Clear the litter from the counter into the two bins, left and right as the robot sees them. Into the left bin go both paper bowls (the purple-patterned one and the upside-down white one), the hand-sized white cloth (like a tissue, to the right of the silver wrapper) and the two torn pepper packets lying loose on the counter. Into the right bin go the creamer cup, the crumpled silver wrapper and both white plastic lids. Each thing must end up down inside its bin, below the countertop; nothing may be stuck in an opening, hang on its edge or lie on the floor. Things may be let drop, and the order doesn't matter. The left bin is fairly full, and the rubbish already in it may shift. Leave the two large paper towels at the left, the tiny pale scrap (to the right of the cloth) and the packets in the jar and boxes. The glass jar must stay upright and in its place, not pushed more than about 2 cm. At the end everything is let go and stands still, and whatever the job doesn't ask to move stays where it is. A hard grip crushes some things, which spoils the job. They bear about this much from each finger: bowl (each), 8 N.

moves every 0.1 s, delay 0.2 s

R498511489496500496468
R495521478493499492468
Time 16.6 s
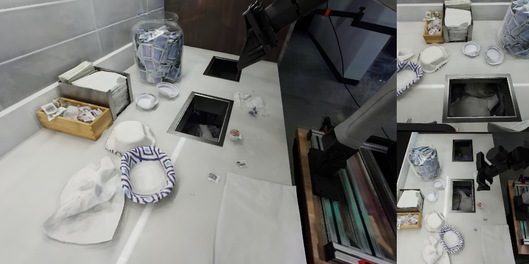C541 R529545372430569521529500596075

R494530470490499488482
R494540467488500483500
R497546468488502479500
R500542471489503479500
R501539470490503479500
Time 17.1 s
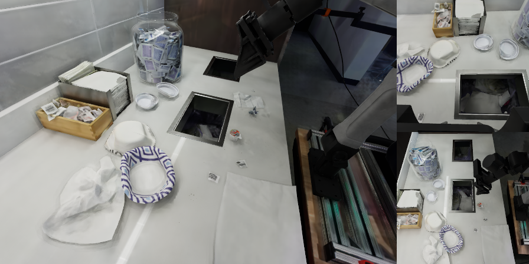C541 R527549364433573514526505596043

R501537470491503480500
R501537469491503480500
R502539468492503479500
R502540468494503478500
R502539468495503478500
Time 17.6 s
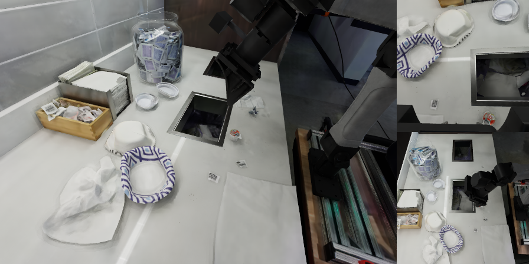C541 R524563350452588504528511595041

R502539468496504477500
R502539468497505477500
R503536471497505478500
R504536471499504478500
R504536471500504479500
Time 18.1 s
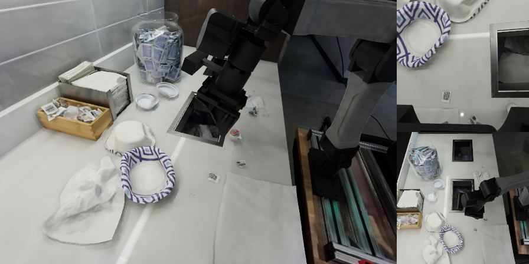C541 R521576337474596499532510594041

R504535471500504480500
R507527480500503484500
R508526488501503487500
R509524494501503490500
R507525495501502492500
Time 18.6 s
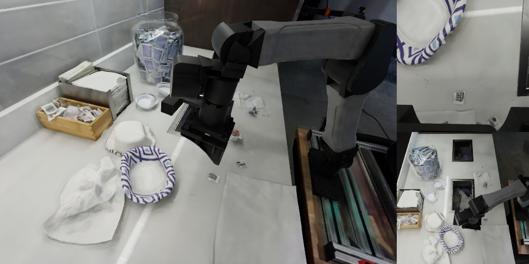C541 R520588326492600499535504594041

R506528496501502492500
R506530496501501492500
R505529496501501492500
R505526496501500493500
R505524496501500493500
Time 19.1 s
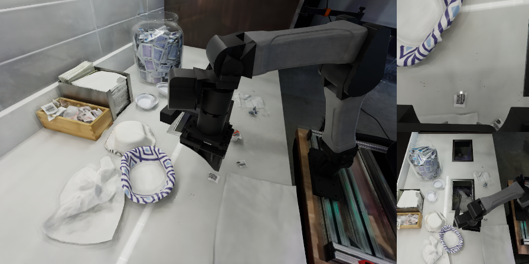C541 R520592325495600500537502593041

R506524496501500493500
R507524496501500493500
R507522497501500493500
R507519498501500493500
R507517499501500494500
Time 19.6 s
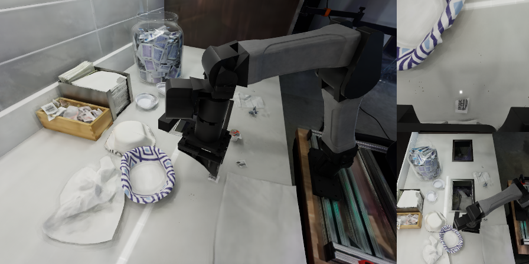C541 R519596324497600500537501593041

R507516499501500494500
R507515499501500494500
R508515499501500494500
R508513499501500494500
R506509499501500496500
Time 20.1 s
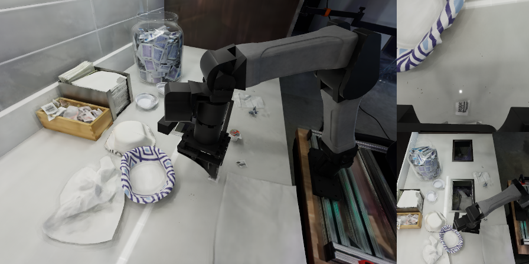C541 R520597324498600500537501593041

R503503500
hold
hold
R500498500
R500498500
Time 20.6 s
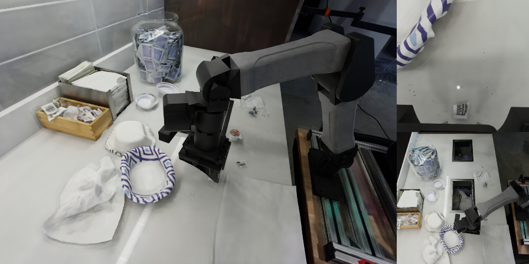C541 R521601324503600501537498593041

R500498500
R500498500
R500498500
R500498500
R500498500
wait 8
R497501500
R496503500500501500500
R495504500
R494506500500502500500
R493510500
R493511500
R493514500
R493515500
R493514500
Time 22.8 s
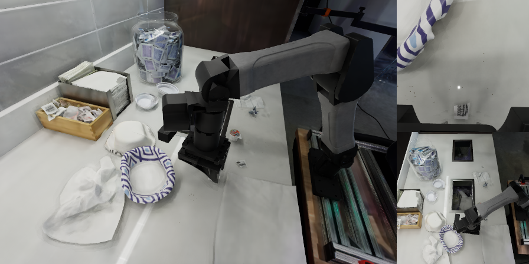C541 R521601323503600501538498592041

R495516500
R496518501
R498518501
R499520501
R500521501
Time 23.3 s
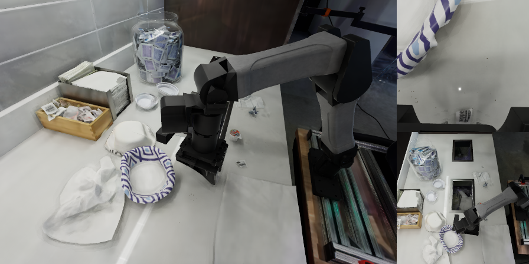C541 R519603323501600501538499592041

R500520501
R500521501
R499521501
R500500500500500500500
hold
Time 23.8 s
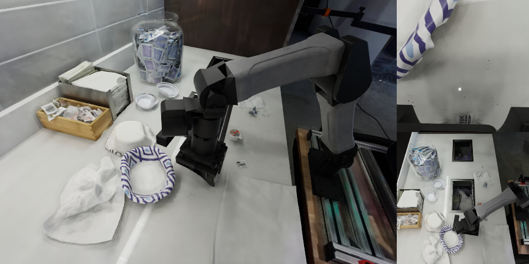C541 R519605323501600501538499592041

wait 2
R500501501500500500495
R500501501500500500495
R500501501500500500495
R500501500500500500495
R500501500500500500495
R500501500500500500495
R500501500500500500495
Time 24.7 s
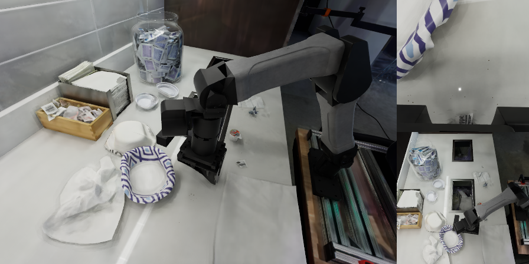C541 R519605323501600501538499592029

R500501500500500500495
R500501500500500500495
R500501500500500500495
R500501500500500500495
R500501500500500500495
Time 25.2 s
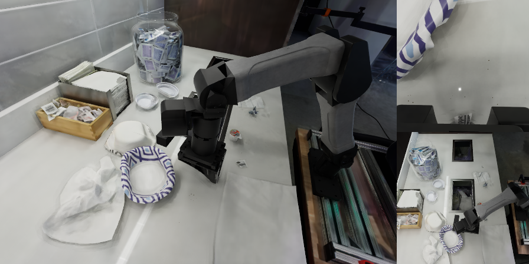C541 R519605323501600501538499592021

R500501500500500500495
R500478500500500500508
R500456500
R500457500
R501472500
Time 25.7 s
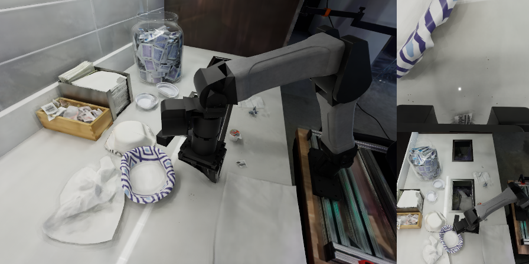C541 R519602323501600501538499592020

R510492502501500495500
R511498502501500495500
R507498501501500497500
R504498501
R502499501
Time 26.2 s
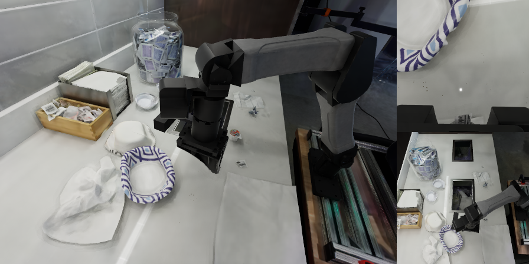C541 R518594323500600500538500592020

R501499500
hold
R498499500
R498499500
R498499500
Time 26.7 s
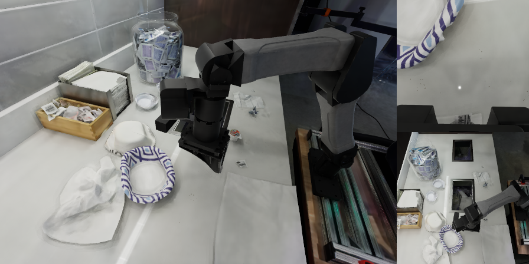C541 R520594323502600501538499592020

R498499500
hold
hold
R499502515500499500500
R498503530500498500500
R498504542500496500500
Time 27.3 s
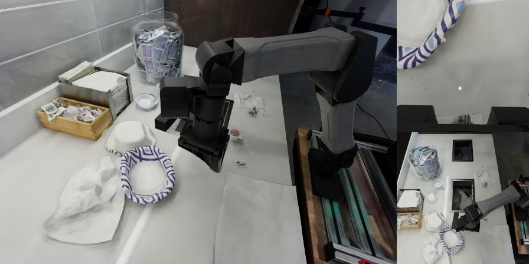C541 R519593323501600501538499592020

R499505539500496500500
R500506538500494500500
R500505537500492501500
R500505540500491501500
R500505534500493501500
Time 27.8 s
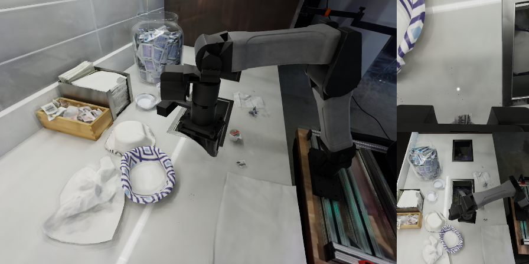C541 R518594337501600501539499592020

R500505537500493501500
R500506538500492500500
R499507541500492500500
R499507535500493500500
R497507532500493500500
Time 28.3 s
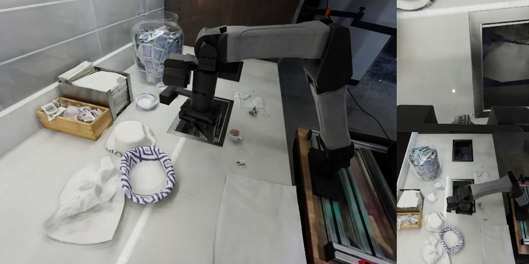C541 R517594352500600501535499594020

R497507526499493500500
R497506523499493500500
R498506518499493500500
R500506517499495499500
R500506514499495499500
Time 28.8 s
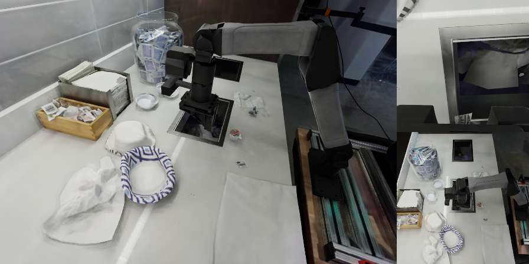C541 R516595364499600501531499595020

R500506512499496499500
R500506510499496499500
R500506510499496499500
R500505510499497499500
R501505508499497499500
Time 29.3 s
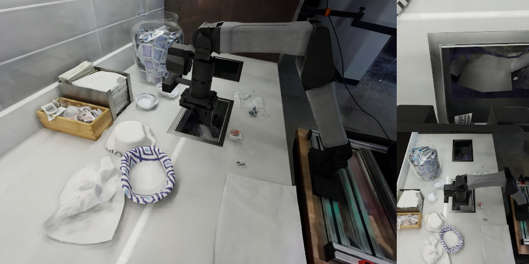C541 R516596369498600501529499596020

R501505505499497498500
R501505503499497498500
R501505502499498498523
R502506501499498498523
R502505501499498498513
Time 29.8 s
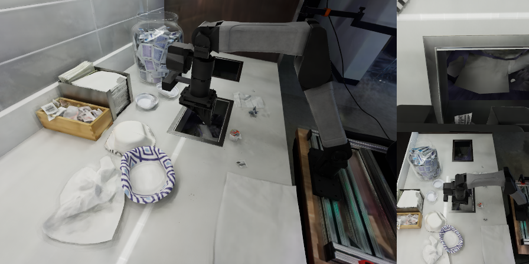C541 R515596371498600501528499596020

R502505501
R502504501
R501502501
hold
hold
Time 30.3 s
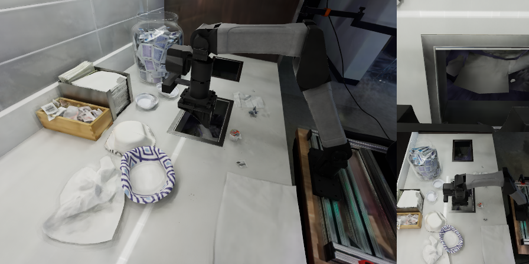C541 R516597371499600501526499597042

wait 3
R509498487500493500500
R518496476500487499500
R519494476500487500500
R516483471501483504500
R513478470501480508500
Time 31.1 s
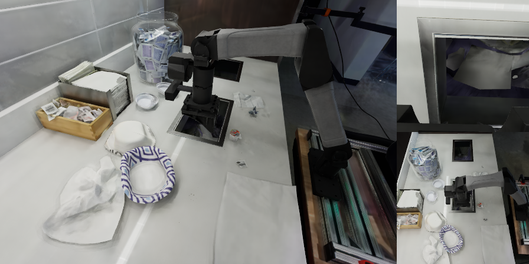C541 R521600368506600499521499598042

R509480478501484508500
R511483476500483507500
R513486474500482506500
R513488478500485505500
R515486474500483505500
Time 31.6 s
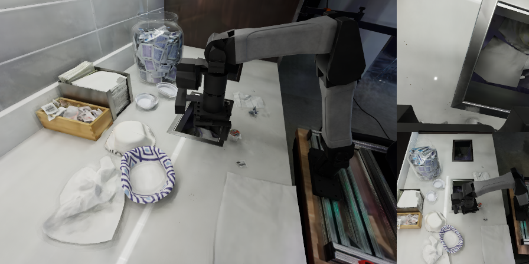C541 R528597358506600500499500600042

R516485470500481506500
R514487477500485505500
R515486475500484505500
R513487477499485505500
R516489478499486504500
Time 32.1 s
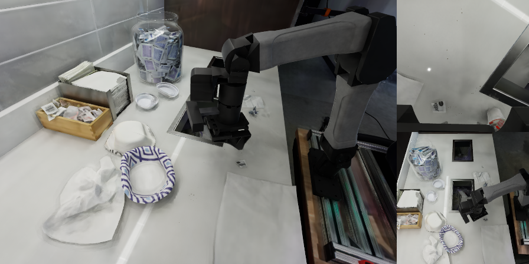C541 R536595347506600501477501597042

R511496482499489504500
R507503488499492504500
R503508493499495504500
R500507494499497505500
R497504494499498506500
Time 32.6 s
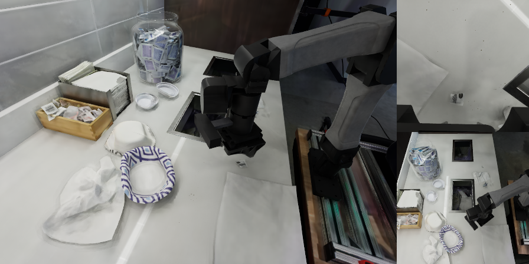C541 R542595341507600502463501593042

R496502494499497507500
R496502494499497507500
R497502494499497506500
R497501494499498506500
R496498495499498506500
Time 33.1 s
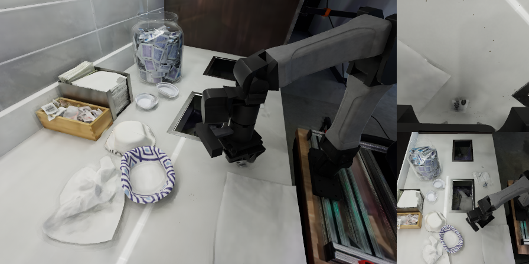C541 R543600340508600502461502592042

R496496496499499506500
R496494497499499506500
R497494497499499505500
R498493497499499505500
R498493497499499505500
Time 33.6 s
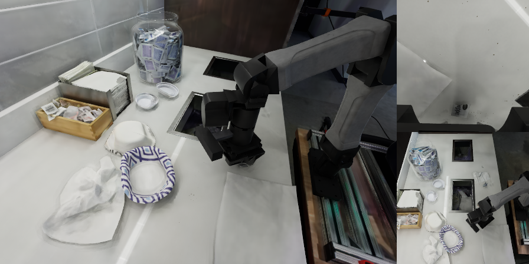C541 R543601340507600502460501592042

R498494497499499504500
R499496498499499503500
hold
hold
hold
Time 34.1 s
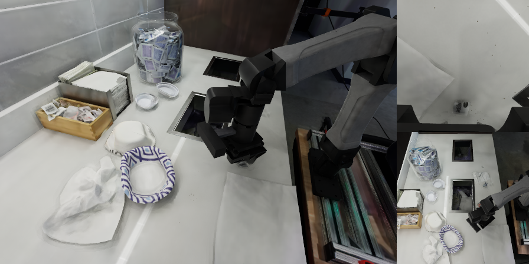C541 R542600339502600501459500591042

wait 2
R498502498500505500500
R497504497500509500500
R496505497500511500500
R495507497500514499500
R494509497500516499500
R494510497500515498500
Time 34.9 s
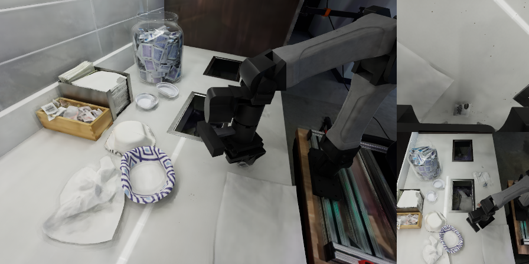C541 R542600338501600500463500593042

R494512497500513498500
R494513498501512498500
R494512499501510499500
R495513500501508499500
R497515501501506498500
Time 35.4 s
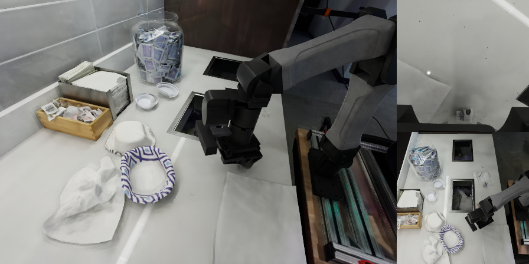C541 R541602337501600500475500597042

R499516501501505497500
R500518502501504496500
R500518502501504497500
R500516502501503497500
R501516502501503497500
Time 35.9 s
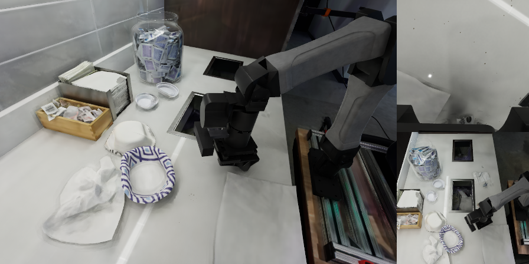C541 R539604336500600500478500598042

R500500500500500500500
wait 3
R500501501500501500495
R500501501500501500495
R500501501500500500495
R500501501500500500495
R500501500500500500495
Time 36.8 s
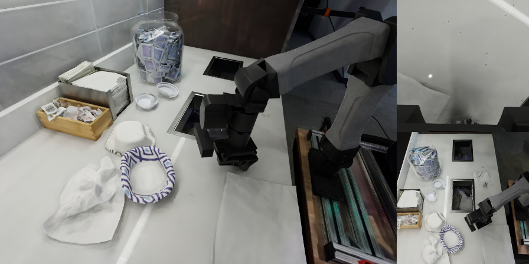C541 R539605336500600500478500598035

R500501501501500500495
R500501501501500500495
R500501501500500500495
R501501501500500499495
R501501500500500499495
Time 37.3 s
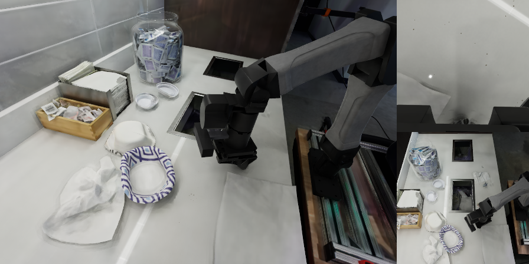C541 R539605336499600499478500597023

R500501501501500499495
R501478501501500499508
R500455501
R500457500
R500469500
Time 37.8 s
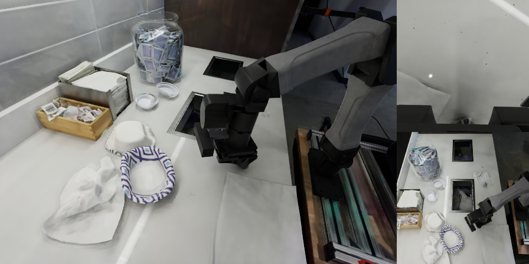C541 R540603336500600499478501597022

R508487501
R509494501500500497500
R505494501
R502495500
R499495500
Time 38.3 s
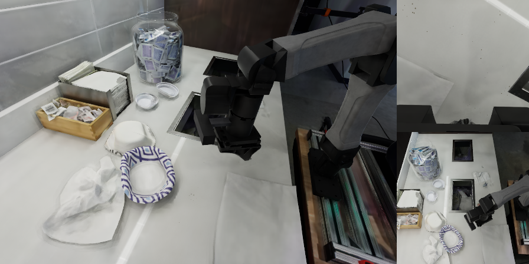C541 R539595336500600499478501597022

R498496500
R497496500
R496497500
R496498500
R497500500
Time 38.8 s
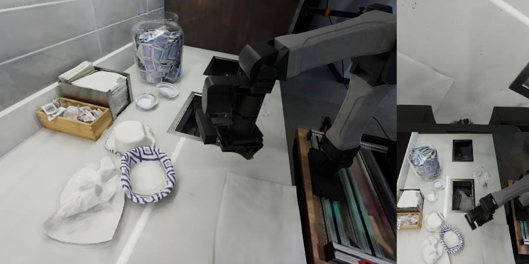C541 R540594336501600500478501597022

hold
hold
R491502513500505500500
R483503525501510500500
R478505533501513500500
R478510535500514498500
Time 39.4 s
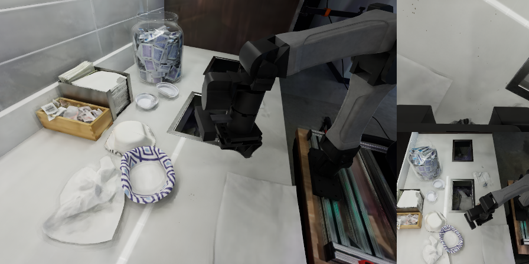C541 R538593338498600499480500598022

R480515534500513496500
R481514532500513496500
R480513532500513496500
R481512532500514496500
R483513530500514495500
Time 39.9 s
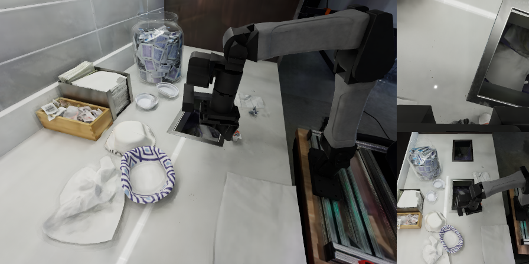C541 R527593353495600500499500600022

R491513520499511495500
R495514515499509494500
R497513512499508494500
R494513512499508494500
R495513511499508495500
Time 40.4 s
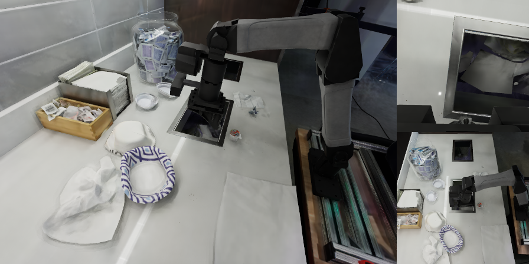C541 R520593364493600501513500599022

R498514509499507494500
R500514507499506494500
R500514505499506494500
R499514505499506494500
R499514506499506494500
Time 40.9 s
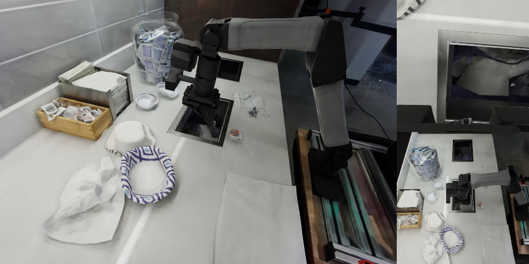C541 R517594369493600501520500598022

R500514506499505495500
R502514503499504494500
R504513500499503494500
R503513499499503494520
R503514498499502495521
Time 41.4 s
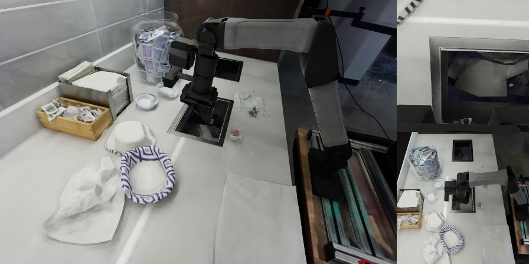C541 R515594371493600501523500597022

R503514498499502495512
R503513498499502495500
R503509499500501496500
R502504499
hold
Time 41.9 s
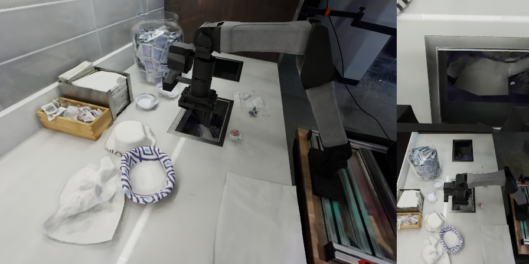C541 R515596371496600501525500597043

hold
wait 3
R489497498498497508500
R478495497495495515500
R469494495494492522500
R464489493494489527500
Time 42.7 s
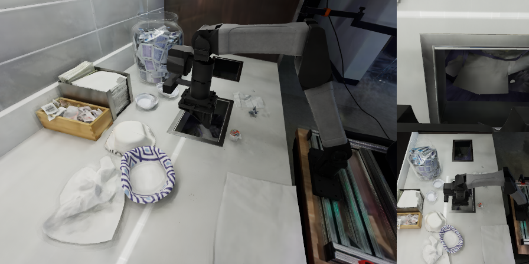C541 R515598371498600501525500597043

R462483495495487530500
R458479496496486533500
R456478497496486533500
R456479496496485533500
R456480496497485532500
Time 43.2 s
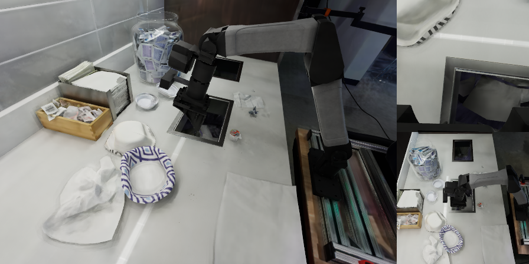C541 R506599369474596492514512598043

R458479495498484532500
R458477495500483533500
R458475495501483533500
R458472496502483534500
R459471496502483534500
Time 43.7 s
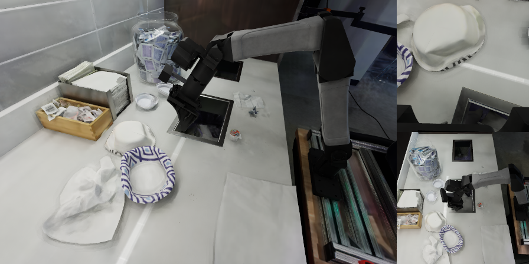C541 R494599367449584481495519598043

R462471496503484532500
R466470497503485530500
R471470497504487527500
R479474498503490521500
R484477498503491517500
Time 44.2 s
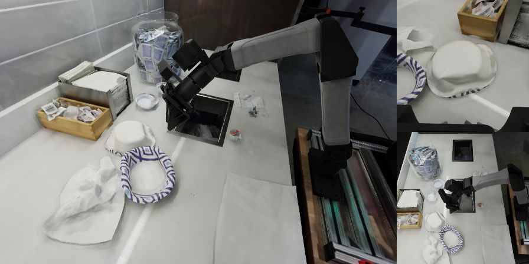C541 R482597365431566471475515596043

R486479498503492515500
R487481498503492515500
R489485498503492514500
R490488498503493513500
R490489498503493512500
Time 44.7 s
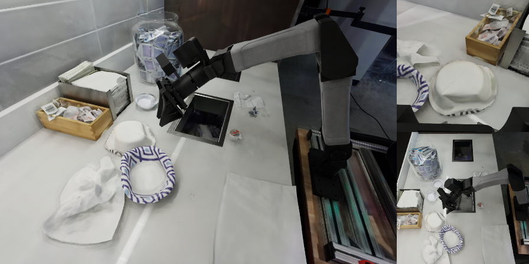C541 R476593364423555466466509593043

R492490499503494510500
R495492499502495507500
R498495499502496505500
R499497499501497504500
R499498500501497504500
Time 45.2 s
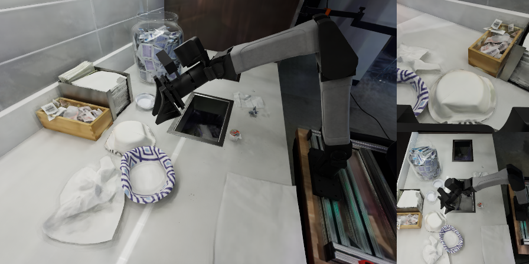C541 R473590364420549464461505592043

R500498499501497503500
R500499500501498502500
hold
hold
hold
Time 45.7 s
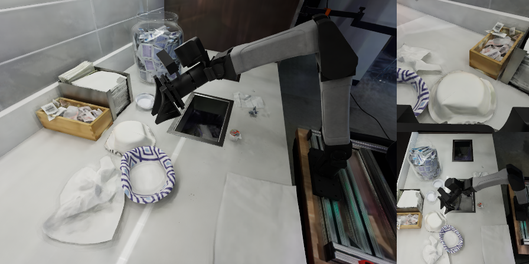C541 R473590363420547463459503591043

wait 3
R487499493
R474499487
R461499482500501499500
R466502483
R469507481499502495500
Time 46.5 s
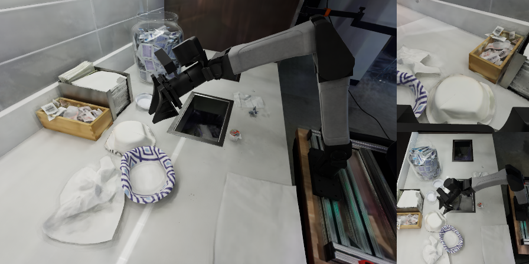C541 R469589363419545462458501591043

R470510482499503493500
R463511482499504493500
R474512487499504493500
R476516484499504493500
R474520483499503492500
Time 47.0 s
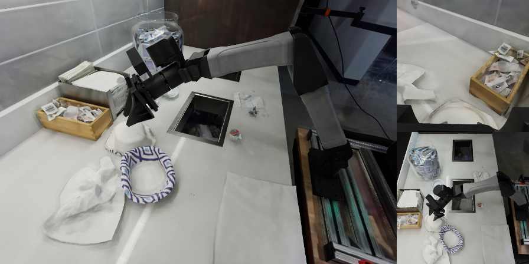C541 R453587355419544462456498590043

R467521482499504493500
R470531482499503492500
R478541483498503491500
R490538489498503491500
R500531495498504491500
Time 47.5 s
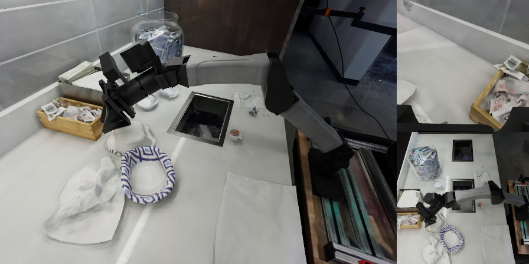C541 R439590349419544462456497590043

R515519503498504492500
R523509509499503495500
R534504515501502493500
R539499522503502491500
R529499520503501493500
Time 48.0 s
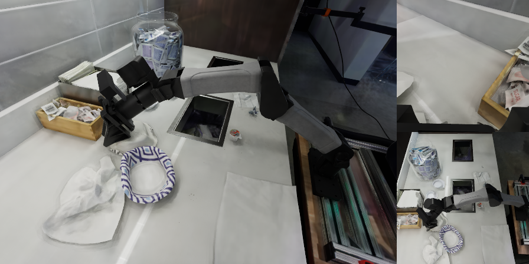C541 R441600347422549462457501590043

R532499519504500491500
R537498518505499489500
R538499514505499489500
R543499516505499488500
R545498519506499487500
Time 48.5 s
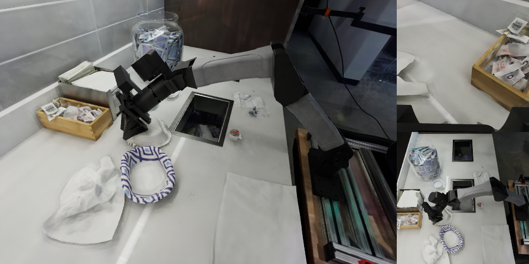C541 R452600355426557464457501590043

R541498517505499488500
R542497518505499487500
R545497519506499487500
R542496516506499488500
R545496517506499487500
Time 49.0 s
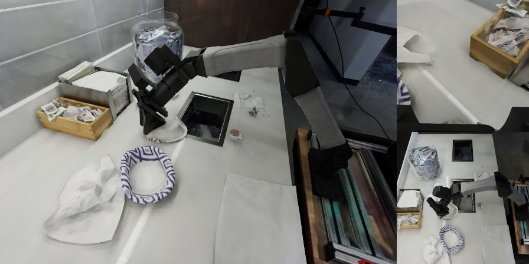C541 R465600362434567466456502590043

R546496519507499487500
R541495516506499489500
R543495518507499488500
R542494518507499489500
R542495518506499488500
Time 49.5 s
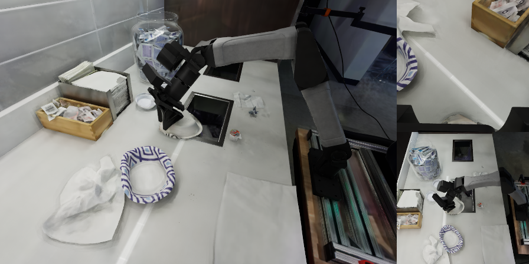C541 R479601369443576469454502589043

R532494512505499491500
R527493510505499493500
R524492507505499494500
R523491507505499494500
R521490508504500495500
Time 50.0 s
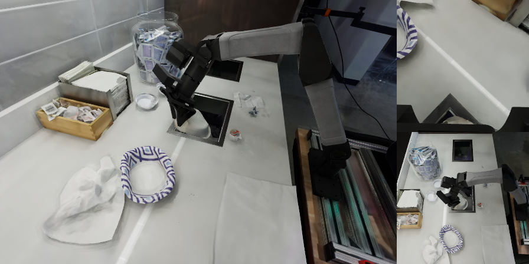C541 R489601375452583471453503588043

R519491508504500496500
R517491507504500496500
R516490506504500496500
R515490506504500497500
R515489506503500497500
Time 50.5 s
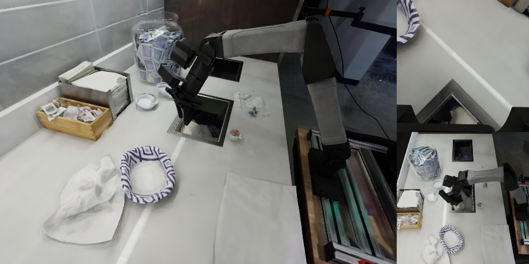C541 R494601377456585473452503588043

R512489505503500498500
R509489503503500498500
R507489502503501499500
R506489501
R505489501
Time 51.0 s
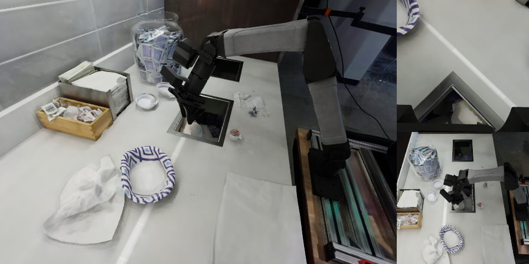C541 R497602379459587473452504587043

R505489501
R504490500
R503494499
R502498499
R501502499
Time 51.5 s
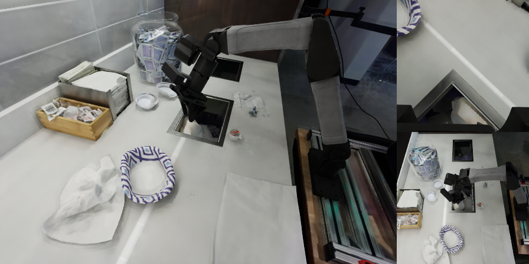C541 R498599379458587476452501588043

R501503499
R500502500
R500502500
R500502500
R500502499
R499502499
R499502499
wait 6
R500504504501494503460
R500507508503488507460
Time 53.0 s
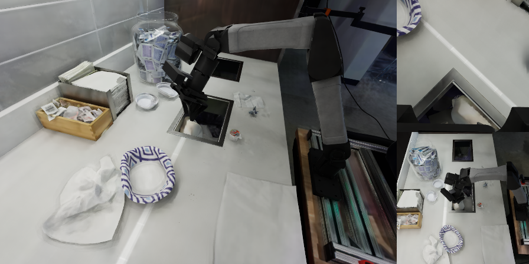C541 R499598380458588476453501588043

R499509509505482511472
R497505513507479515494
R492496514508478519500
R487490513509477522500
R485494511508481520500
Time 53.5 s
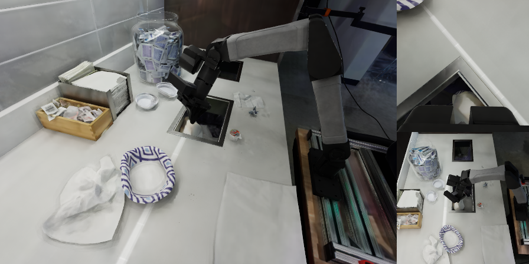C541 R502607381460587471441500581000

R485501508506485516500
R487504507505490512500
R488505505504493510500
R490506504503495508500
R491506504502496506500
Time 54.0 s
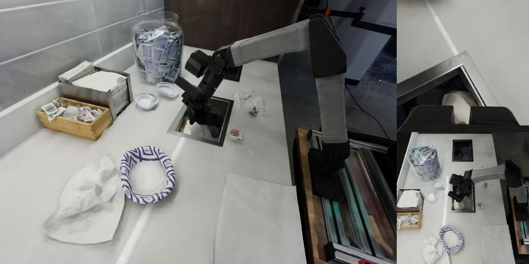C541 R501610384453583468430487570000

R492505504502497505500
R493507504501498505500
R495510503501498504500
R496512502500498503500
R495509502500498502500
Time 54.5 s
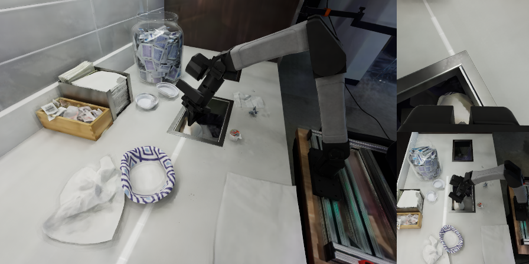C541 R500612384451581469429483568000

R495507502500498502500
R496507502
R496506502
R496506502
R497506502
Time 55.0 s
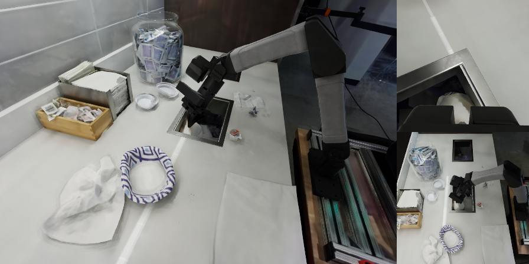C541 R500613384450581469429483568000

R497505502
R497501501
R497499501
R498499501
hold
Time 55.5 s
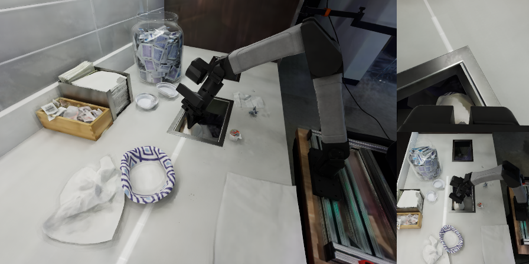C541 R499615385450580468428483568000

hold
R500502500
R500505500
R500507500
R501509499
R501512499
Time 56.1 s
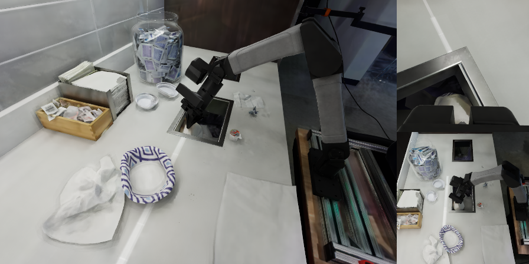C541 R498615385449580468428482567000

R502514500
R503516499
R505515499
R505513499
R504512499
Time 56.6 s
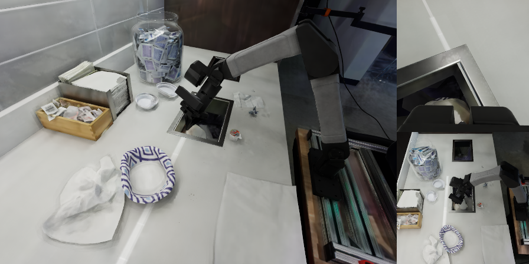C541 R498618385449580468428481567000

R503512499
R504512499
R504513499
R505513499
R504513499
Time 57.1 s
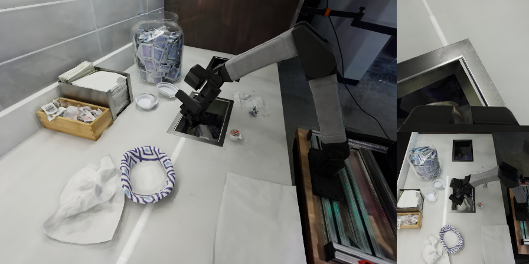C541 R498621385449580468428481567000

R505513498
R504513499
R505512499
R504513499
R505513498
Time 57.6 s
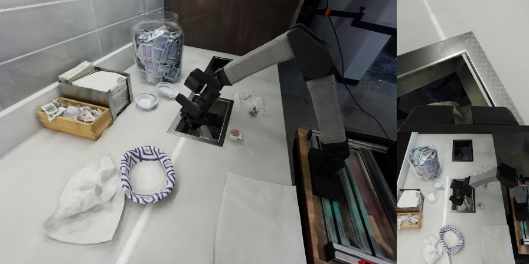C541 R498625385449580468428481567000

R505513498
R505510498
R504507499
R504505499
R504504499
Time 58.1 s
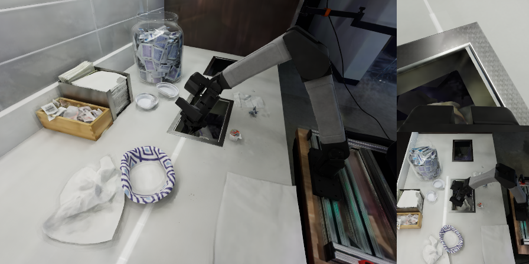C541 R498628385449580468428481567000

R504504499
R505504498
R505504498
R504503499
R502501500
hold
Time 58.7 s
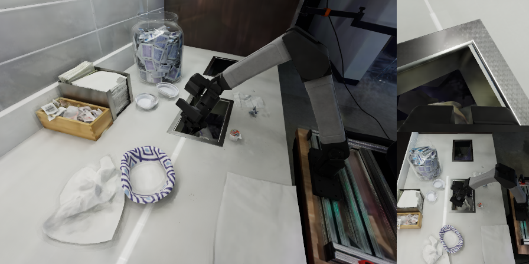C541 R499629384449580467428482567000

hold
R501477501
R500454501
R500432501
R495411503502500503500
R495424503503500505540
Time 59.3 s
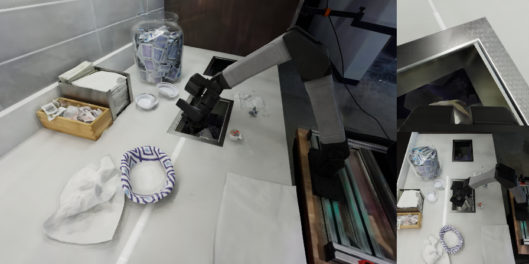C541 R500627384453581466427486567000

R509435496505498500540
R526450488506496493540
R539463483509492486531
R541462482513488486513
R542462480516485486506
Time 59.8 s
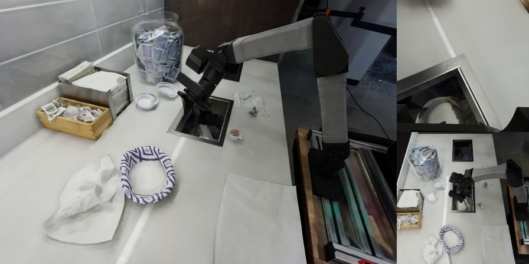C541 R501606384453583469427483566051

R545464481517484486500
R546467483517484486500
R547469485517484486500
R548473486517484485500
R548476486517483484500
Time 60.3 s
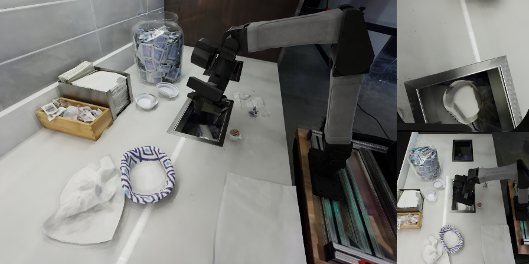C541 R515596377474594478414488549061

R547478487516483485500
R543478489514485487500
R537479492512487490500
R527489496509491493500
R519498498506494496500
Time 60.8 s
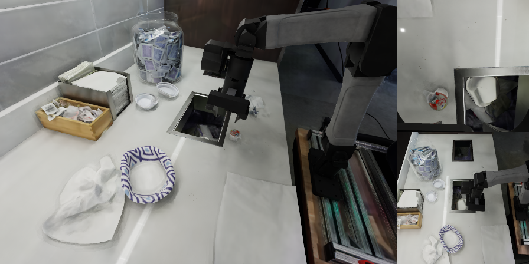C541 R530590370495599491404498528061

R513503499505496498500
R507502499504496500500
R502499499503496503500
R499497499503497504500
R499497499503497504500
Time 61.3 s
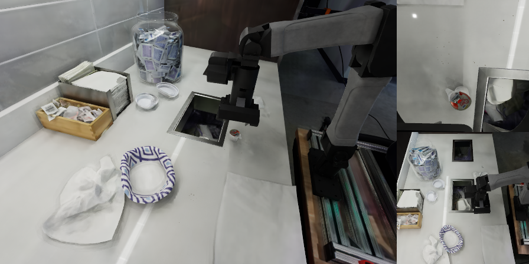C541 R537594370505600497403506522061

R498497498503497504500
R498496498502497505500
R498493499502497505500
R497490500502498505500
R496488500502498505500
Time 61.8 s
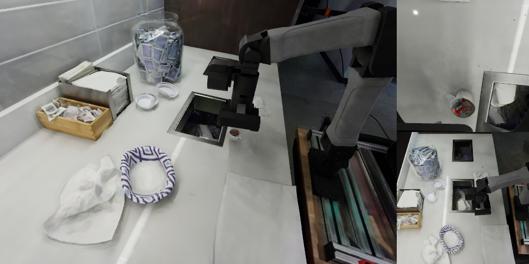C541 R538597369507600498402507521061

R497488500502498505500
R497488499501498505500
R497490499501499504500
R498495499
hold
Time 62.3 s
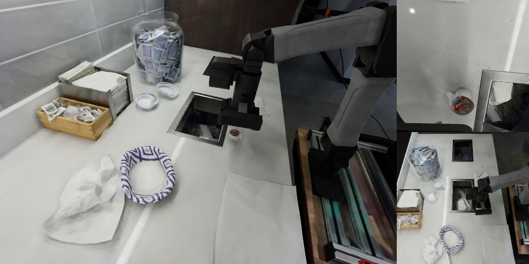C541 R537595369503600499402503520061

hold
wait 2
R498509489500497500500
R497519478500493500500
R498527477500494500500
R500528484499496500500
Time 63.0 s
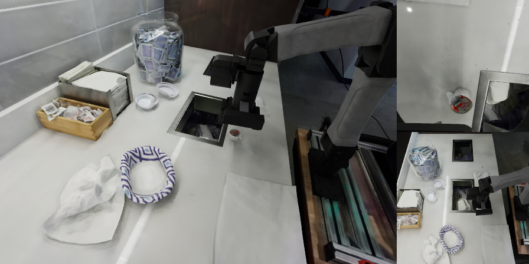C541 R537595368502600500401502517061

R498518495
R497510500
R498505500500502501495
R501504500500502500495
R503504500499502499490
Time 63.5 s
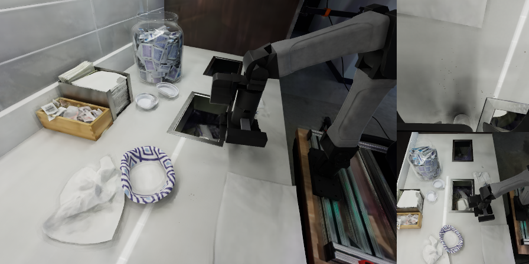C541 R536602362501600500400501510059

R504505501499503498490
R504504500499502498490
R503504500499502498490
R503503500499501499495
R502503500500501499490
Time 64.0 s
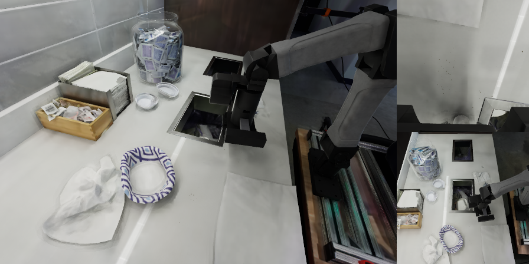C541 R536602362501600501401501510036

R502503500500500499490
R500501500500500499490
R500501500500500500490
R500501500500500500495
R500501500500500500490
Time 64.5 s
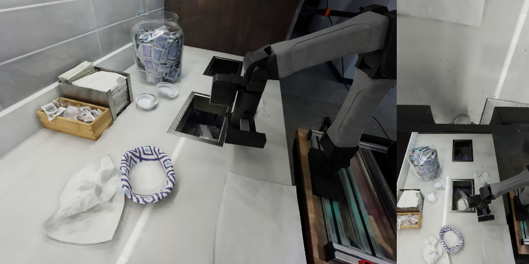C541 R536603362502600500401502512023

R500501500500500499495
R500501500500500500495
R500478500500500500495
R500456500500500500505
R499457500
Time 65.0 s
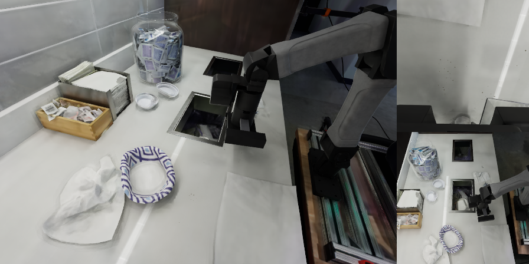C541 R537602362502600500401502512022

R500469500
R507487499
R510492499
R506492499
R503492499
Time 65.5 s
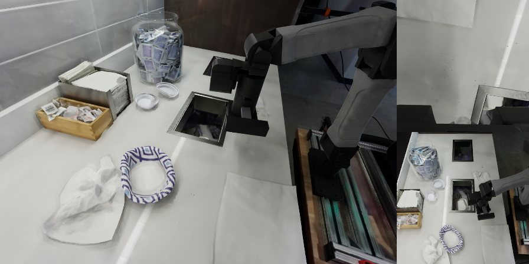C541 R535594362502600500401502512022

R501492500
R499492500
R498493500
R497494500
R497496500
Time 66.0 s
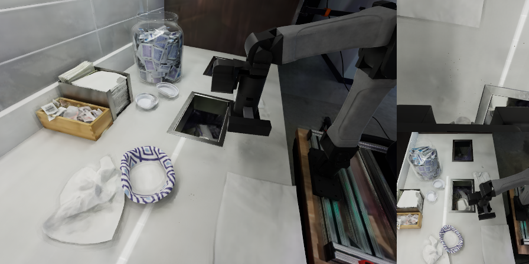C541 R537593362504600500401504512022

R498499500
hold
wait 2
R502500514500504502500
R506499529501508504500
R508498542501511506500
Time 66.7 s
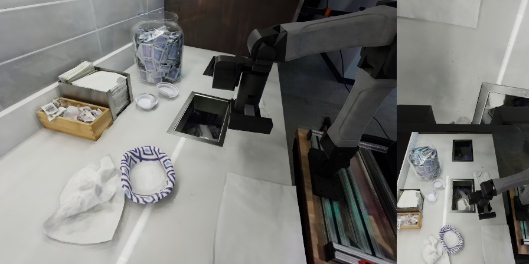C541 R537591362502600500401502512022

R507500532501507505500
R507503529502505504500
R507505531502505504500
R509505538502507505500
R507504531502505504500
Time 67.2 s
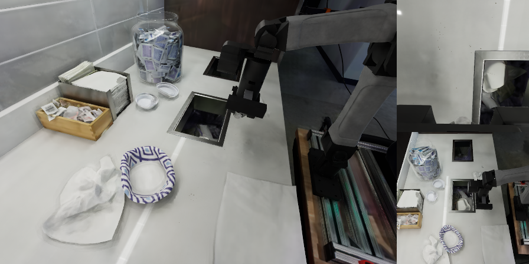C541 R539589376495600502404494527022

R505504531502505505500
R505504532503505505500
R507505539503508506500
R506505531502506505500
R505504531502505505500
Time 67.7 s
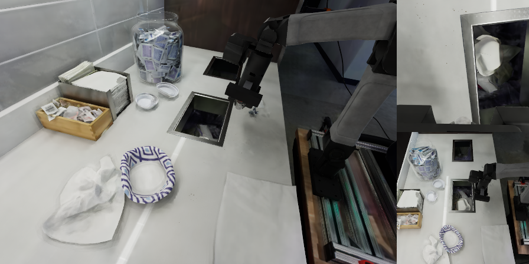C541 R542589390488599506409487540022

R505505532502506505500
R506506538503507506500
R504506531502506504500
R501507532502505504500
R500509535501506505500
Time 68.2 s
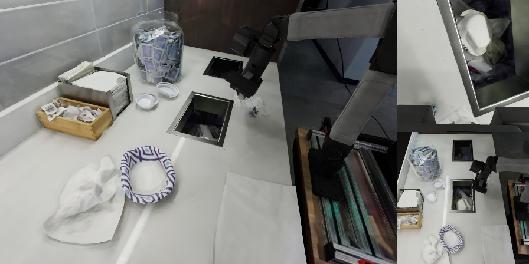C541 R546588405482598512417478552022

R499509542502508506500
R499508535502506504500
R496507536503505505500
R494507538503506505500
R494508545503508506500
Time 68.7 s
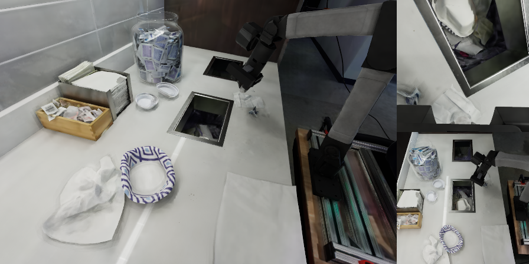C541 R549589418478596518426472562022

R496508537502507504500
R496508536502507504500
R495508537502509505500
R494509545503511506500
R496510536502509504500
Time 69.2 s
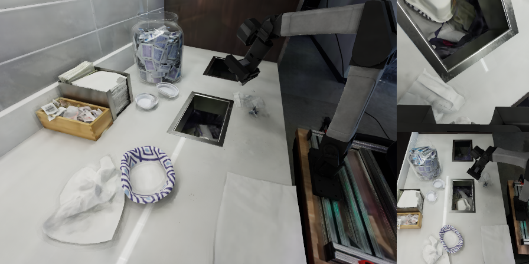C541 R549588432474593525435464567022

R496511537502509504500
R495510538503510504500
R494510546504511505500
R497511537503509504500
R499512538502510504500
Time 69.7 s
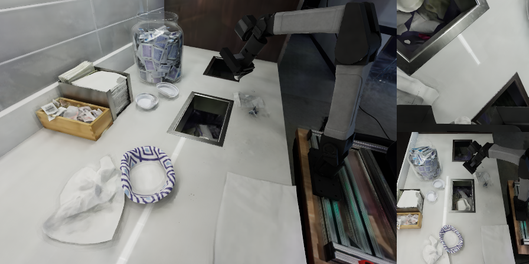C541 R547588446471590532447457573022

R499513539502511504500
R496514547503513505500
R498515536502510503500
R500518536502511502500
R500518538502511502500
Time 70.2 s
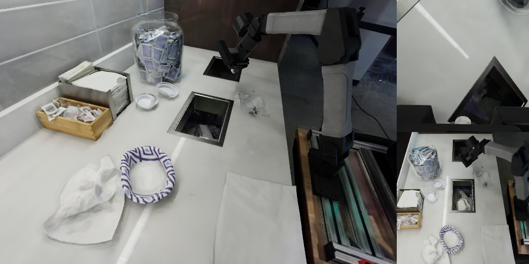C541 R546588462469586541460449576022

R499518544503512503500
R502519535502510502500
R504521529502510501500
R503520525501509500500
R500519526501508501500
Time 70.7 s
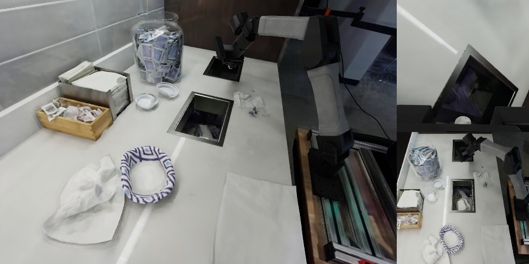C541 R545589476470582549473443578022

R501520523501507500500
R504521518500506499500
R505522514499505499500
R503521514499504499500
R503521513499504499500
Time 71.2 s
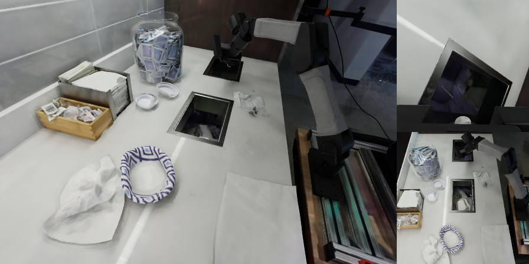C541 R544590484471579554481440577022

R503522512499504499500
R504523511498504498500
R504523509498503498500
R504523506497502497500
R505524502496502497500
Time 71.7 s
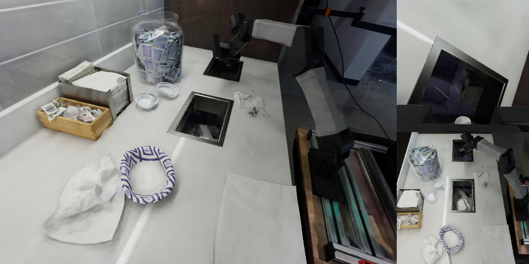C541 R543590488471577557485437576022

R505523502496502497527
R505524501496502497527
R505524500496501497517
R505523500496501497500
R504517499497501497500
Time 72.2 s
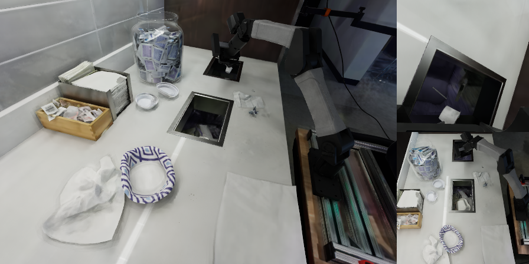C541 R543591489472577558486437576050

R502510498
R501503498
hold
R498499499
R498499499
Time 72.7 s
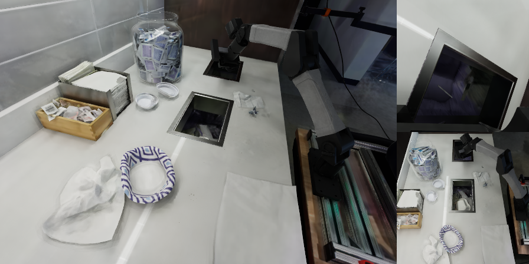C541 R545596489475579556485440578048

R499499499
hold
hold
hold
hold
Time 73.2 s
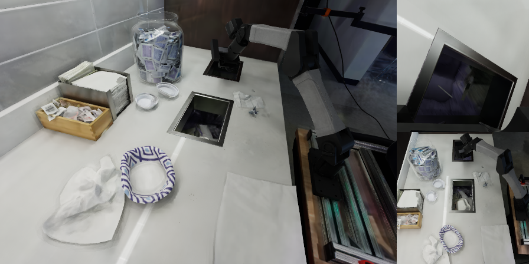C541 R545596489475579556485440578048

R490498488499500503526
R481498476499501505526
R473493467500502508515
R472477477504501509500
R464475470502500512500
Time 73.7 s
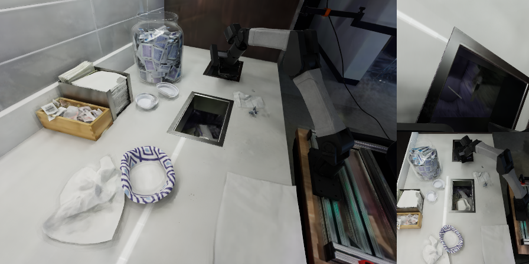C541 R546601485478582553486443581074

R458480462499499513500
R454485454497499514500
R459488461496498512500
R463487466498499512500
R469485470499502513500
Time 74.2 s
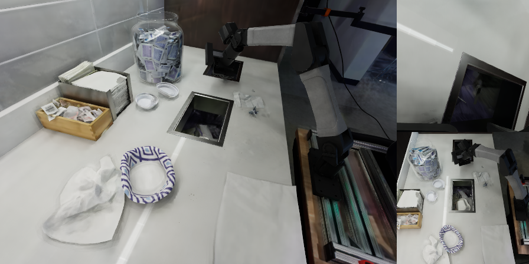C541 R537598474474579556492441580073

R470484467498503514500
R474484474498502512500
R469483471499501513500
R468483469499501513500
R467482464499502514500
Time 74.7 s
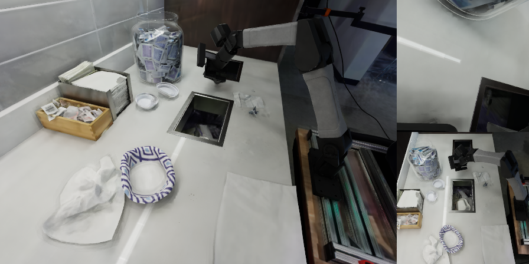C541 R527599462469579553499444583073

R471482472499501513500
R470481472499501513500
R469481472499502514500
R467480468500502515500
R472479474500501513500
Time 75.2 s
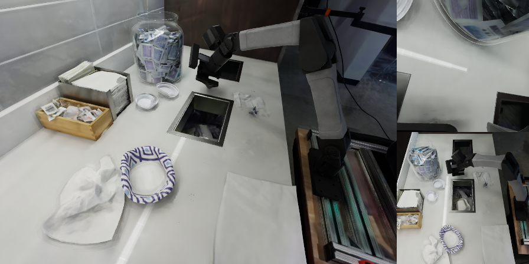C541 R519599450464578551505447584073

R470479472500501513500
R469478472499502514500
R467478468498503515500
R472478474498501513500
R466479466497499514500
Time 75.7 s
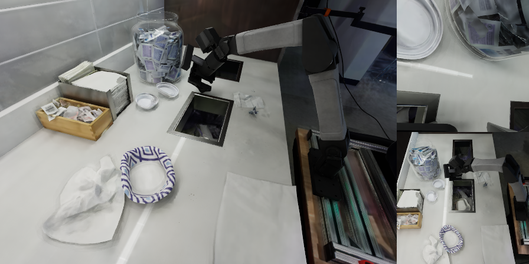C541 R511599441460576551510449585073

R467478467497500514500
R468477467497502515500
R476476478498503513500
R473475476498503514500
R472474474498503514500
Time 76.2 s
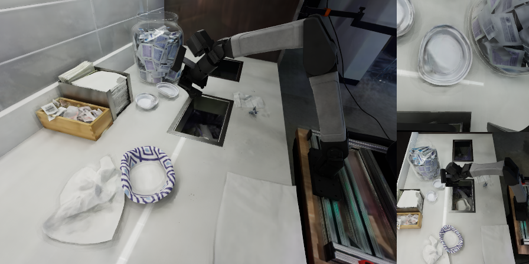C541 R500599426454576546516456589073

R468473470498503516500
R473473477499502514500
R471473476499503514500
R471473475498504515500
R467473472497504516500
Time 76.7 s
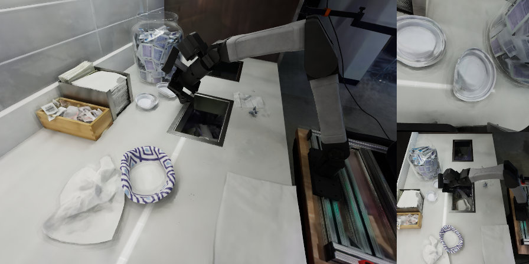C541 R492599414448575542521463591073

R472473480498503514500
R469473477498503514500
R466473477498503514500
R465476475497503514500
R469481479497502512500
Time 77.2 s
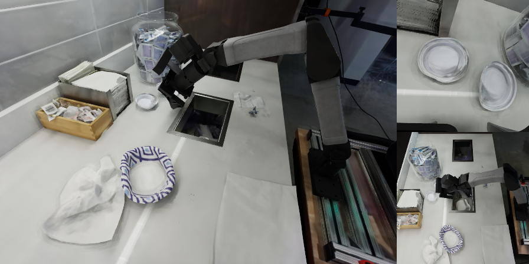C541 R485597403443572540526470592073

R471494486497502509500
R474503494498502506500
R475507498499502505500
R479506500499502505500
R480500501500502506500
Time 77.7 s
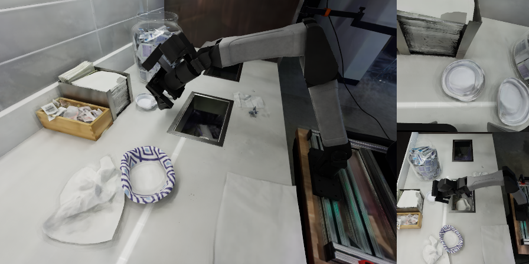C541 R476595395438569538529476592073

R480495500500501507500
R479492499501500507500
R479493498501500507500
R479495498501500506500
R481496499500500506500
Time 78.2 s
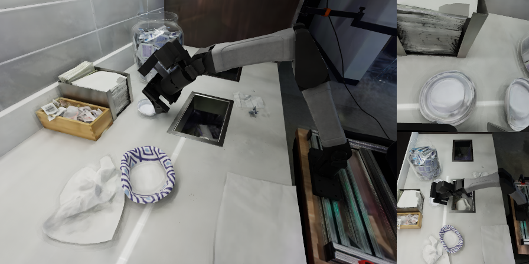C541 R473599395439569538531478592073

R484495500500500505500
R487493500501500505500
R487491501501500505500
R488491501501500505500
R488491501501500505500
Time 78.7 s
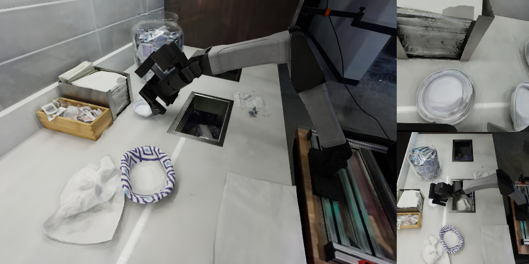C541 R471600394438569538532478592073

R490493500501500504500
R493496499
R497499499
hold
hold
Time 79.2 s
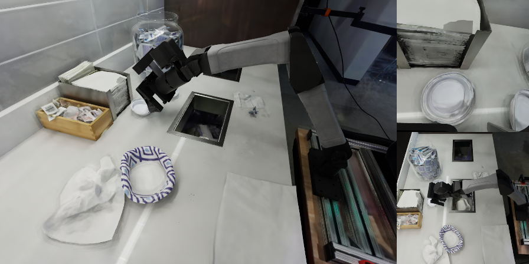C541 R468598394435566538533479592073

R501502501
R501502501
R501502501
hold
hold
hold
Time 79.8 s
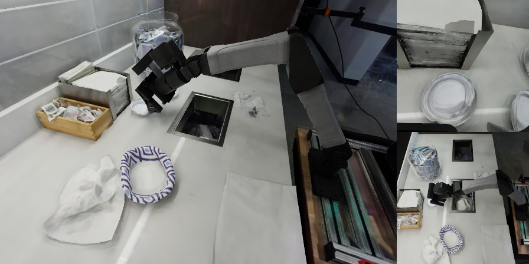C541 R468598394435566538533479592073

R500500493500499500500
R498500487500497500500
R498500484500496500500
R498500485500497500500
R500500486499497500500
R501501488499497500500
R502501489499497500500
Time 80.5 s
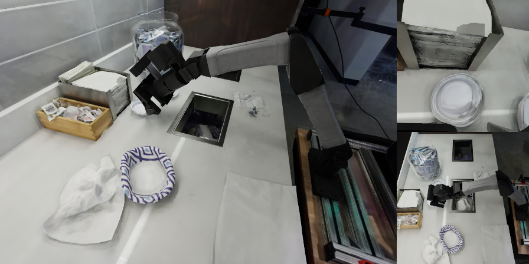C541 R466598391434565537531479593073

R501500488499497500500
R500497486500496500500
R500496485500496500500
R501496489500497500500
R502496492
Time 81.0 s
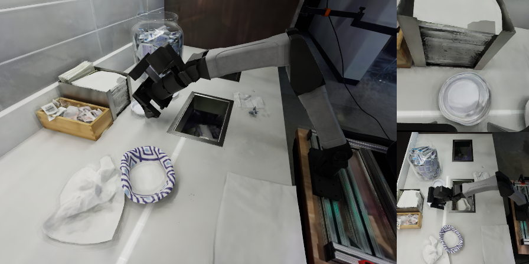C541 R466600388434566535529479593073

R503496496
R503496497
R503496497
R503496497
R503495497
R502493498
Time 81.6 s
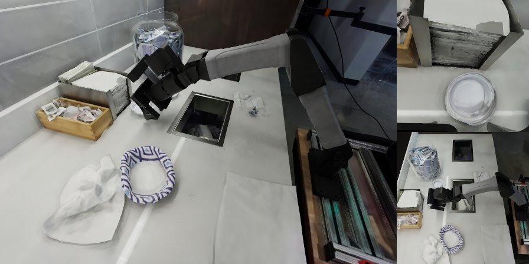C541 R466600386433566534527479594073

R500491498
R499490498
R499490498
R499493499
R500496500
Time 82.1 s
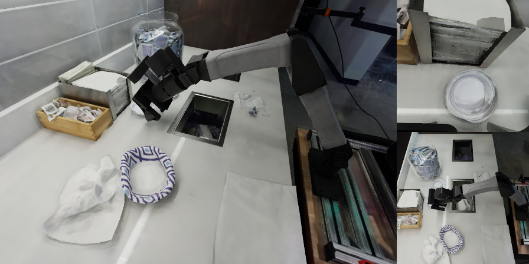C541 R466600386434567534527479594073

R500500500
R500502500
R500502500
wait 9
R492501503502497499500
R483501505504495498500
R476501508506494497500
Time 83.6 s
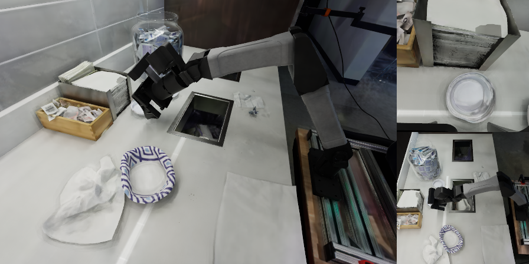C541 R466598386433566534527478594073

R477509508506494495500
R487520505505495492500
R494527505504495490500
R497527506503496490500
R497523507503497492500
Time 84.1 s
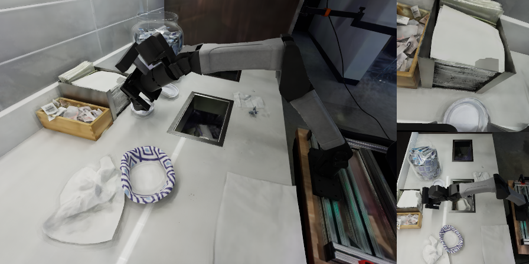C541 R457592388429561535521472594073

R498519507502498493500
R501518508501498494500
R502518510501499495500
R504520511500499495500
R504520511500500495500
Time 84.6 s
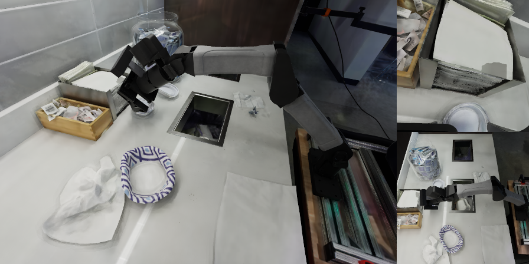C541 R454594389430563534516468593073

R504520510499500495500
R503520509499501495500
R502519506499501496500
R502519505499501496500
R503519505499501496500
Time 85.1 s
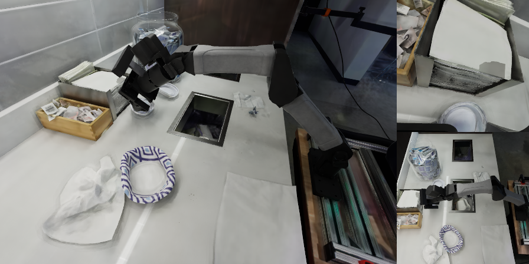C541 R455594391430563533515467593073

R502518505499501497500
R502512504
R501505503
hold
R499497499
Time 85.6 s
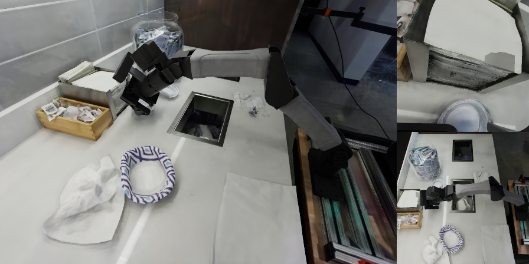C541 R456599392433566533514467593073

R499497499
R499497499
R499498499
R499498499
R499498499
R499498499
R499498499
R500498499
R500497500
R500497500
R499495500
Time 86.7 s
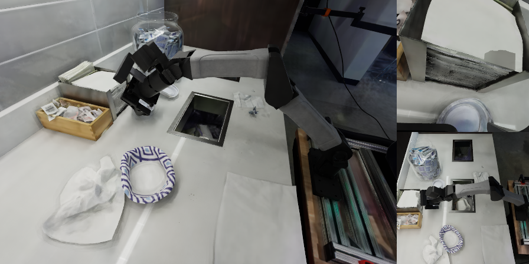C541 R456600392433566533514467593073

R499495500
R500495500
R500495500
R499496500
R500498500495504503500
R500500501490509505500
R500502501488511507500
R500504503487512507500
R500506505491509505500
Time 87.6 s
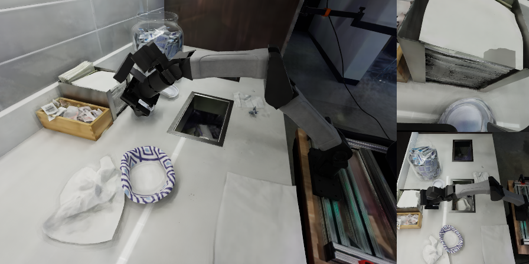C541 R455600391433566533518472594073

R500506505494506503500
R501507502496504501500
R501507501497502500500
R502507501
R502507501
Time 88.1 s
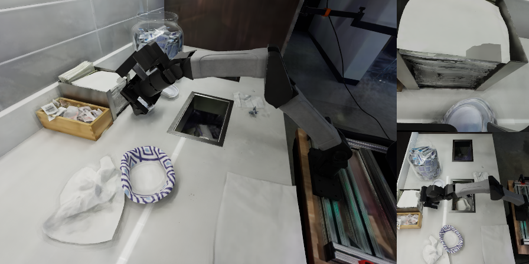C541 R455601393432565533527480594073

R502507501
R502506501
R502506501
R502506501
R502506501
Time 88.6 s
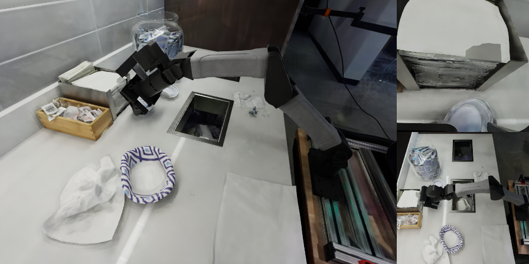C541 R455601392432565533528482594073

R502506500
R502505500
R501504499
R501504499
R502504500
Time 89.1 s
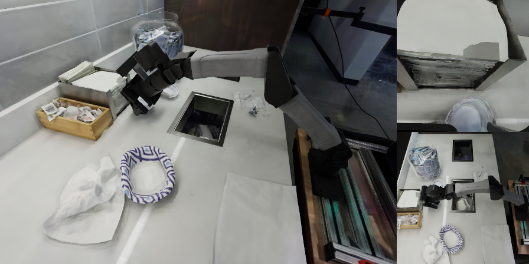C541 R455601393432565533528482594073

R501504499
R501504500
R501504500
R501504500
R501504500
R501504500
R501503500
R501503500
R501503500
R501503499
R501503499
R501503500500500499495
R501503499500500499495
R501503499500500499491
R501503498500500499491
R500502498500500500495
R500503497499499500491
R500503498499499500491
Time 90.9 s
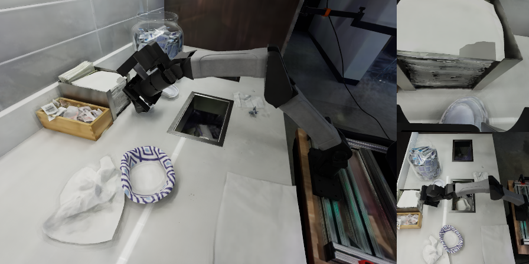C541 R455601394432565534529481594057

R499500499500500501491
R498498501501500501491
R497499498500499501491
R498498500501500501491
R497498499501500501491
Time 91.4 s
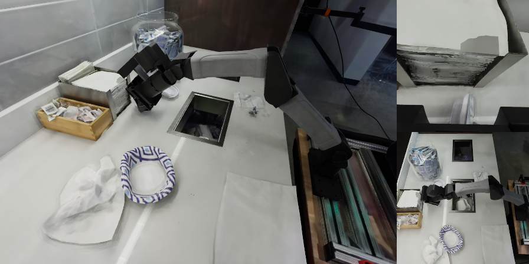C541 R456603394433567533529482594032

R497498499501499501491
R497497498501499502491
R496497496500499502491
R497497498500499502492
R497497499500499502495
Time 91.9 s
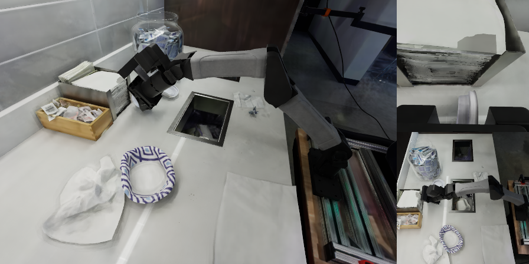C541 R456603394434567534530481594017

R497497499500499502495
R498489499500499502505
R500482498
R501474497
R502467497
R502468497
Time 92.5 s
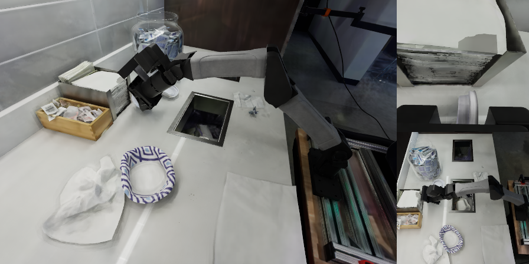C541 R456603394434567534529481594016

R500469499501500503500
R499471501502500504500
R498472502502501504500
R497471502502501505500
R496471502502501506500
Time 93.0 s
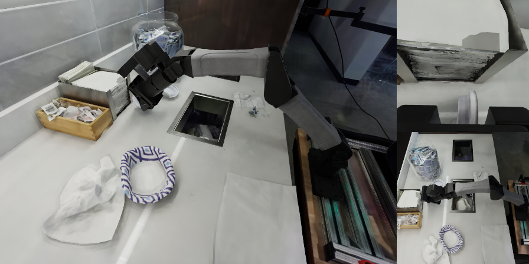C541 R458602392436570532528482594016

R496475502502500506500
R497478502501500504500
R497479502501500504500
R498481502501500504500
R500488501
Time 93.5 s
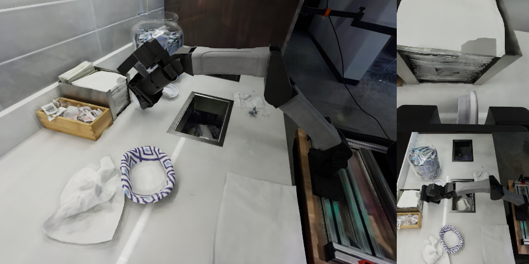C541 R457599393435568532528482594016

R501496501
R501504501
R501510501
R501511501
R500509500
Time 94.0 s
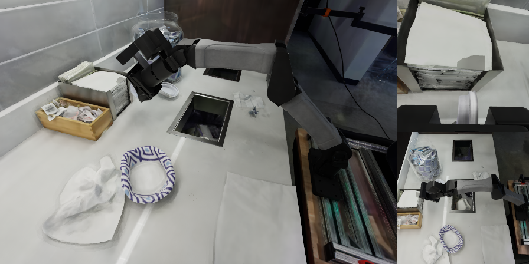C541 R457593393432565533529482594016

R499507500
R499505500
R499505501
R499505501
R500505500
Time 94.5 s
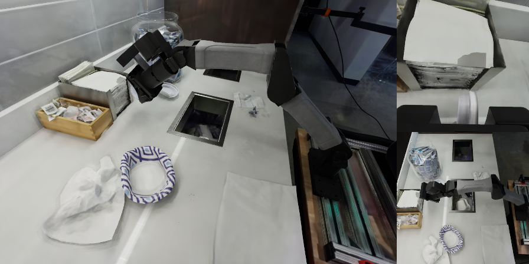C541 R457594393432566533529482594016

R500505500
R500505500
R500505500
R500505500
R510503511500503499500
R520501523500506499500
R529498531500508499500
R525482530501507502500
R522462534502508507500
R524464537503509506500
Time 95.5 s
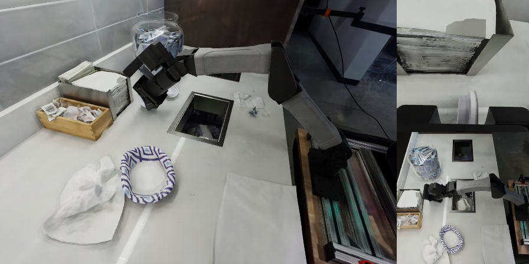C541 R462603395438571533530482594016

R528468536503509505500
R522471528503507505500
R522471528503508505500
R523471530503508505500
R527471534503509505500
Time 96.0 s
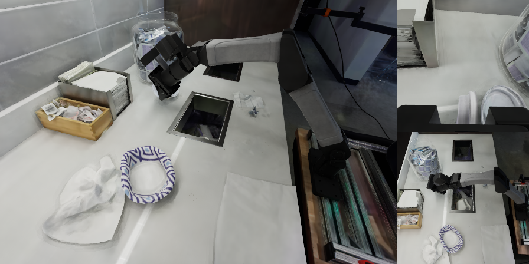C541 R472600409441570540540483590016

R523471528503508505500
R524471531504508505500
R525472531504509505500
R528473534503509505500
R522473527503507505500
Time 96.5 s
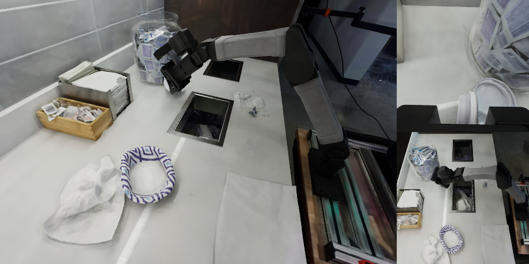C541 R482599421445570545548483586016

R524473530504508505500
R526473530504508504500
R529474532503508504500
R523474526503507504500
R525474528504507504500
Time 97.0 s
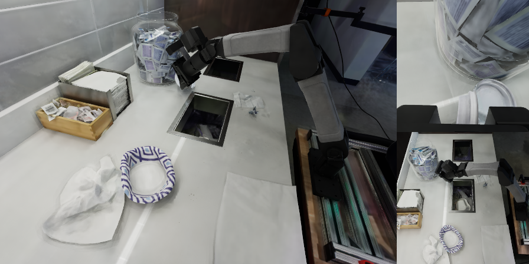C541 R491599432449569551556483581016

R525475528504507504500
R528475531504508503500
R522474525504506503500
R525474528504507503500
R526474530504507503500
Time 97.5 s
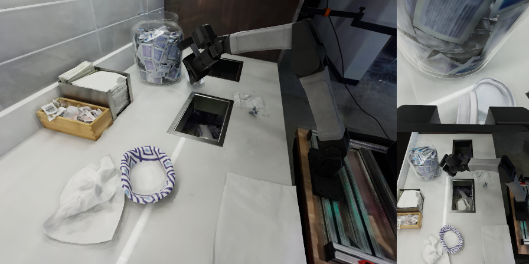C541 R501599444454569556565483574016

R528474533504508503500
R522474528504506503500
R522474529504506503500
R523477530503506503500
R527480533503507502500
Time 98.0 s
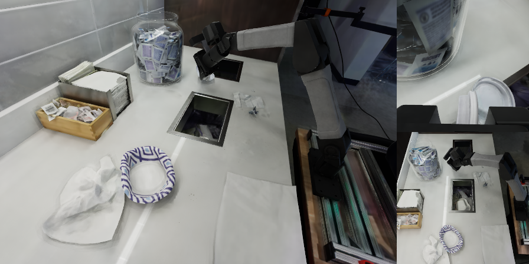C541 R512597456460568561572482567016

R522485526502506501500
R525493527500506499500
R526501527499506498500
R529506529498507498500
R525507521498506497500
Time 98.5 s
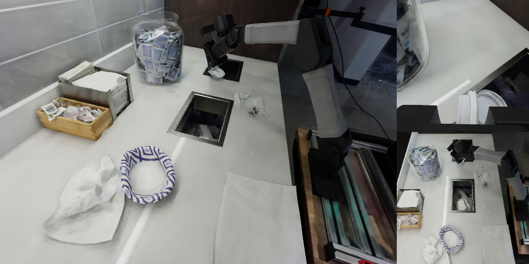C541 R520591468463564568579483559016

R527506523498506498500
R527505525498506498500
R527504529499507499500
R524503523499506498500
R523506519498505498500
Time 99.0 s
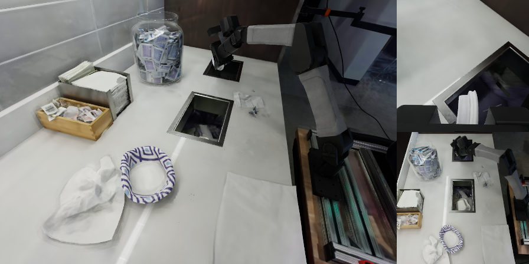C541 R529594479470565570584483552016

R519506515498504498500
R516506514498504498500
R514505511498503498500
R514505509498503498500
R513503507498503498500
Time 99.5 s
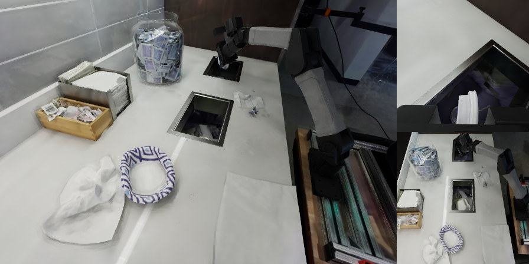C541 R536596488474565572587483546016

R512502506499503499500
R511502506
R510502506
R510503507499503499500
R508503506
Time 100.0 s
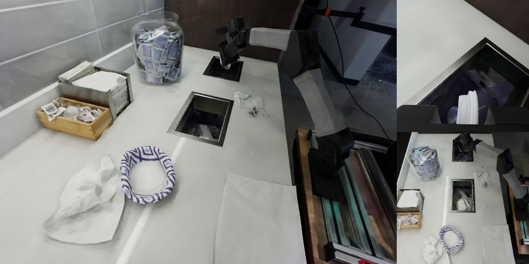C541 R539597491476565572588483544016

R507501503
R506500501
R505499500499501499540
R505499500499501499540
R505499500499501499529
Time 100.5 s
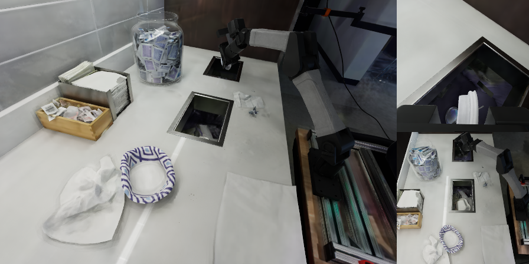C541 R541598492477565573589483543016

R504499500499501499508
R504499501
R502501500
R502503499
R501503499
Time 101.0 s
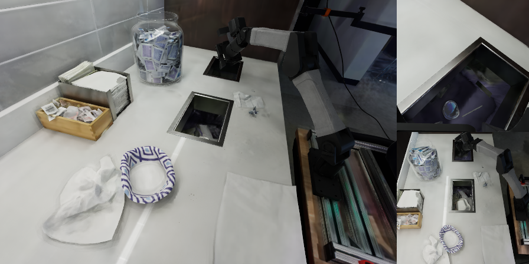C541 R541597492478565573589483543058

R500503500
R500502500
hold
hold
R499497501
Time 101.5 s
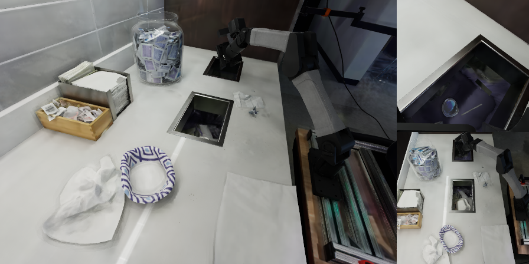C541 R542599492479566572589482543058

R499497501
R499497501
R499497501
R499497501
R499497501
R499497501
R499498500
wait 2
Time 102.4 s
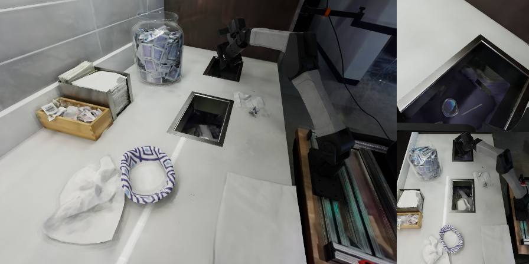C541 R542598492479566572589482542058

hold
R491499487500497500515
R483497475500495499515
R477495465500493499506
R477482473503494501500
R472468476506493503500
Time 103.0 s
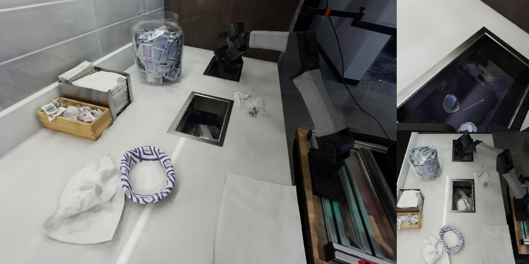C541 R542602490479568570588482543075

R469471468504490503500
R467477461503489503500
R473483468501491502500
R474482471502491503500
R476480472503491503500
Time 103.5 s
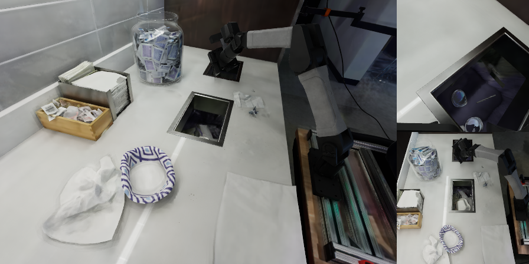C541 R533601477476569568584479551071

R477479466503491503500
R482477476503493503500
R476476473504492503500
R474478469503491503500
R474480463502491502500
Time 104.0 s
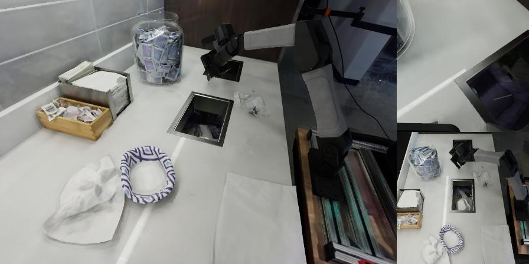C541 R524600465469569565578479559071

R481481472502493503500
R480480472503493503500
R481481470503493502500
R478481465503492502500
R483481474503494502500
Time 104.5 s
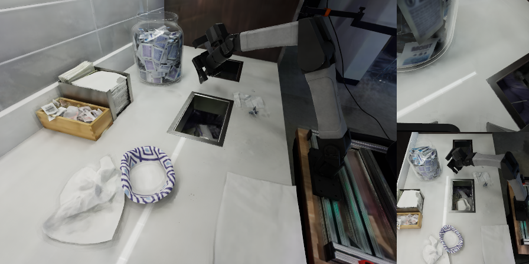C541 R515599453463569562572479567071

R480480472503494503500
R480480471503494503500
R479481466503493502500
R486482475502495502500
R483482471502494502500
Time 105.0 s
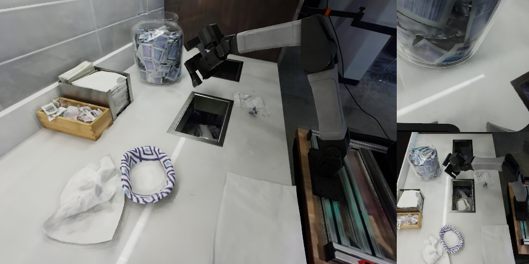C541 R507597442458569558565478573071

R483483469502493502500
R481482464502492501500
R488483473501494501500
R485483470501494501500
R485484469501495501500
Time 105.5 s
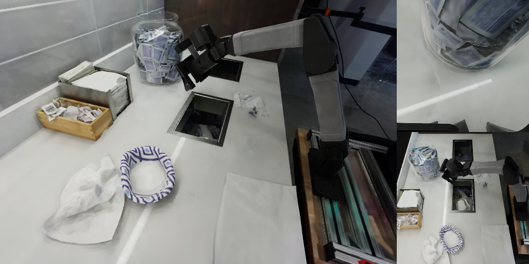C541 R498596430452569555558478579071

R484483468501495501500
R487482473501496502500
R486486481501497502500
R487490491501499503500
R487493496501499503500
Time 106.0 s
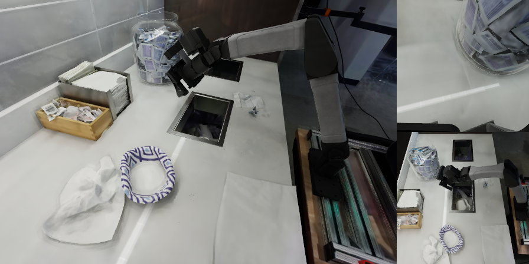C541 R491596419448569551550476583071

R489500498
R490507498
R490511498
R489510497
R488507496499499501500
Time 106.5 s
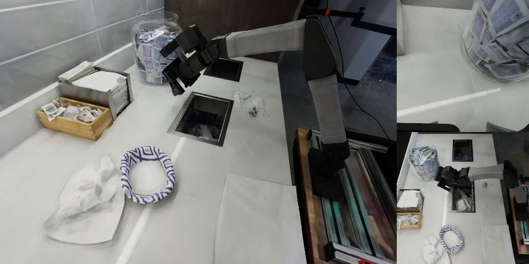C541 R487594417446567551549476584071

R487504496
R489502497
R492502497
R495502497
R496502497
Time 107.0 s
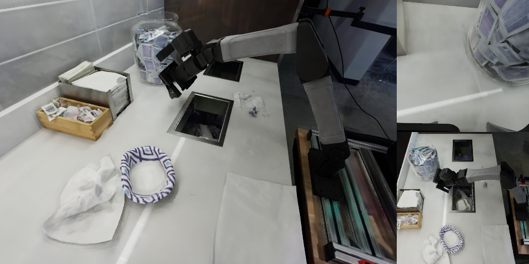C541 R485597417446568550548476584071

R496502498
R496501498
R496501498
R497500499
R498499500
R499498500
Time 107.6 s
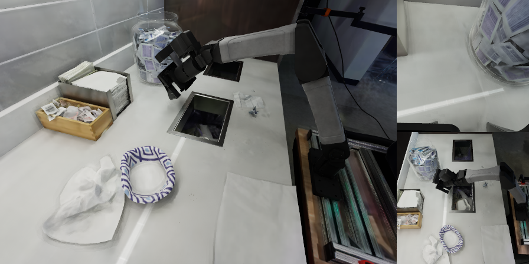C541 R484598416446568550548477584071

hold
hold
hold
R515499496497502498500
R529497491493505495500
R544496487489508493500
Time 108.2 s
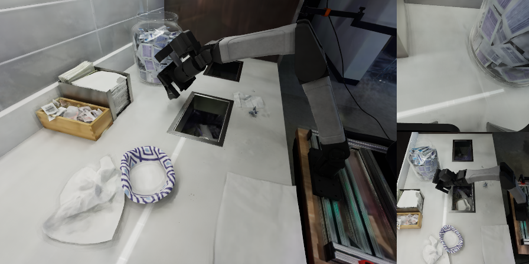C541 R483597416446568550549477584071

R540493487491506494500
R545487487490508494500
R548485488489510494500
R550488486487510493500
R555490484486511492500
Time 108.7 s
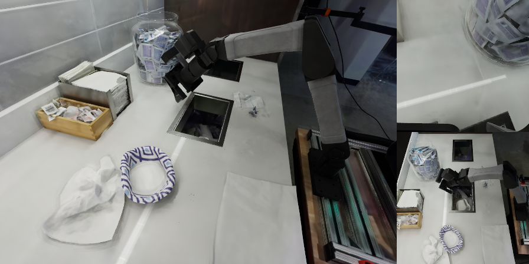C541 R492598413453575547553482583071

R558491482485512491500
R557493480485511491500
R558492479485511491500
R559492478485512491500
R558492478485511492500
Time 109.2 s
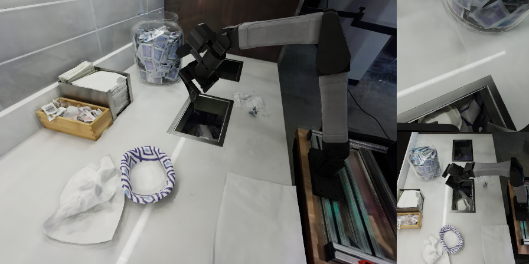C541 R508595410465584541563489577071

R558492478485512492500
R559491478485513492500
R554492479486512492500
R554491477485512492500
R555491476485513492500
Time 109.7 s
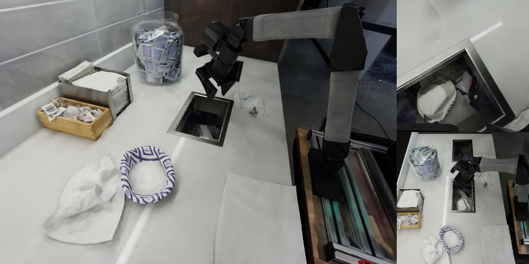C541 R525593406478592531574495567071

R552492476486512493500
R553491476485513492500
R554490475483514492500
R543491478486511493500
R546492477487511493500
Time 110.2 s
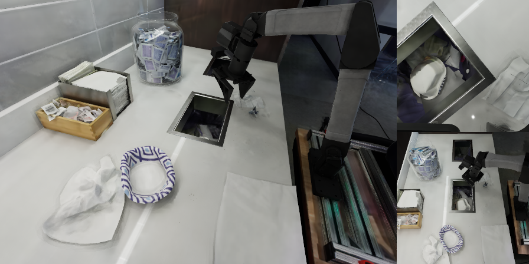C541 R541591402490598519583498555071

R545492476488510494500
R546492475488510495500
R539491479491508496500
R529498482493506497500
R521505484495503498500
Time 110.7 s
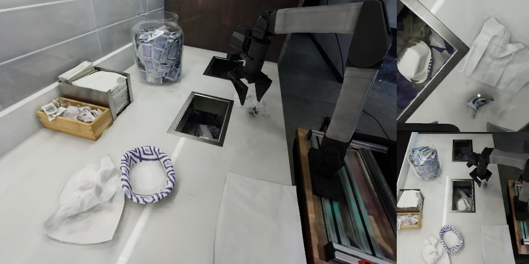C541 R555590397499600506590498543071

R517509486495503498500
R514508490497502499500
R511505494499503501500
R509504495
R509504495499502501500
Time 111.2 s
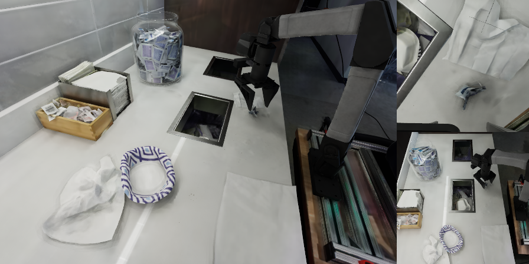C541 R561594394503600500592497539071

R509503495
R508503495
R508501495
R507498495
R506496496
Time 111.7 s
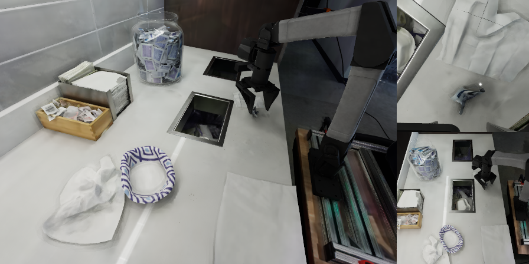C541 R563597393504600498593497537071

R506496496
R507496495
R507496495
R506496496
R504497497
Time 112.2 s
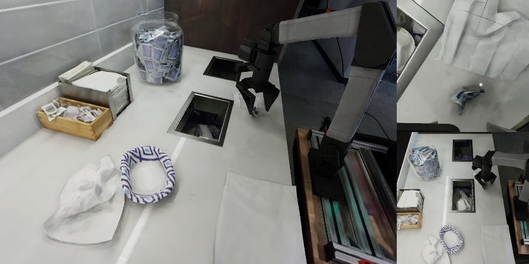C541 R563597393503600499593498537071

R502499497
R502500497
R502500498
R502500498
R501500499
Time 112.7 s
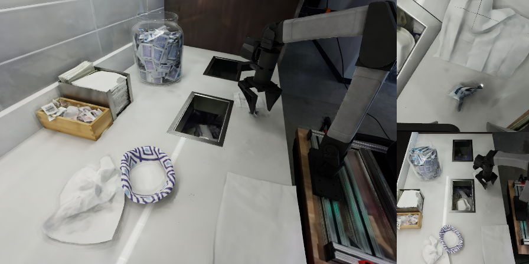C541 R564596393502600499593499536071

hold
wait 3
R497504508500507500500
R495507515500514500500
R493511522500521500500
R489515526500524500500
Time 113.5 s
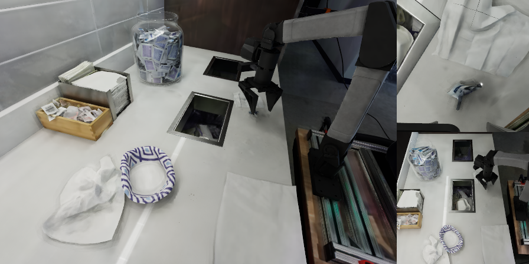C541 R565596393502600498594498535071

R487519524501520501500
R487522519502515501500
R489517514502510501500
R492512510501507501500
R495510506500505500495
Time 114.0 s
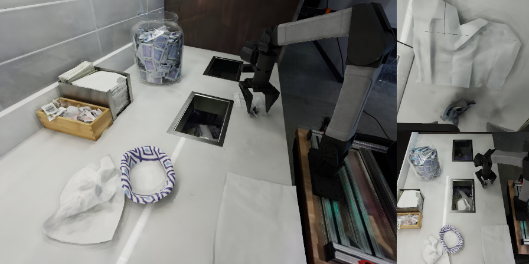C541 R563601399503600497599498515071

R496508505500504500495
R496508504500503500492
R497508504500503500492
R498507503499502499495
R499505502499501499492
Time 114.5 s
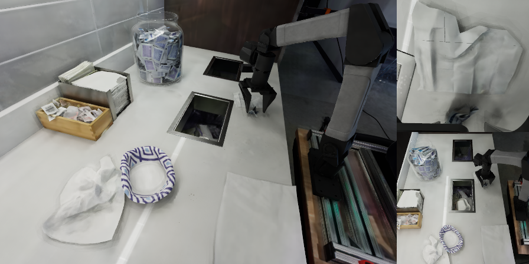C541 R562602400502600499599498512059

R499502501500501500492
R499499501501500500492
R499498501501500501492
R500498500501500500495
R500498500501500500492
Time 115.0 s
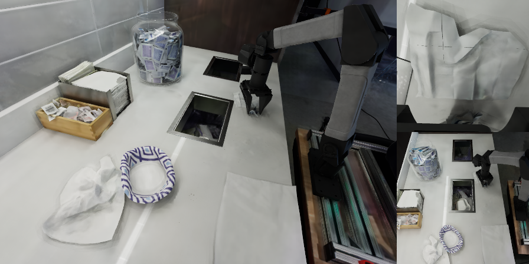C541 R562604401502600498599498510043

R500498500501500500495
R500498500501499500495
R500476500501499500492
R500454500500499500492
R500456501501500500492
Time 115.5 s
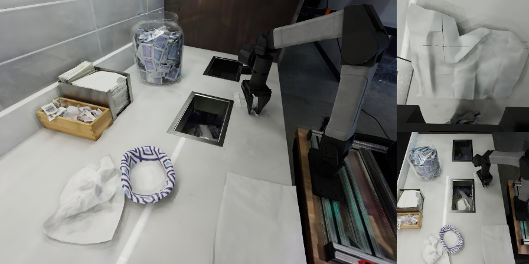C541 R562604400502600497600498509034

R502469499500499500492
R507488491498499498495
R508495490497499497495
R505496494498499498506
R504496495
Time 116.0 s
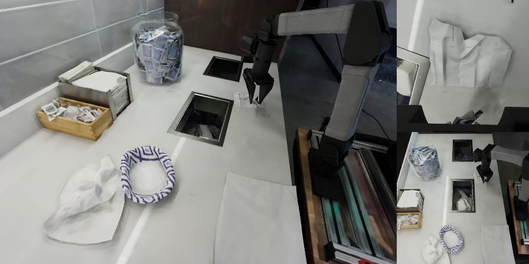C541 R560593402501600499600499509032

R503497496
R501497498
R501497500
R500498501
R500498502
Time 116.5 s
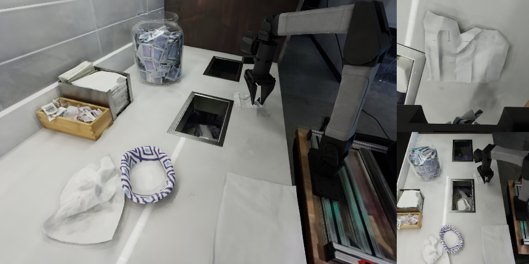C541 R562593400503600497600498509032

R499499502
hold
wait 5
R492497515504499503500
R485495528508497505500
R479494538510495507500
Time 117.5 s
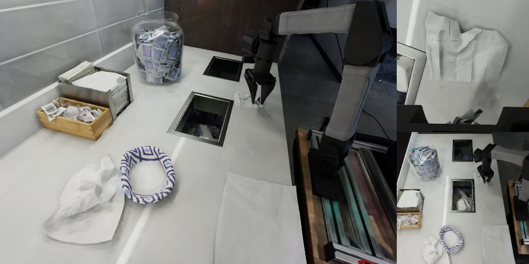C541 R561592401502600498599498510032

R485502530507497504500
R487510531505497502500
R487513532504497501500
R482511541505496502500
R483510547508496503500
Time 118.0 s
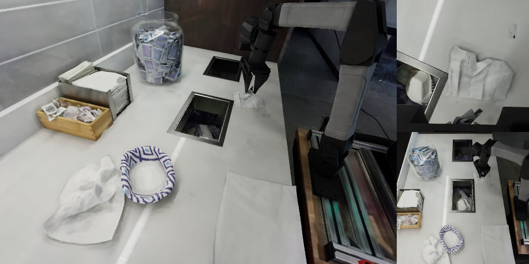C541 R555588412493599510599506515031

R488510549509495503500
R492511548510495503500
R495512550510495502500
R496513551510495502500
R496514552509495502500
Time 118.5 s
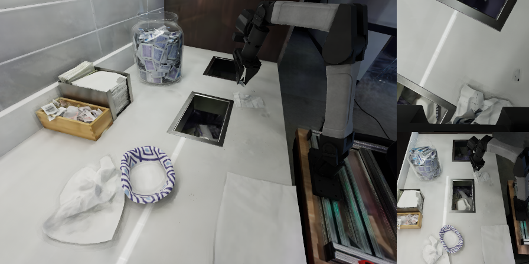C541 R549587429486597522597510521031

R498515536506496501500
R498515536507496501500
R497514538508495501500
R495514547510495501500
R496515538508496500500
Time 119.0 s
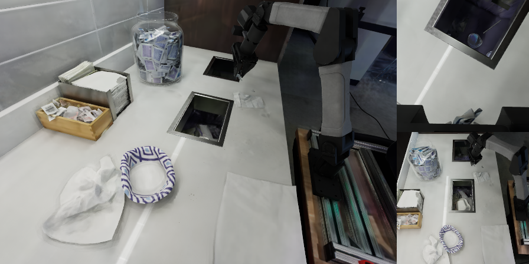C541 R548587444481592533596510527031

R497516538508496500500
R497516539508496500500
R496516548510496501500
R498516538508497500500
R499519538508497500500
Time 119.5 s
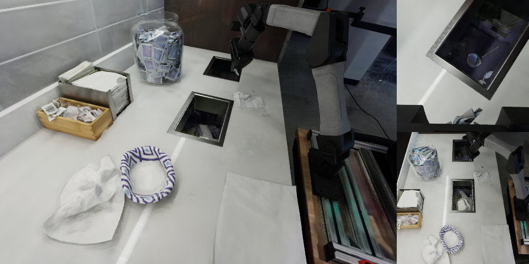C541 R547587459476586545594508533031

R498520540508496500500
R495520545510496500500
R497520537507497500500
R499522531506497500500
R498521527505497500500
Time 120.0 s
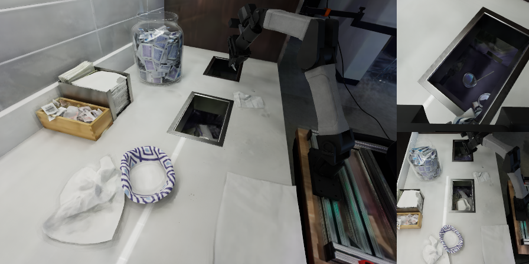C541 R546588474473579555593505538030

R497521526505498500500
R497521525504498499506
R498522521
R499521517501499499500
R500522514500499499500
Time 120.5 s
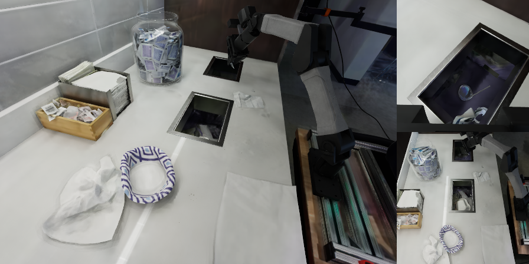C541 R545589483472574561592502540030

R501523512500499499500
R500523513
R500524513500499500500
R500524510
R500524506
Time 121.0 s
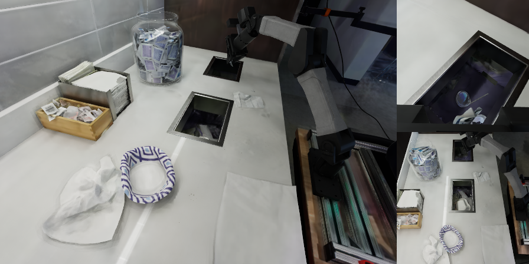C541 R545589487471571564591500541030

R500524504497500499537
R500526502496500499537
R500526501496500499525
R500523501496500499500
R500516500
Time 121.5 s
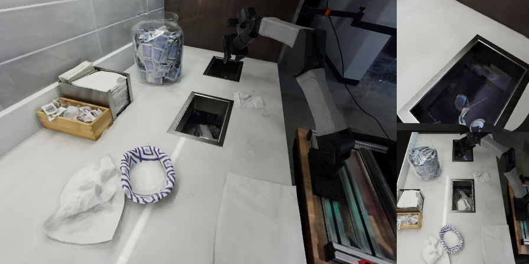C541 R545590489471570565591500541065

R501509500
hold
R500497499
R499497499
R499497499
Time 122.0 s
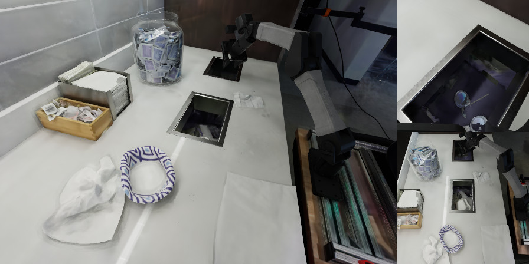C541 R545596489472572563591500541066

R499497499
R499497499
R499497499
R499497499
R499497499
R499497499
R499497500
R500497500
R500497500
R500497500
R500497500
R500497500
R500498500
R500498500
R500498500
R500498500
R500498500
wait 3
R502499485497495495494
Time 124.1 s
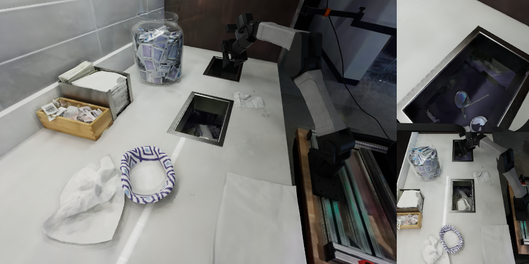C541 R545596489471572563591500541066

R504498471494489489494
R506496459491484485500
R505493452490480483500
R504491450489478483500
R505493449488477483500
R507496449487477483500
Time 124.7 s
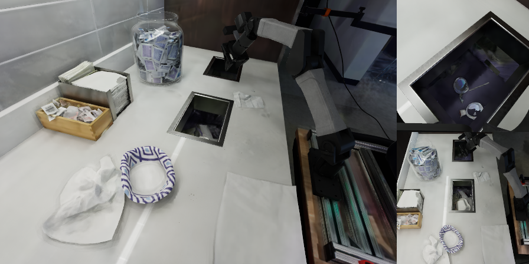C541 R547595480474580554585493552061

R509494450488478483500
R509490450489477484500
R508486450490476485500
R508486450491475486500
R509490449490475486500
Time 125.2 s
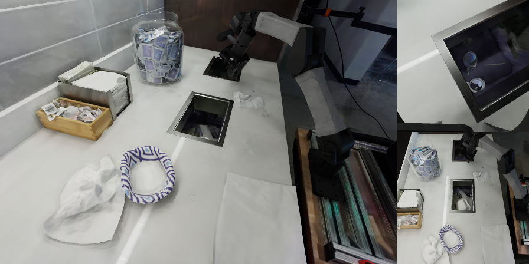C541 R548595462479592533566488574060

R510494451489475486500
R510496454488475486500
R510497455489476487500
R510497455490478489500
R510496459492480491500
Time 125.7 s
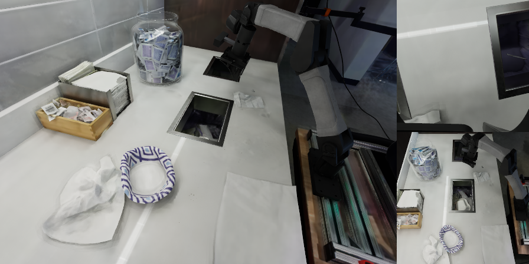C541 R550590445487598517540490591060

R507501472494485494500
R504507484496489496500
R503513492496493496500
R502515494496494497500
R501514495497495497500
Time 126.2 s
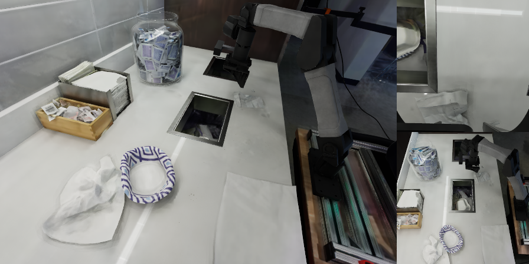C541 R552591433495600505522496597060

R501516494496495497500
R500516495496496497500
R499517495497496498500
R499518495496496497500
R499517496497496497500
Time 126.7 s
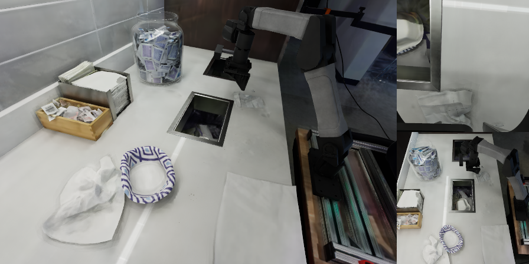C541 R553593432497600502519498598060

R498513498498497499500
R499513499498497499500
R499513499498497499500
R499512500498498499500
R499511500
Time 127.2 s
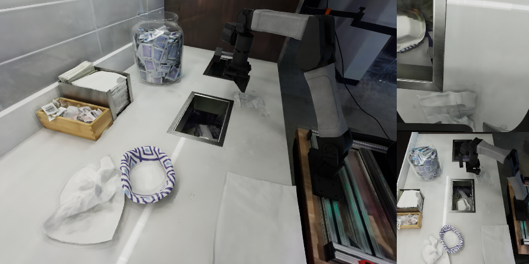C541 R553594430498600500517500598060

R499510500
R499510500
R499508500
R499505500
hold
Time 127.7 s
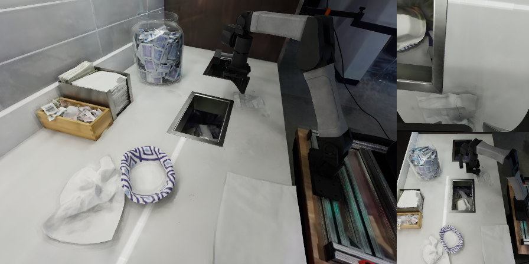C541 R553596430499600499516501599060

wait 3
R498500501
R496502503
R495503503
R495504504
R495504505
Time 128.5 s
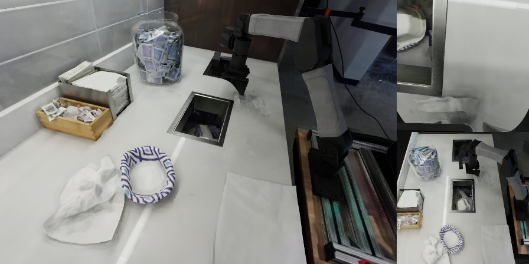C541 R553598430499600498515502599060

R495502505
R495503505
R496504505
R497505504
R498507503
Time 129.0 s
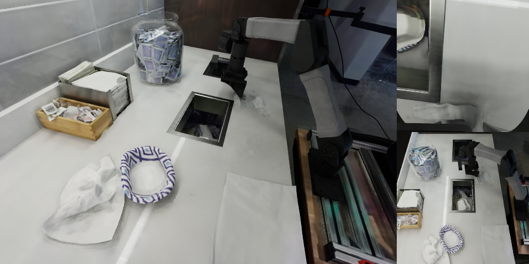C541 R552601431500600498515502599060

R500509501
R500509500
R500509500
R500509501
R500500500500500500500
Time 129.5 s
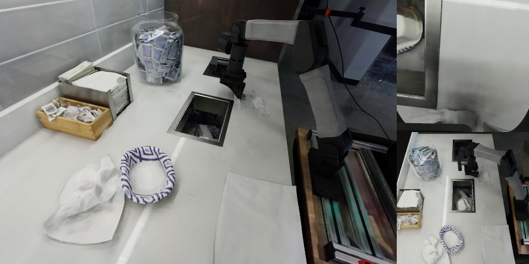C541 R551603432499600498515502599060

R500500500
hold
hold
R500500500500500500460
R500500500500500500460
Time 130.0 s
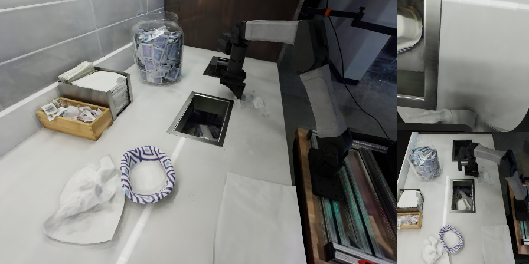C541 R551603432499600498515502599060

R500500503501500500460
R500502503501500500473
R500502503501500500477
R500502503501500500480
R499505502500500500485
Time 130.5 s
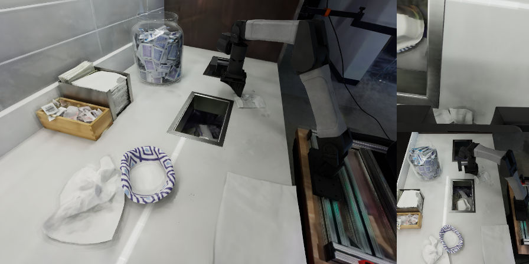C541 R552602431500600498515502599019

R499505502500501500486
R499505501500501501486
R499505501500501501487
R499487501503501503490
R499468501506501505490
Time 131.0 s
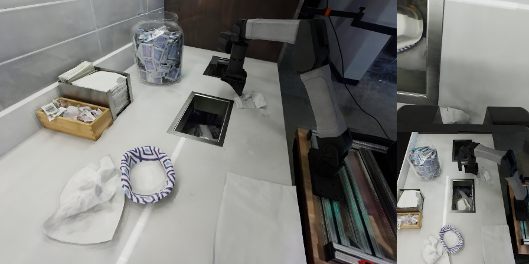C541 R552602431500600499514501599014

R498451502509501507490
R498436502512501509488
R499424502514501510489
R501418499514501510490
R503436496510501507490
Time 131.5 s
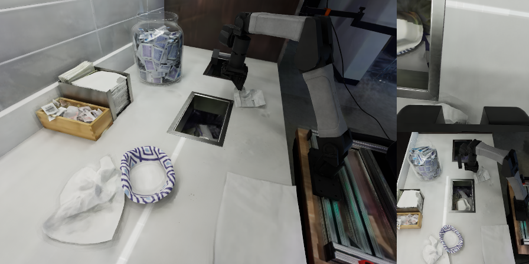C541 R551597432496600503514498599011

R506459493506501504490
R508479490
R508488490
R507488491
R507488491
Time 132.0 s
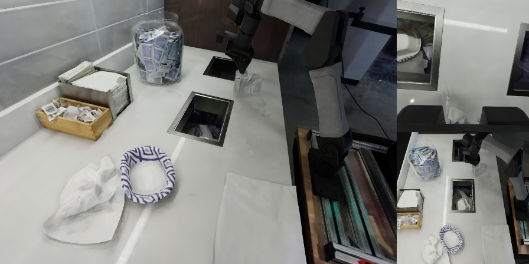C541 R549579435486598515515487598010

R506487493
R504489495
R502492498
R500498499
hold
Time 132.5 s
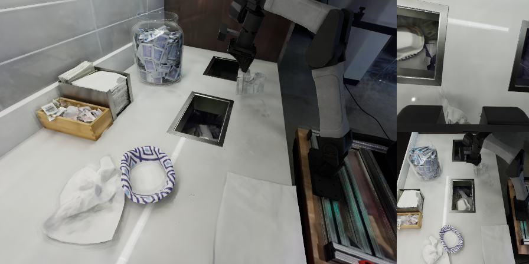C541 R551576432487598515515487598010

R499502501
R499502501
R500502502
R499502502
R499502502
R499502502
R500502502
R500502502
R500501502
R500502501
R500501501
R500501501
R499502501
R499502501
R487502492500494500491
R476503483501489500491
R469503476501485500491
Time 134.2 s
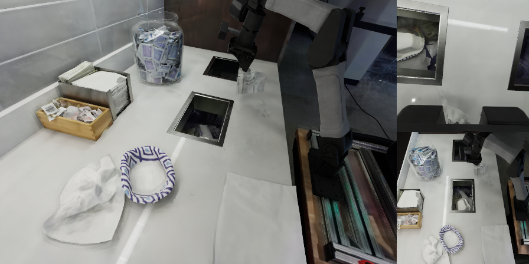C541 R551576432486598515515487598010

R464501472501482501491
R465495474502482503491
R468493478503483504491
R468493476503483504491
R467493474503482504491
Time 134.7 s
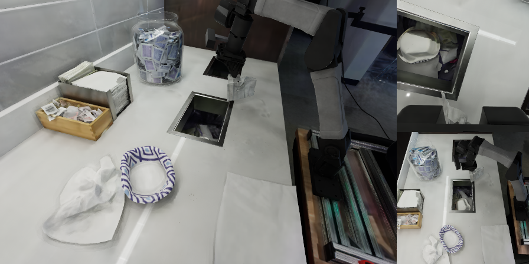C541 R538579422485598512497487599010

R467492474502482504491
R466492474502481504491
R465493474502481504491
R465493476502482504491
R462497476502481504491
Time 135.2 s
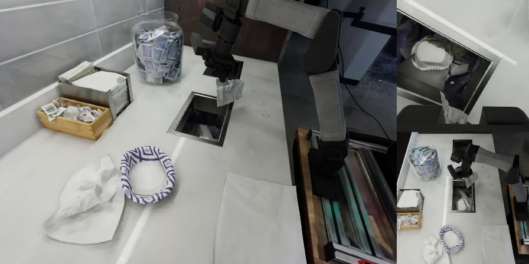C541 R526579412482598511476485596010

R461502475501481503491
R465506477500482502491
R473519483499486501491
R481527489499490501491
R487531493499493501491
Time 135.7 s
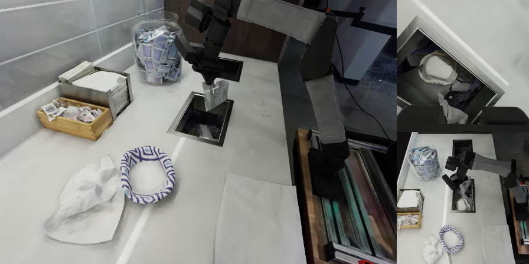C541 R512578402476597509457481588010

R491527496500495502491
R490515499501496505491
R490506501502497506491
R491499501502497507491
R492496500502497507491
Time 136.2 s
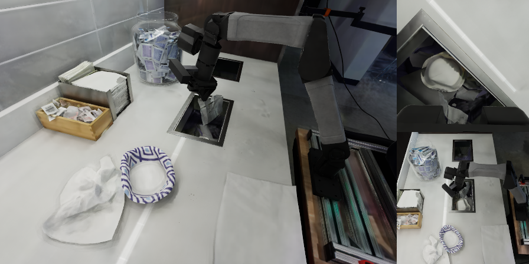C541 R511593399481598505451486586010

R494495499501497506491
R494494499501498505491
R494494499501498505491
R496496498501498505491
R498495497500498504491
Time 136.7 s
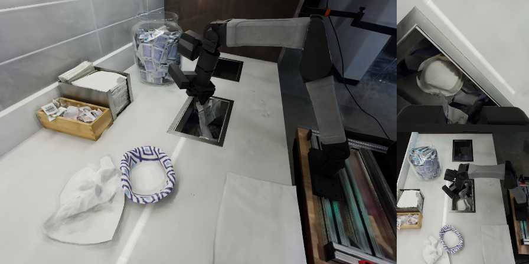C541 R510597400478597506451484586010

R498491498500498504491
R496487498501498505491
R496486498501498505535
R497487498501498504535
R498487498500498504530
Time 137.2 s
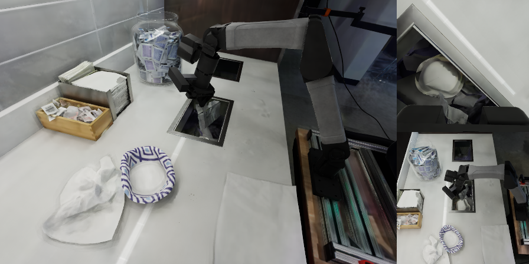C541 R510599400478597506451484586012

R498489498500498503508
R498493498
R499498499
hold
hold
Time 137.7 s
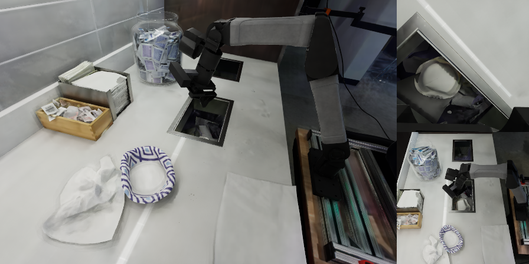C541 R509596399474596506451481585044

hold
hold
hold
hold
hold
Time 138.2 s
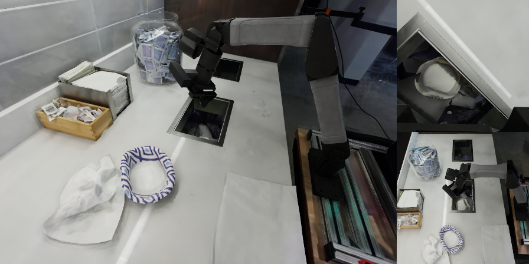C541 R509596399474596506450481585044

hold
hold
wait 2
R501502499
R501503499
R501503499
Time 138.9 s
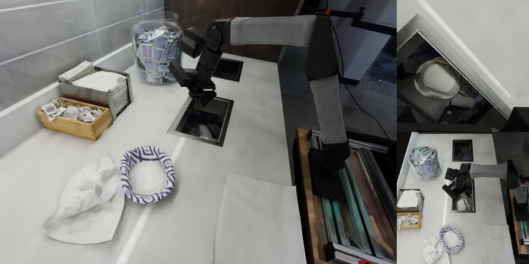C541 R509595399474596506450481585044

R497491481504499500492
R493479464508499500492
R492474453510499501500
R495470452511500502500
R500469462511503504500
R502475469511505505500
R502481471512506506500
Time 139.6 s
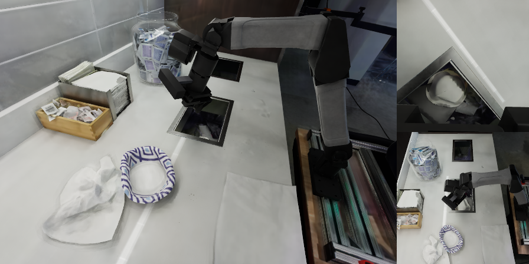C541 R503591381473596511443475578036

R500485469512505507500
R495486465512505509500
R492486464511505511500
R491487466511505512500
R491488468511505512500
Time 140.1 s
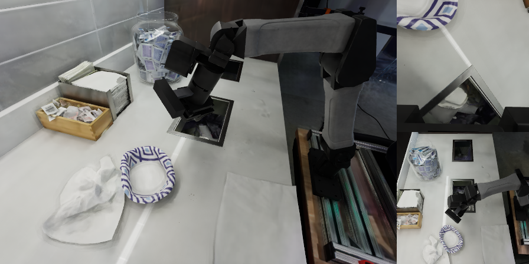C541 R502587365469593523442463573036

R491488468511505512500
R491488468510505512500
R491491467509506513500
R490493466508506513500
R488496466508506514500
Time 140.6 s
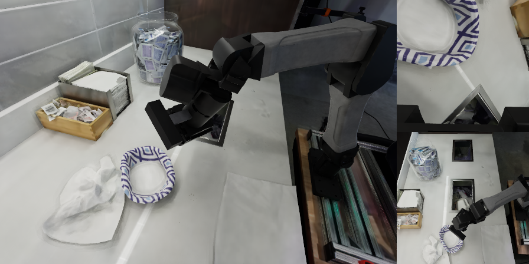C541 R500585349461586532444450567036

R486499465507505514500
R484499464506505515500
R484498464505505516500
R483496463505505517500
R484496463505504517500
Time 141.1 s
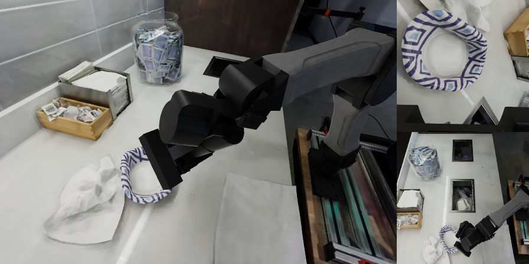C541 R497584330449577539451437560036

R484496462504504517500
R485498462504504517500
R484498462504504517500
R484498462503504517500
R485499462502504517500
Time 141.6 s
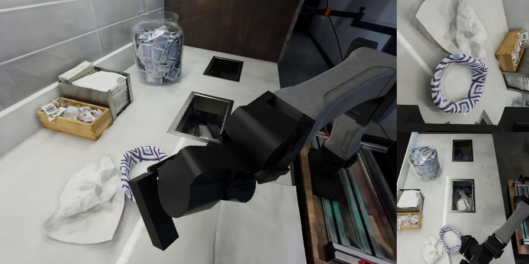C541 R493584312437565542461427555036

R486500465501504517500
R487500470500504515500
R489500477500504513500
R489505491499504511500
R490509503499504509500
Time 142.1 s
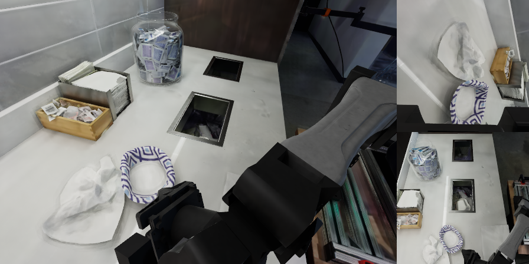C541 R489585295427554543472420553036

R491513509500503507500
R492513510500503505500
R491506511500503506500
R490500510499502507500
R492501510499502506500
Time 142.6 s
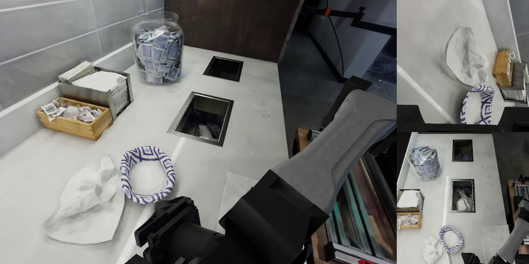C541 R488590293425550543476419553036

R494501510500502505500
R493496508499502505500
R494493507499502505500
R496492507499502504500
R497493508500502504500
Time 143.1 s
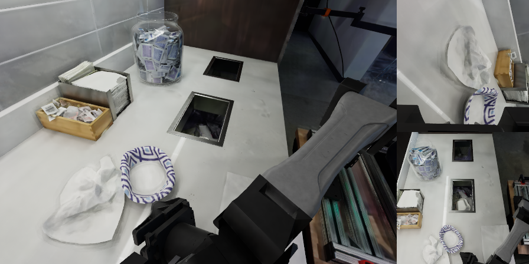C541 R486594294424548543479418553036

R498494508500502503500
R499494508500502503500
R499492507500502503500
R499490504499501503500
R499489501499501503500
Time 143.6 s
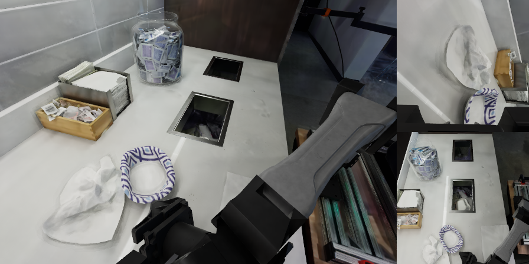C541 R485594295423547543479418553036

R500491500
R500495499
hold
R500502499
R500502499
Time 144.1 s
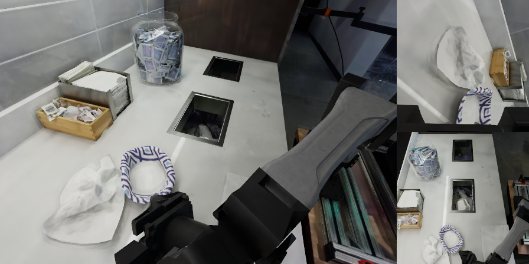C541 R485591296423545544483418554036

R500502499
R500502499
R500502499
R500502499
R500502499
R500502499
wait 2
R500502500
R500503500
R500503500
R500503500
R500507507500496499500
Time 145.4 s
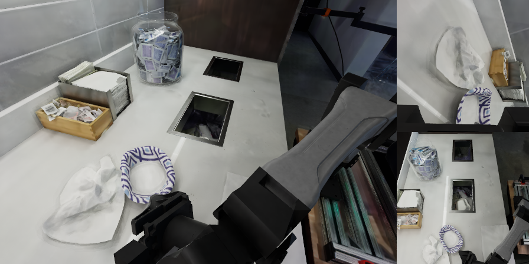C541 R485591296423545544483418554036

R500511514500492499500
R499514519500492499500
R493506520498494501500
R486497514496496505500
R486494510495497506500
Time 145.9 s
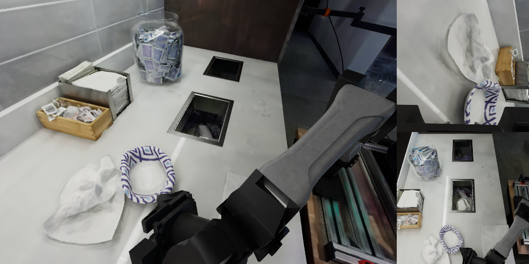C541 R487598302424548543476417550036

R490499510497497504500
R492502510497497503500
R494504509498497502500
R494506512498498501500
R495506512
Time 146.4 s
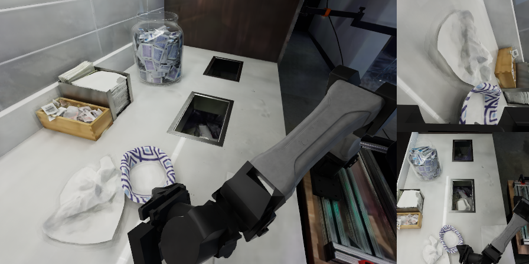C541 R483599305421546540479417552036

R498506511
R500506510500499499474
R501506509500499498474
R501505507500499498486
R501502503
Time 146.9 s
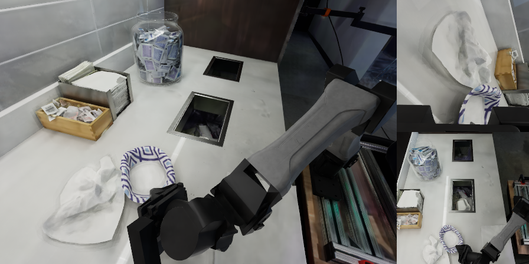C541 R482600307420545539480418553015

R501502502
R502501502
R501500502
R501482502
R500464501
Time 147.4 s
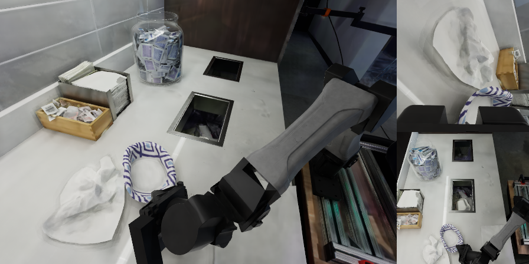C541 R482601308420546538478418553008

R500464500
R498467497
R498477497499501503500
R500487497
R500492497
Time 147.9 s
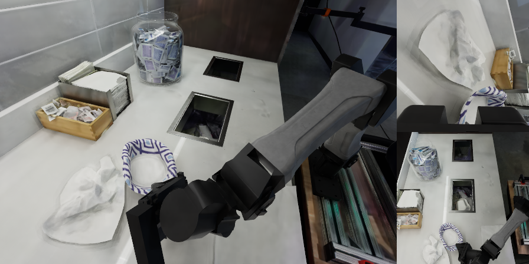C541 R482595309420547538477418553008

R499492497
R498493498
R499496499
hold
hold
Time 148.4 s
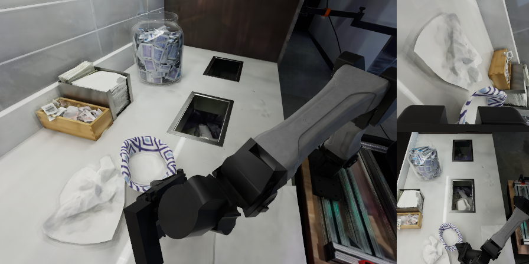C541 R482592309421547538477418553008

hold
hold
hold
hold
hold
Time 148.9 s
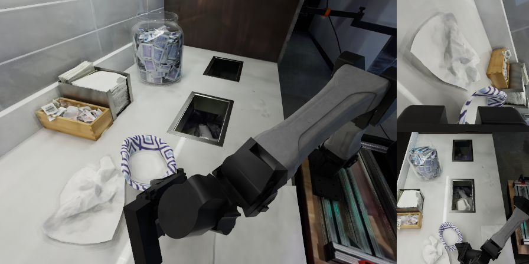C541 R482592309421546539479418553008

R506501513500502500500
R512501527500504500500
R516501536500506500500
R517498544500508501500
R515495546499509503500
R515496543499508503500
R516497541499508503500
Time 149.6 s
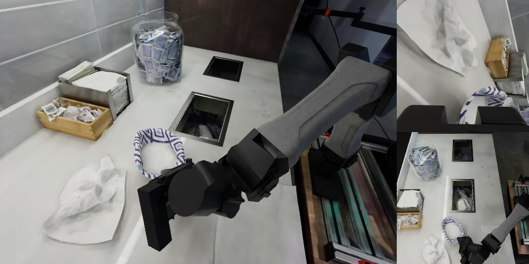C541 R487593319424548544480418553008

R516498541499507503500
R516499539499507503500
R516499541499507502500
R516499541499507502500
R516499540499506502500
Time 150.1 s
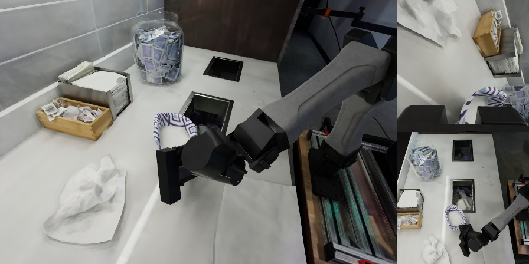C541 R493592336429547552487418555008

R517501540499506502500
R516502540499506501500
R515503538500505500500
R515504538500504500500
R516505538500504500500
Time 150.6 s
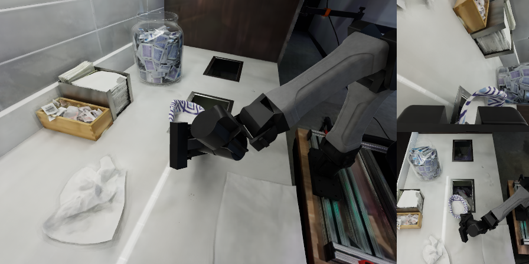C541 R500591353435546561495418557008

R515506536499503500500
R515508536499503500500
R513509534499503500500
R512510530499502500500
R508508521
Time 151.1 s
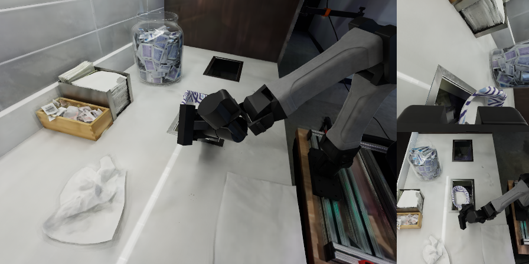C541 R507592370442545567501418557008

R506509516499499500500
R504508512
R503509511499499500500
R504509510
R503509509
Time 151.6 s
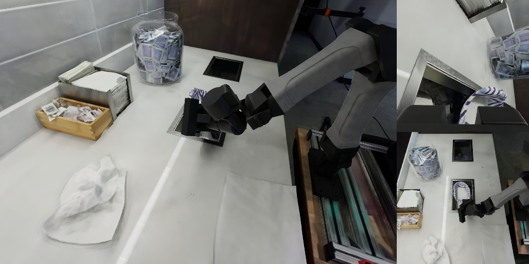C541 R510595378445546570504418557008

R504510508500498500500
R504511508
R504510508500498499500
R503509507
R502508504
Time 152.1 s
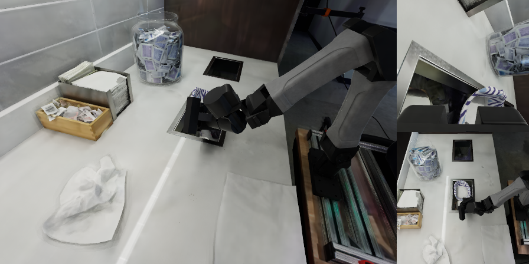C541 R512596382446545571506418557008

R502508502
R501508500499498498539
R502508500499498498539
R502508500499498498525
R502508500
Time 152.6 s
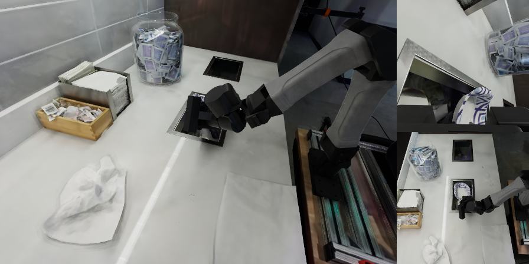C541 R512596383446545571507418557032

R502508500
R502506501
R500503500
hold
hold
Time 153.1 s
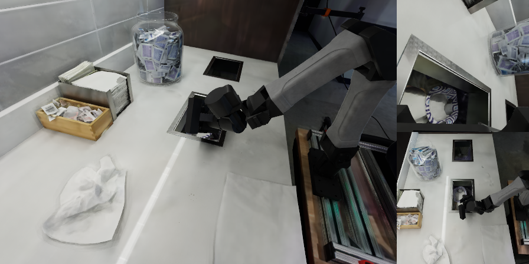C541 R512598383446546570505418558047

hold
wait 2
R510485488
R520470476
R531461478494503500500
R537458485488506500500
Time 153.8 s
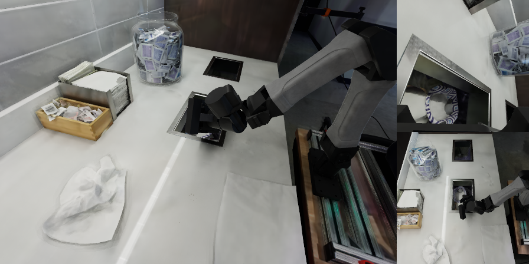C541 R513597382445547570504418558047

R537470499483510498500
R534481506479512497500
R533490506476512496500
R533493504474511495500
R533490501474511496500
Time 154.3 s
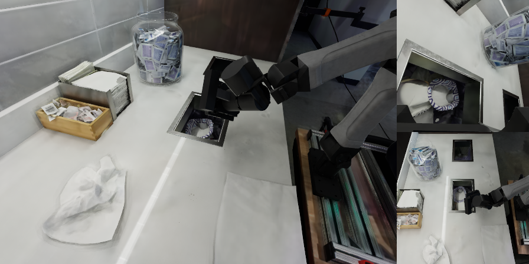C541 R522583379448555566510428569047

R531486500474512498500
R531485498474512499500
R530486497474513499500
R530487496475513499500
R529487495475514499500
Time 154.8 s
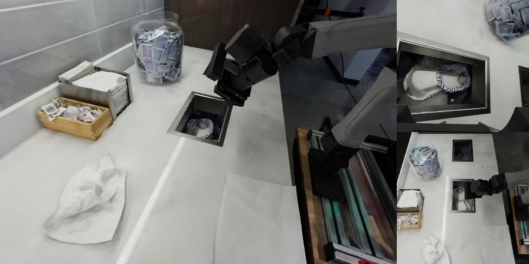C541 R531578384459574554521450584047

R528487494475514499500
R527488494475514498500
R525491494475514498500
R525493494474515497500
R519497491481511497500
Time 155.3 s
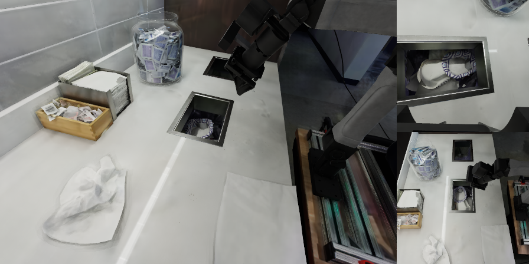C541 R539571387466585539538475589047

R513499489487506497500
R508501487492503497500
R504500490495501498500
R503499494497502499500
R501498495498502499500
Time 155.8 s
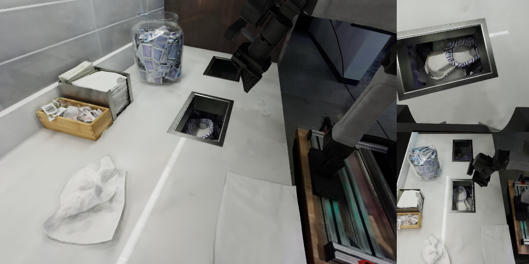C541 R545570388471592528547488587047

R501498497
R500498498
hold
hold
hold
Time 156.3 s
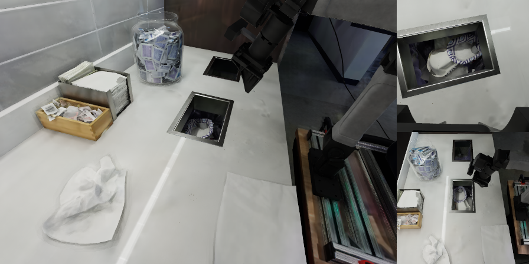C541 R545570386473593526549490587047

hold
hold
hold
hold
hold
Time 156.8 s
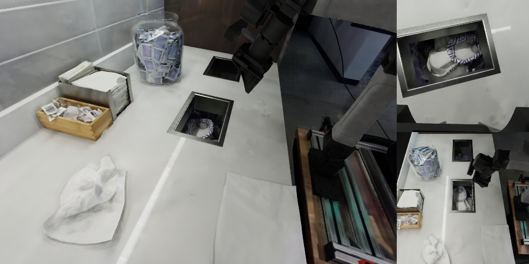C541 R545570386473593526549490587047

hold
hold
hold
hold
hold
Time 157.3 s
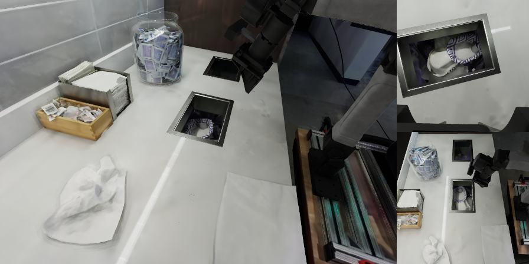C541 R545570386473593526549490587047

hold
hold
hold
hold
hold
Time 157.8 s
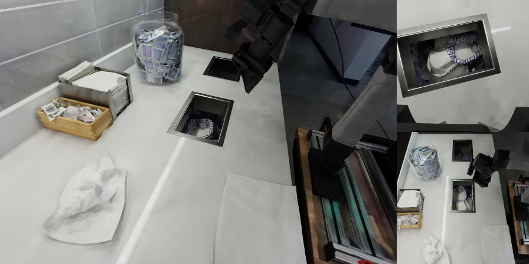C541 R545570386473593526549490587047

done
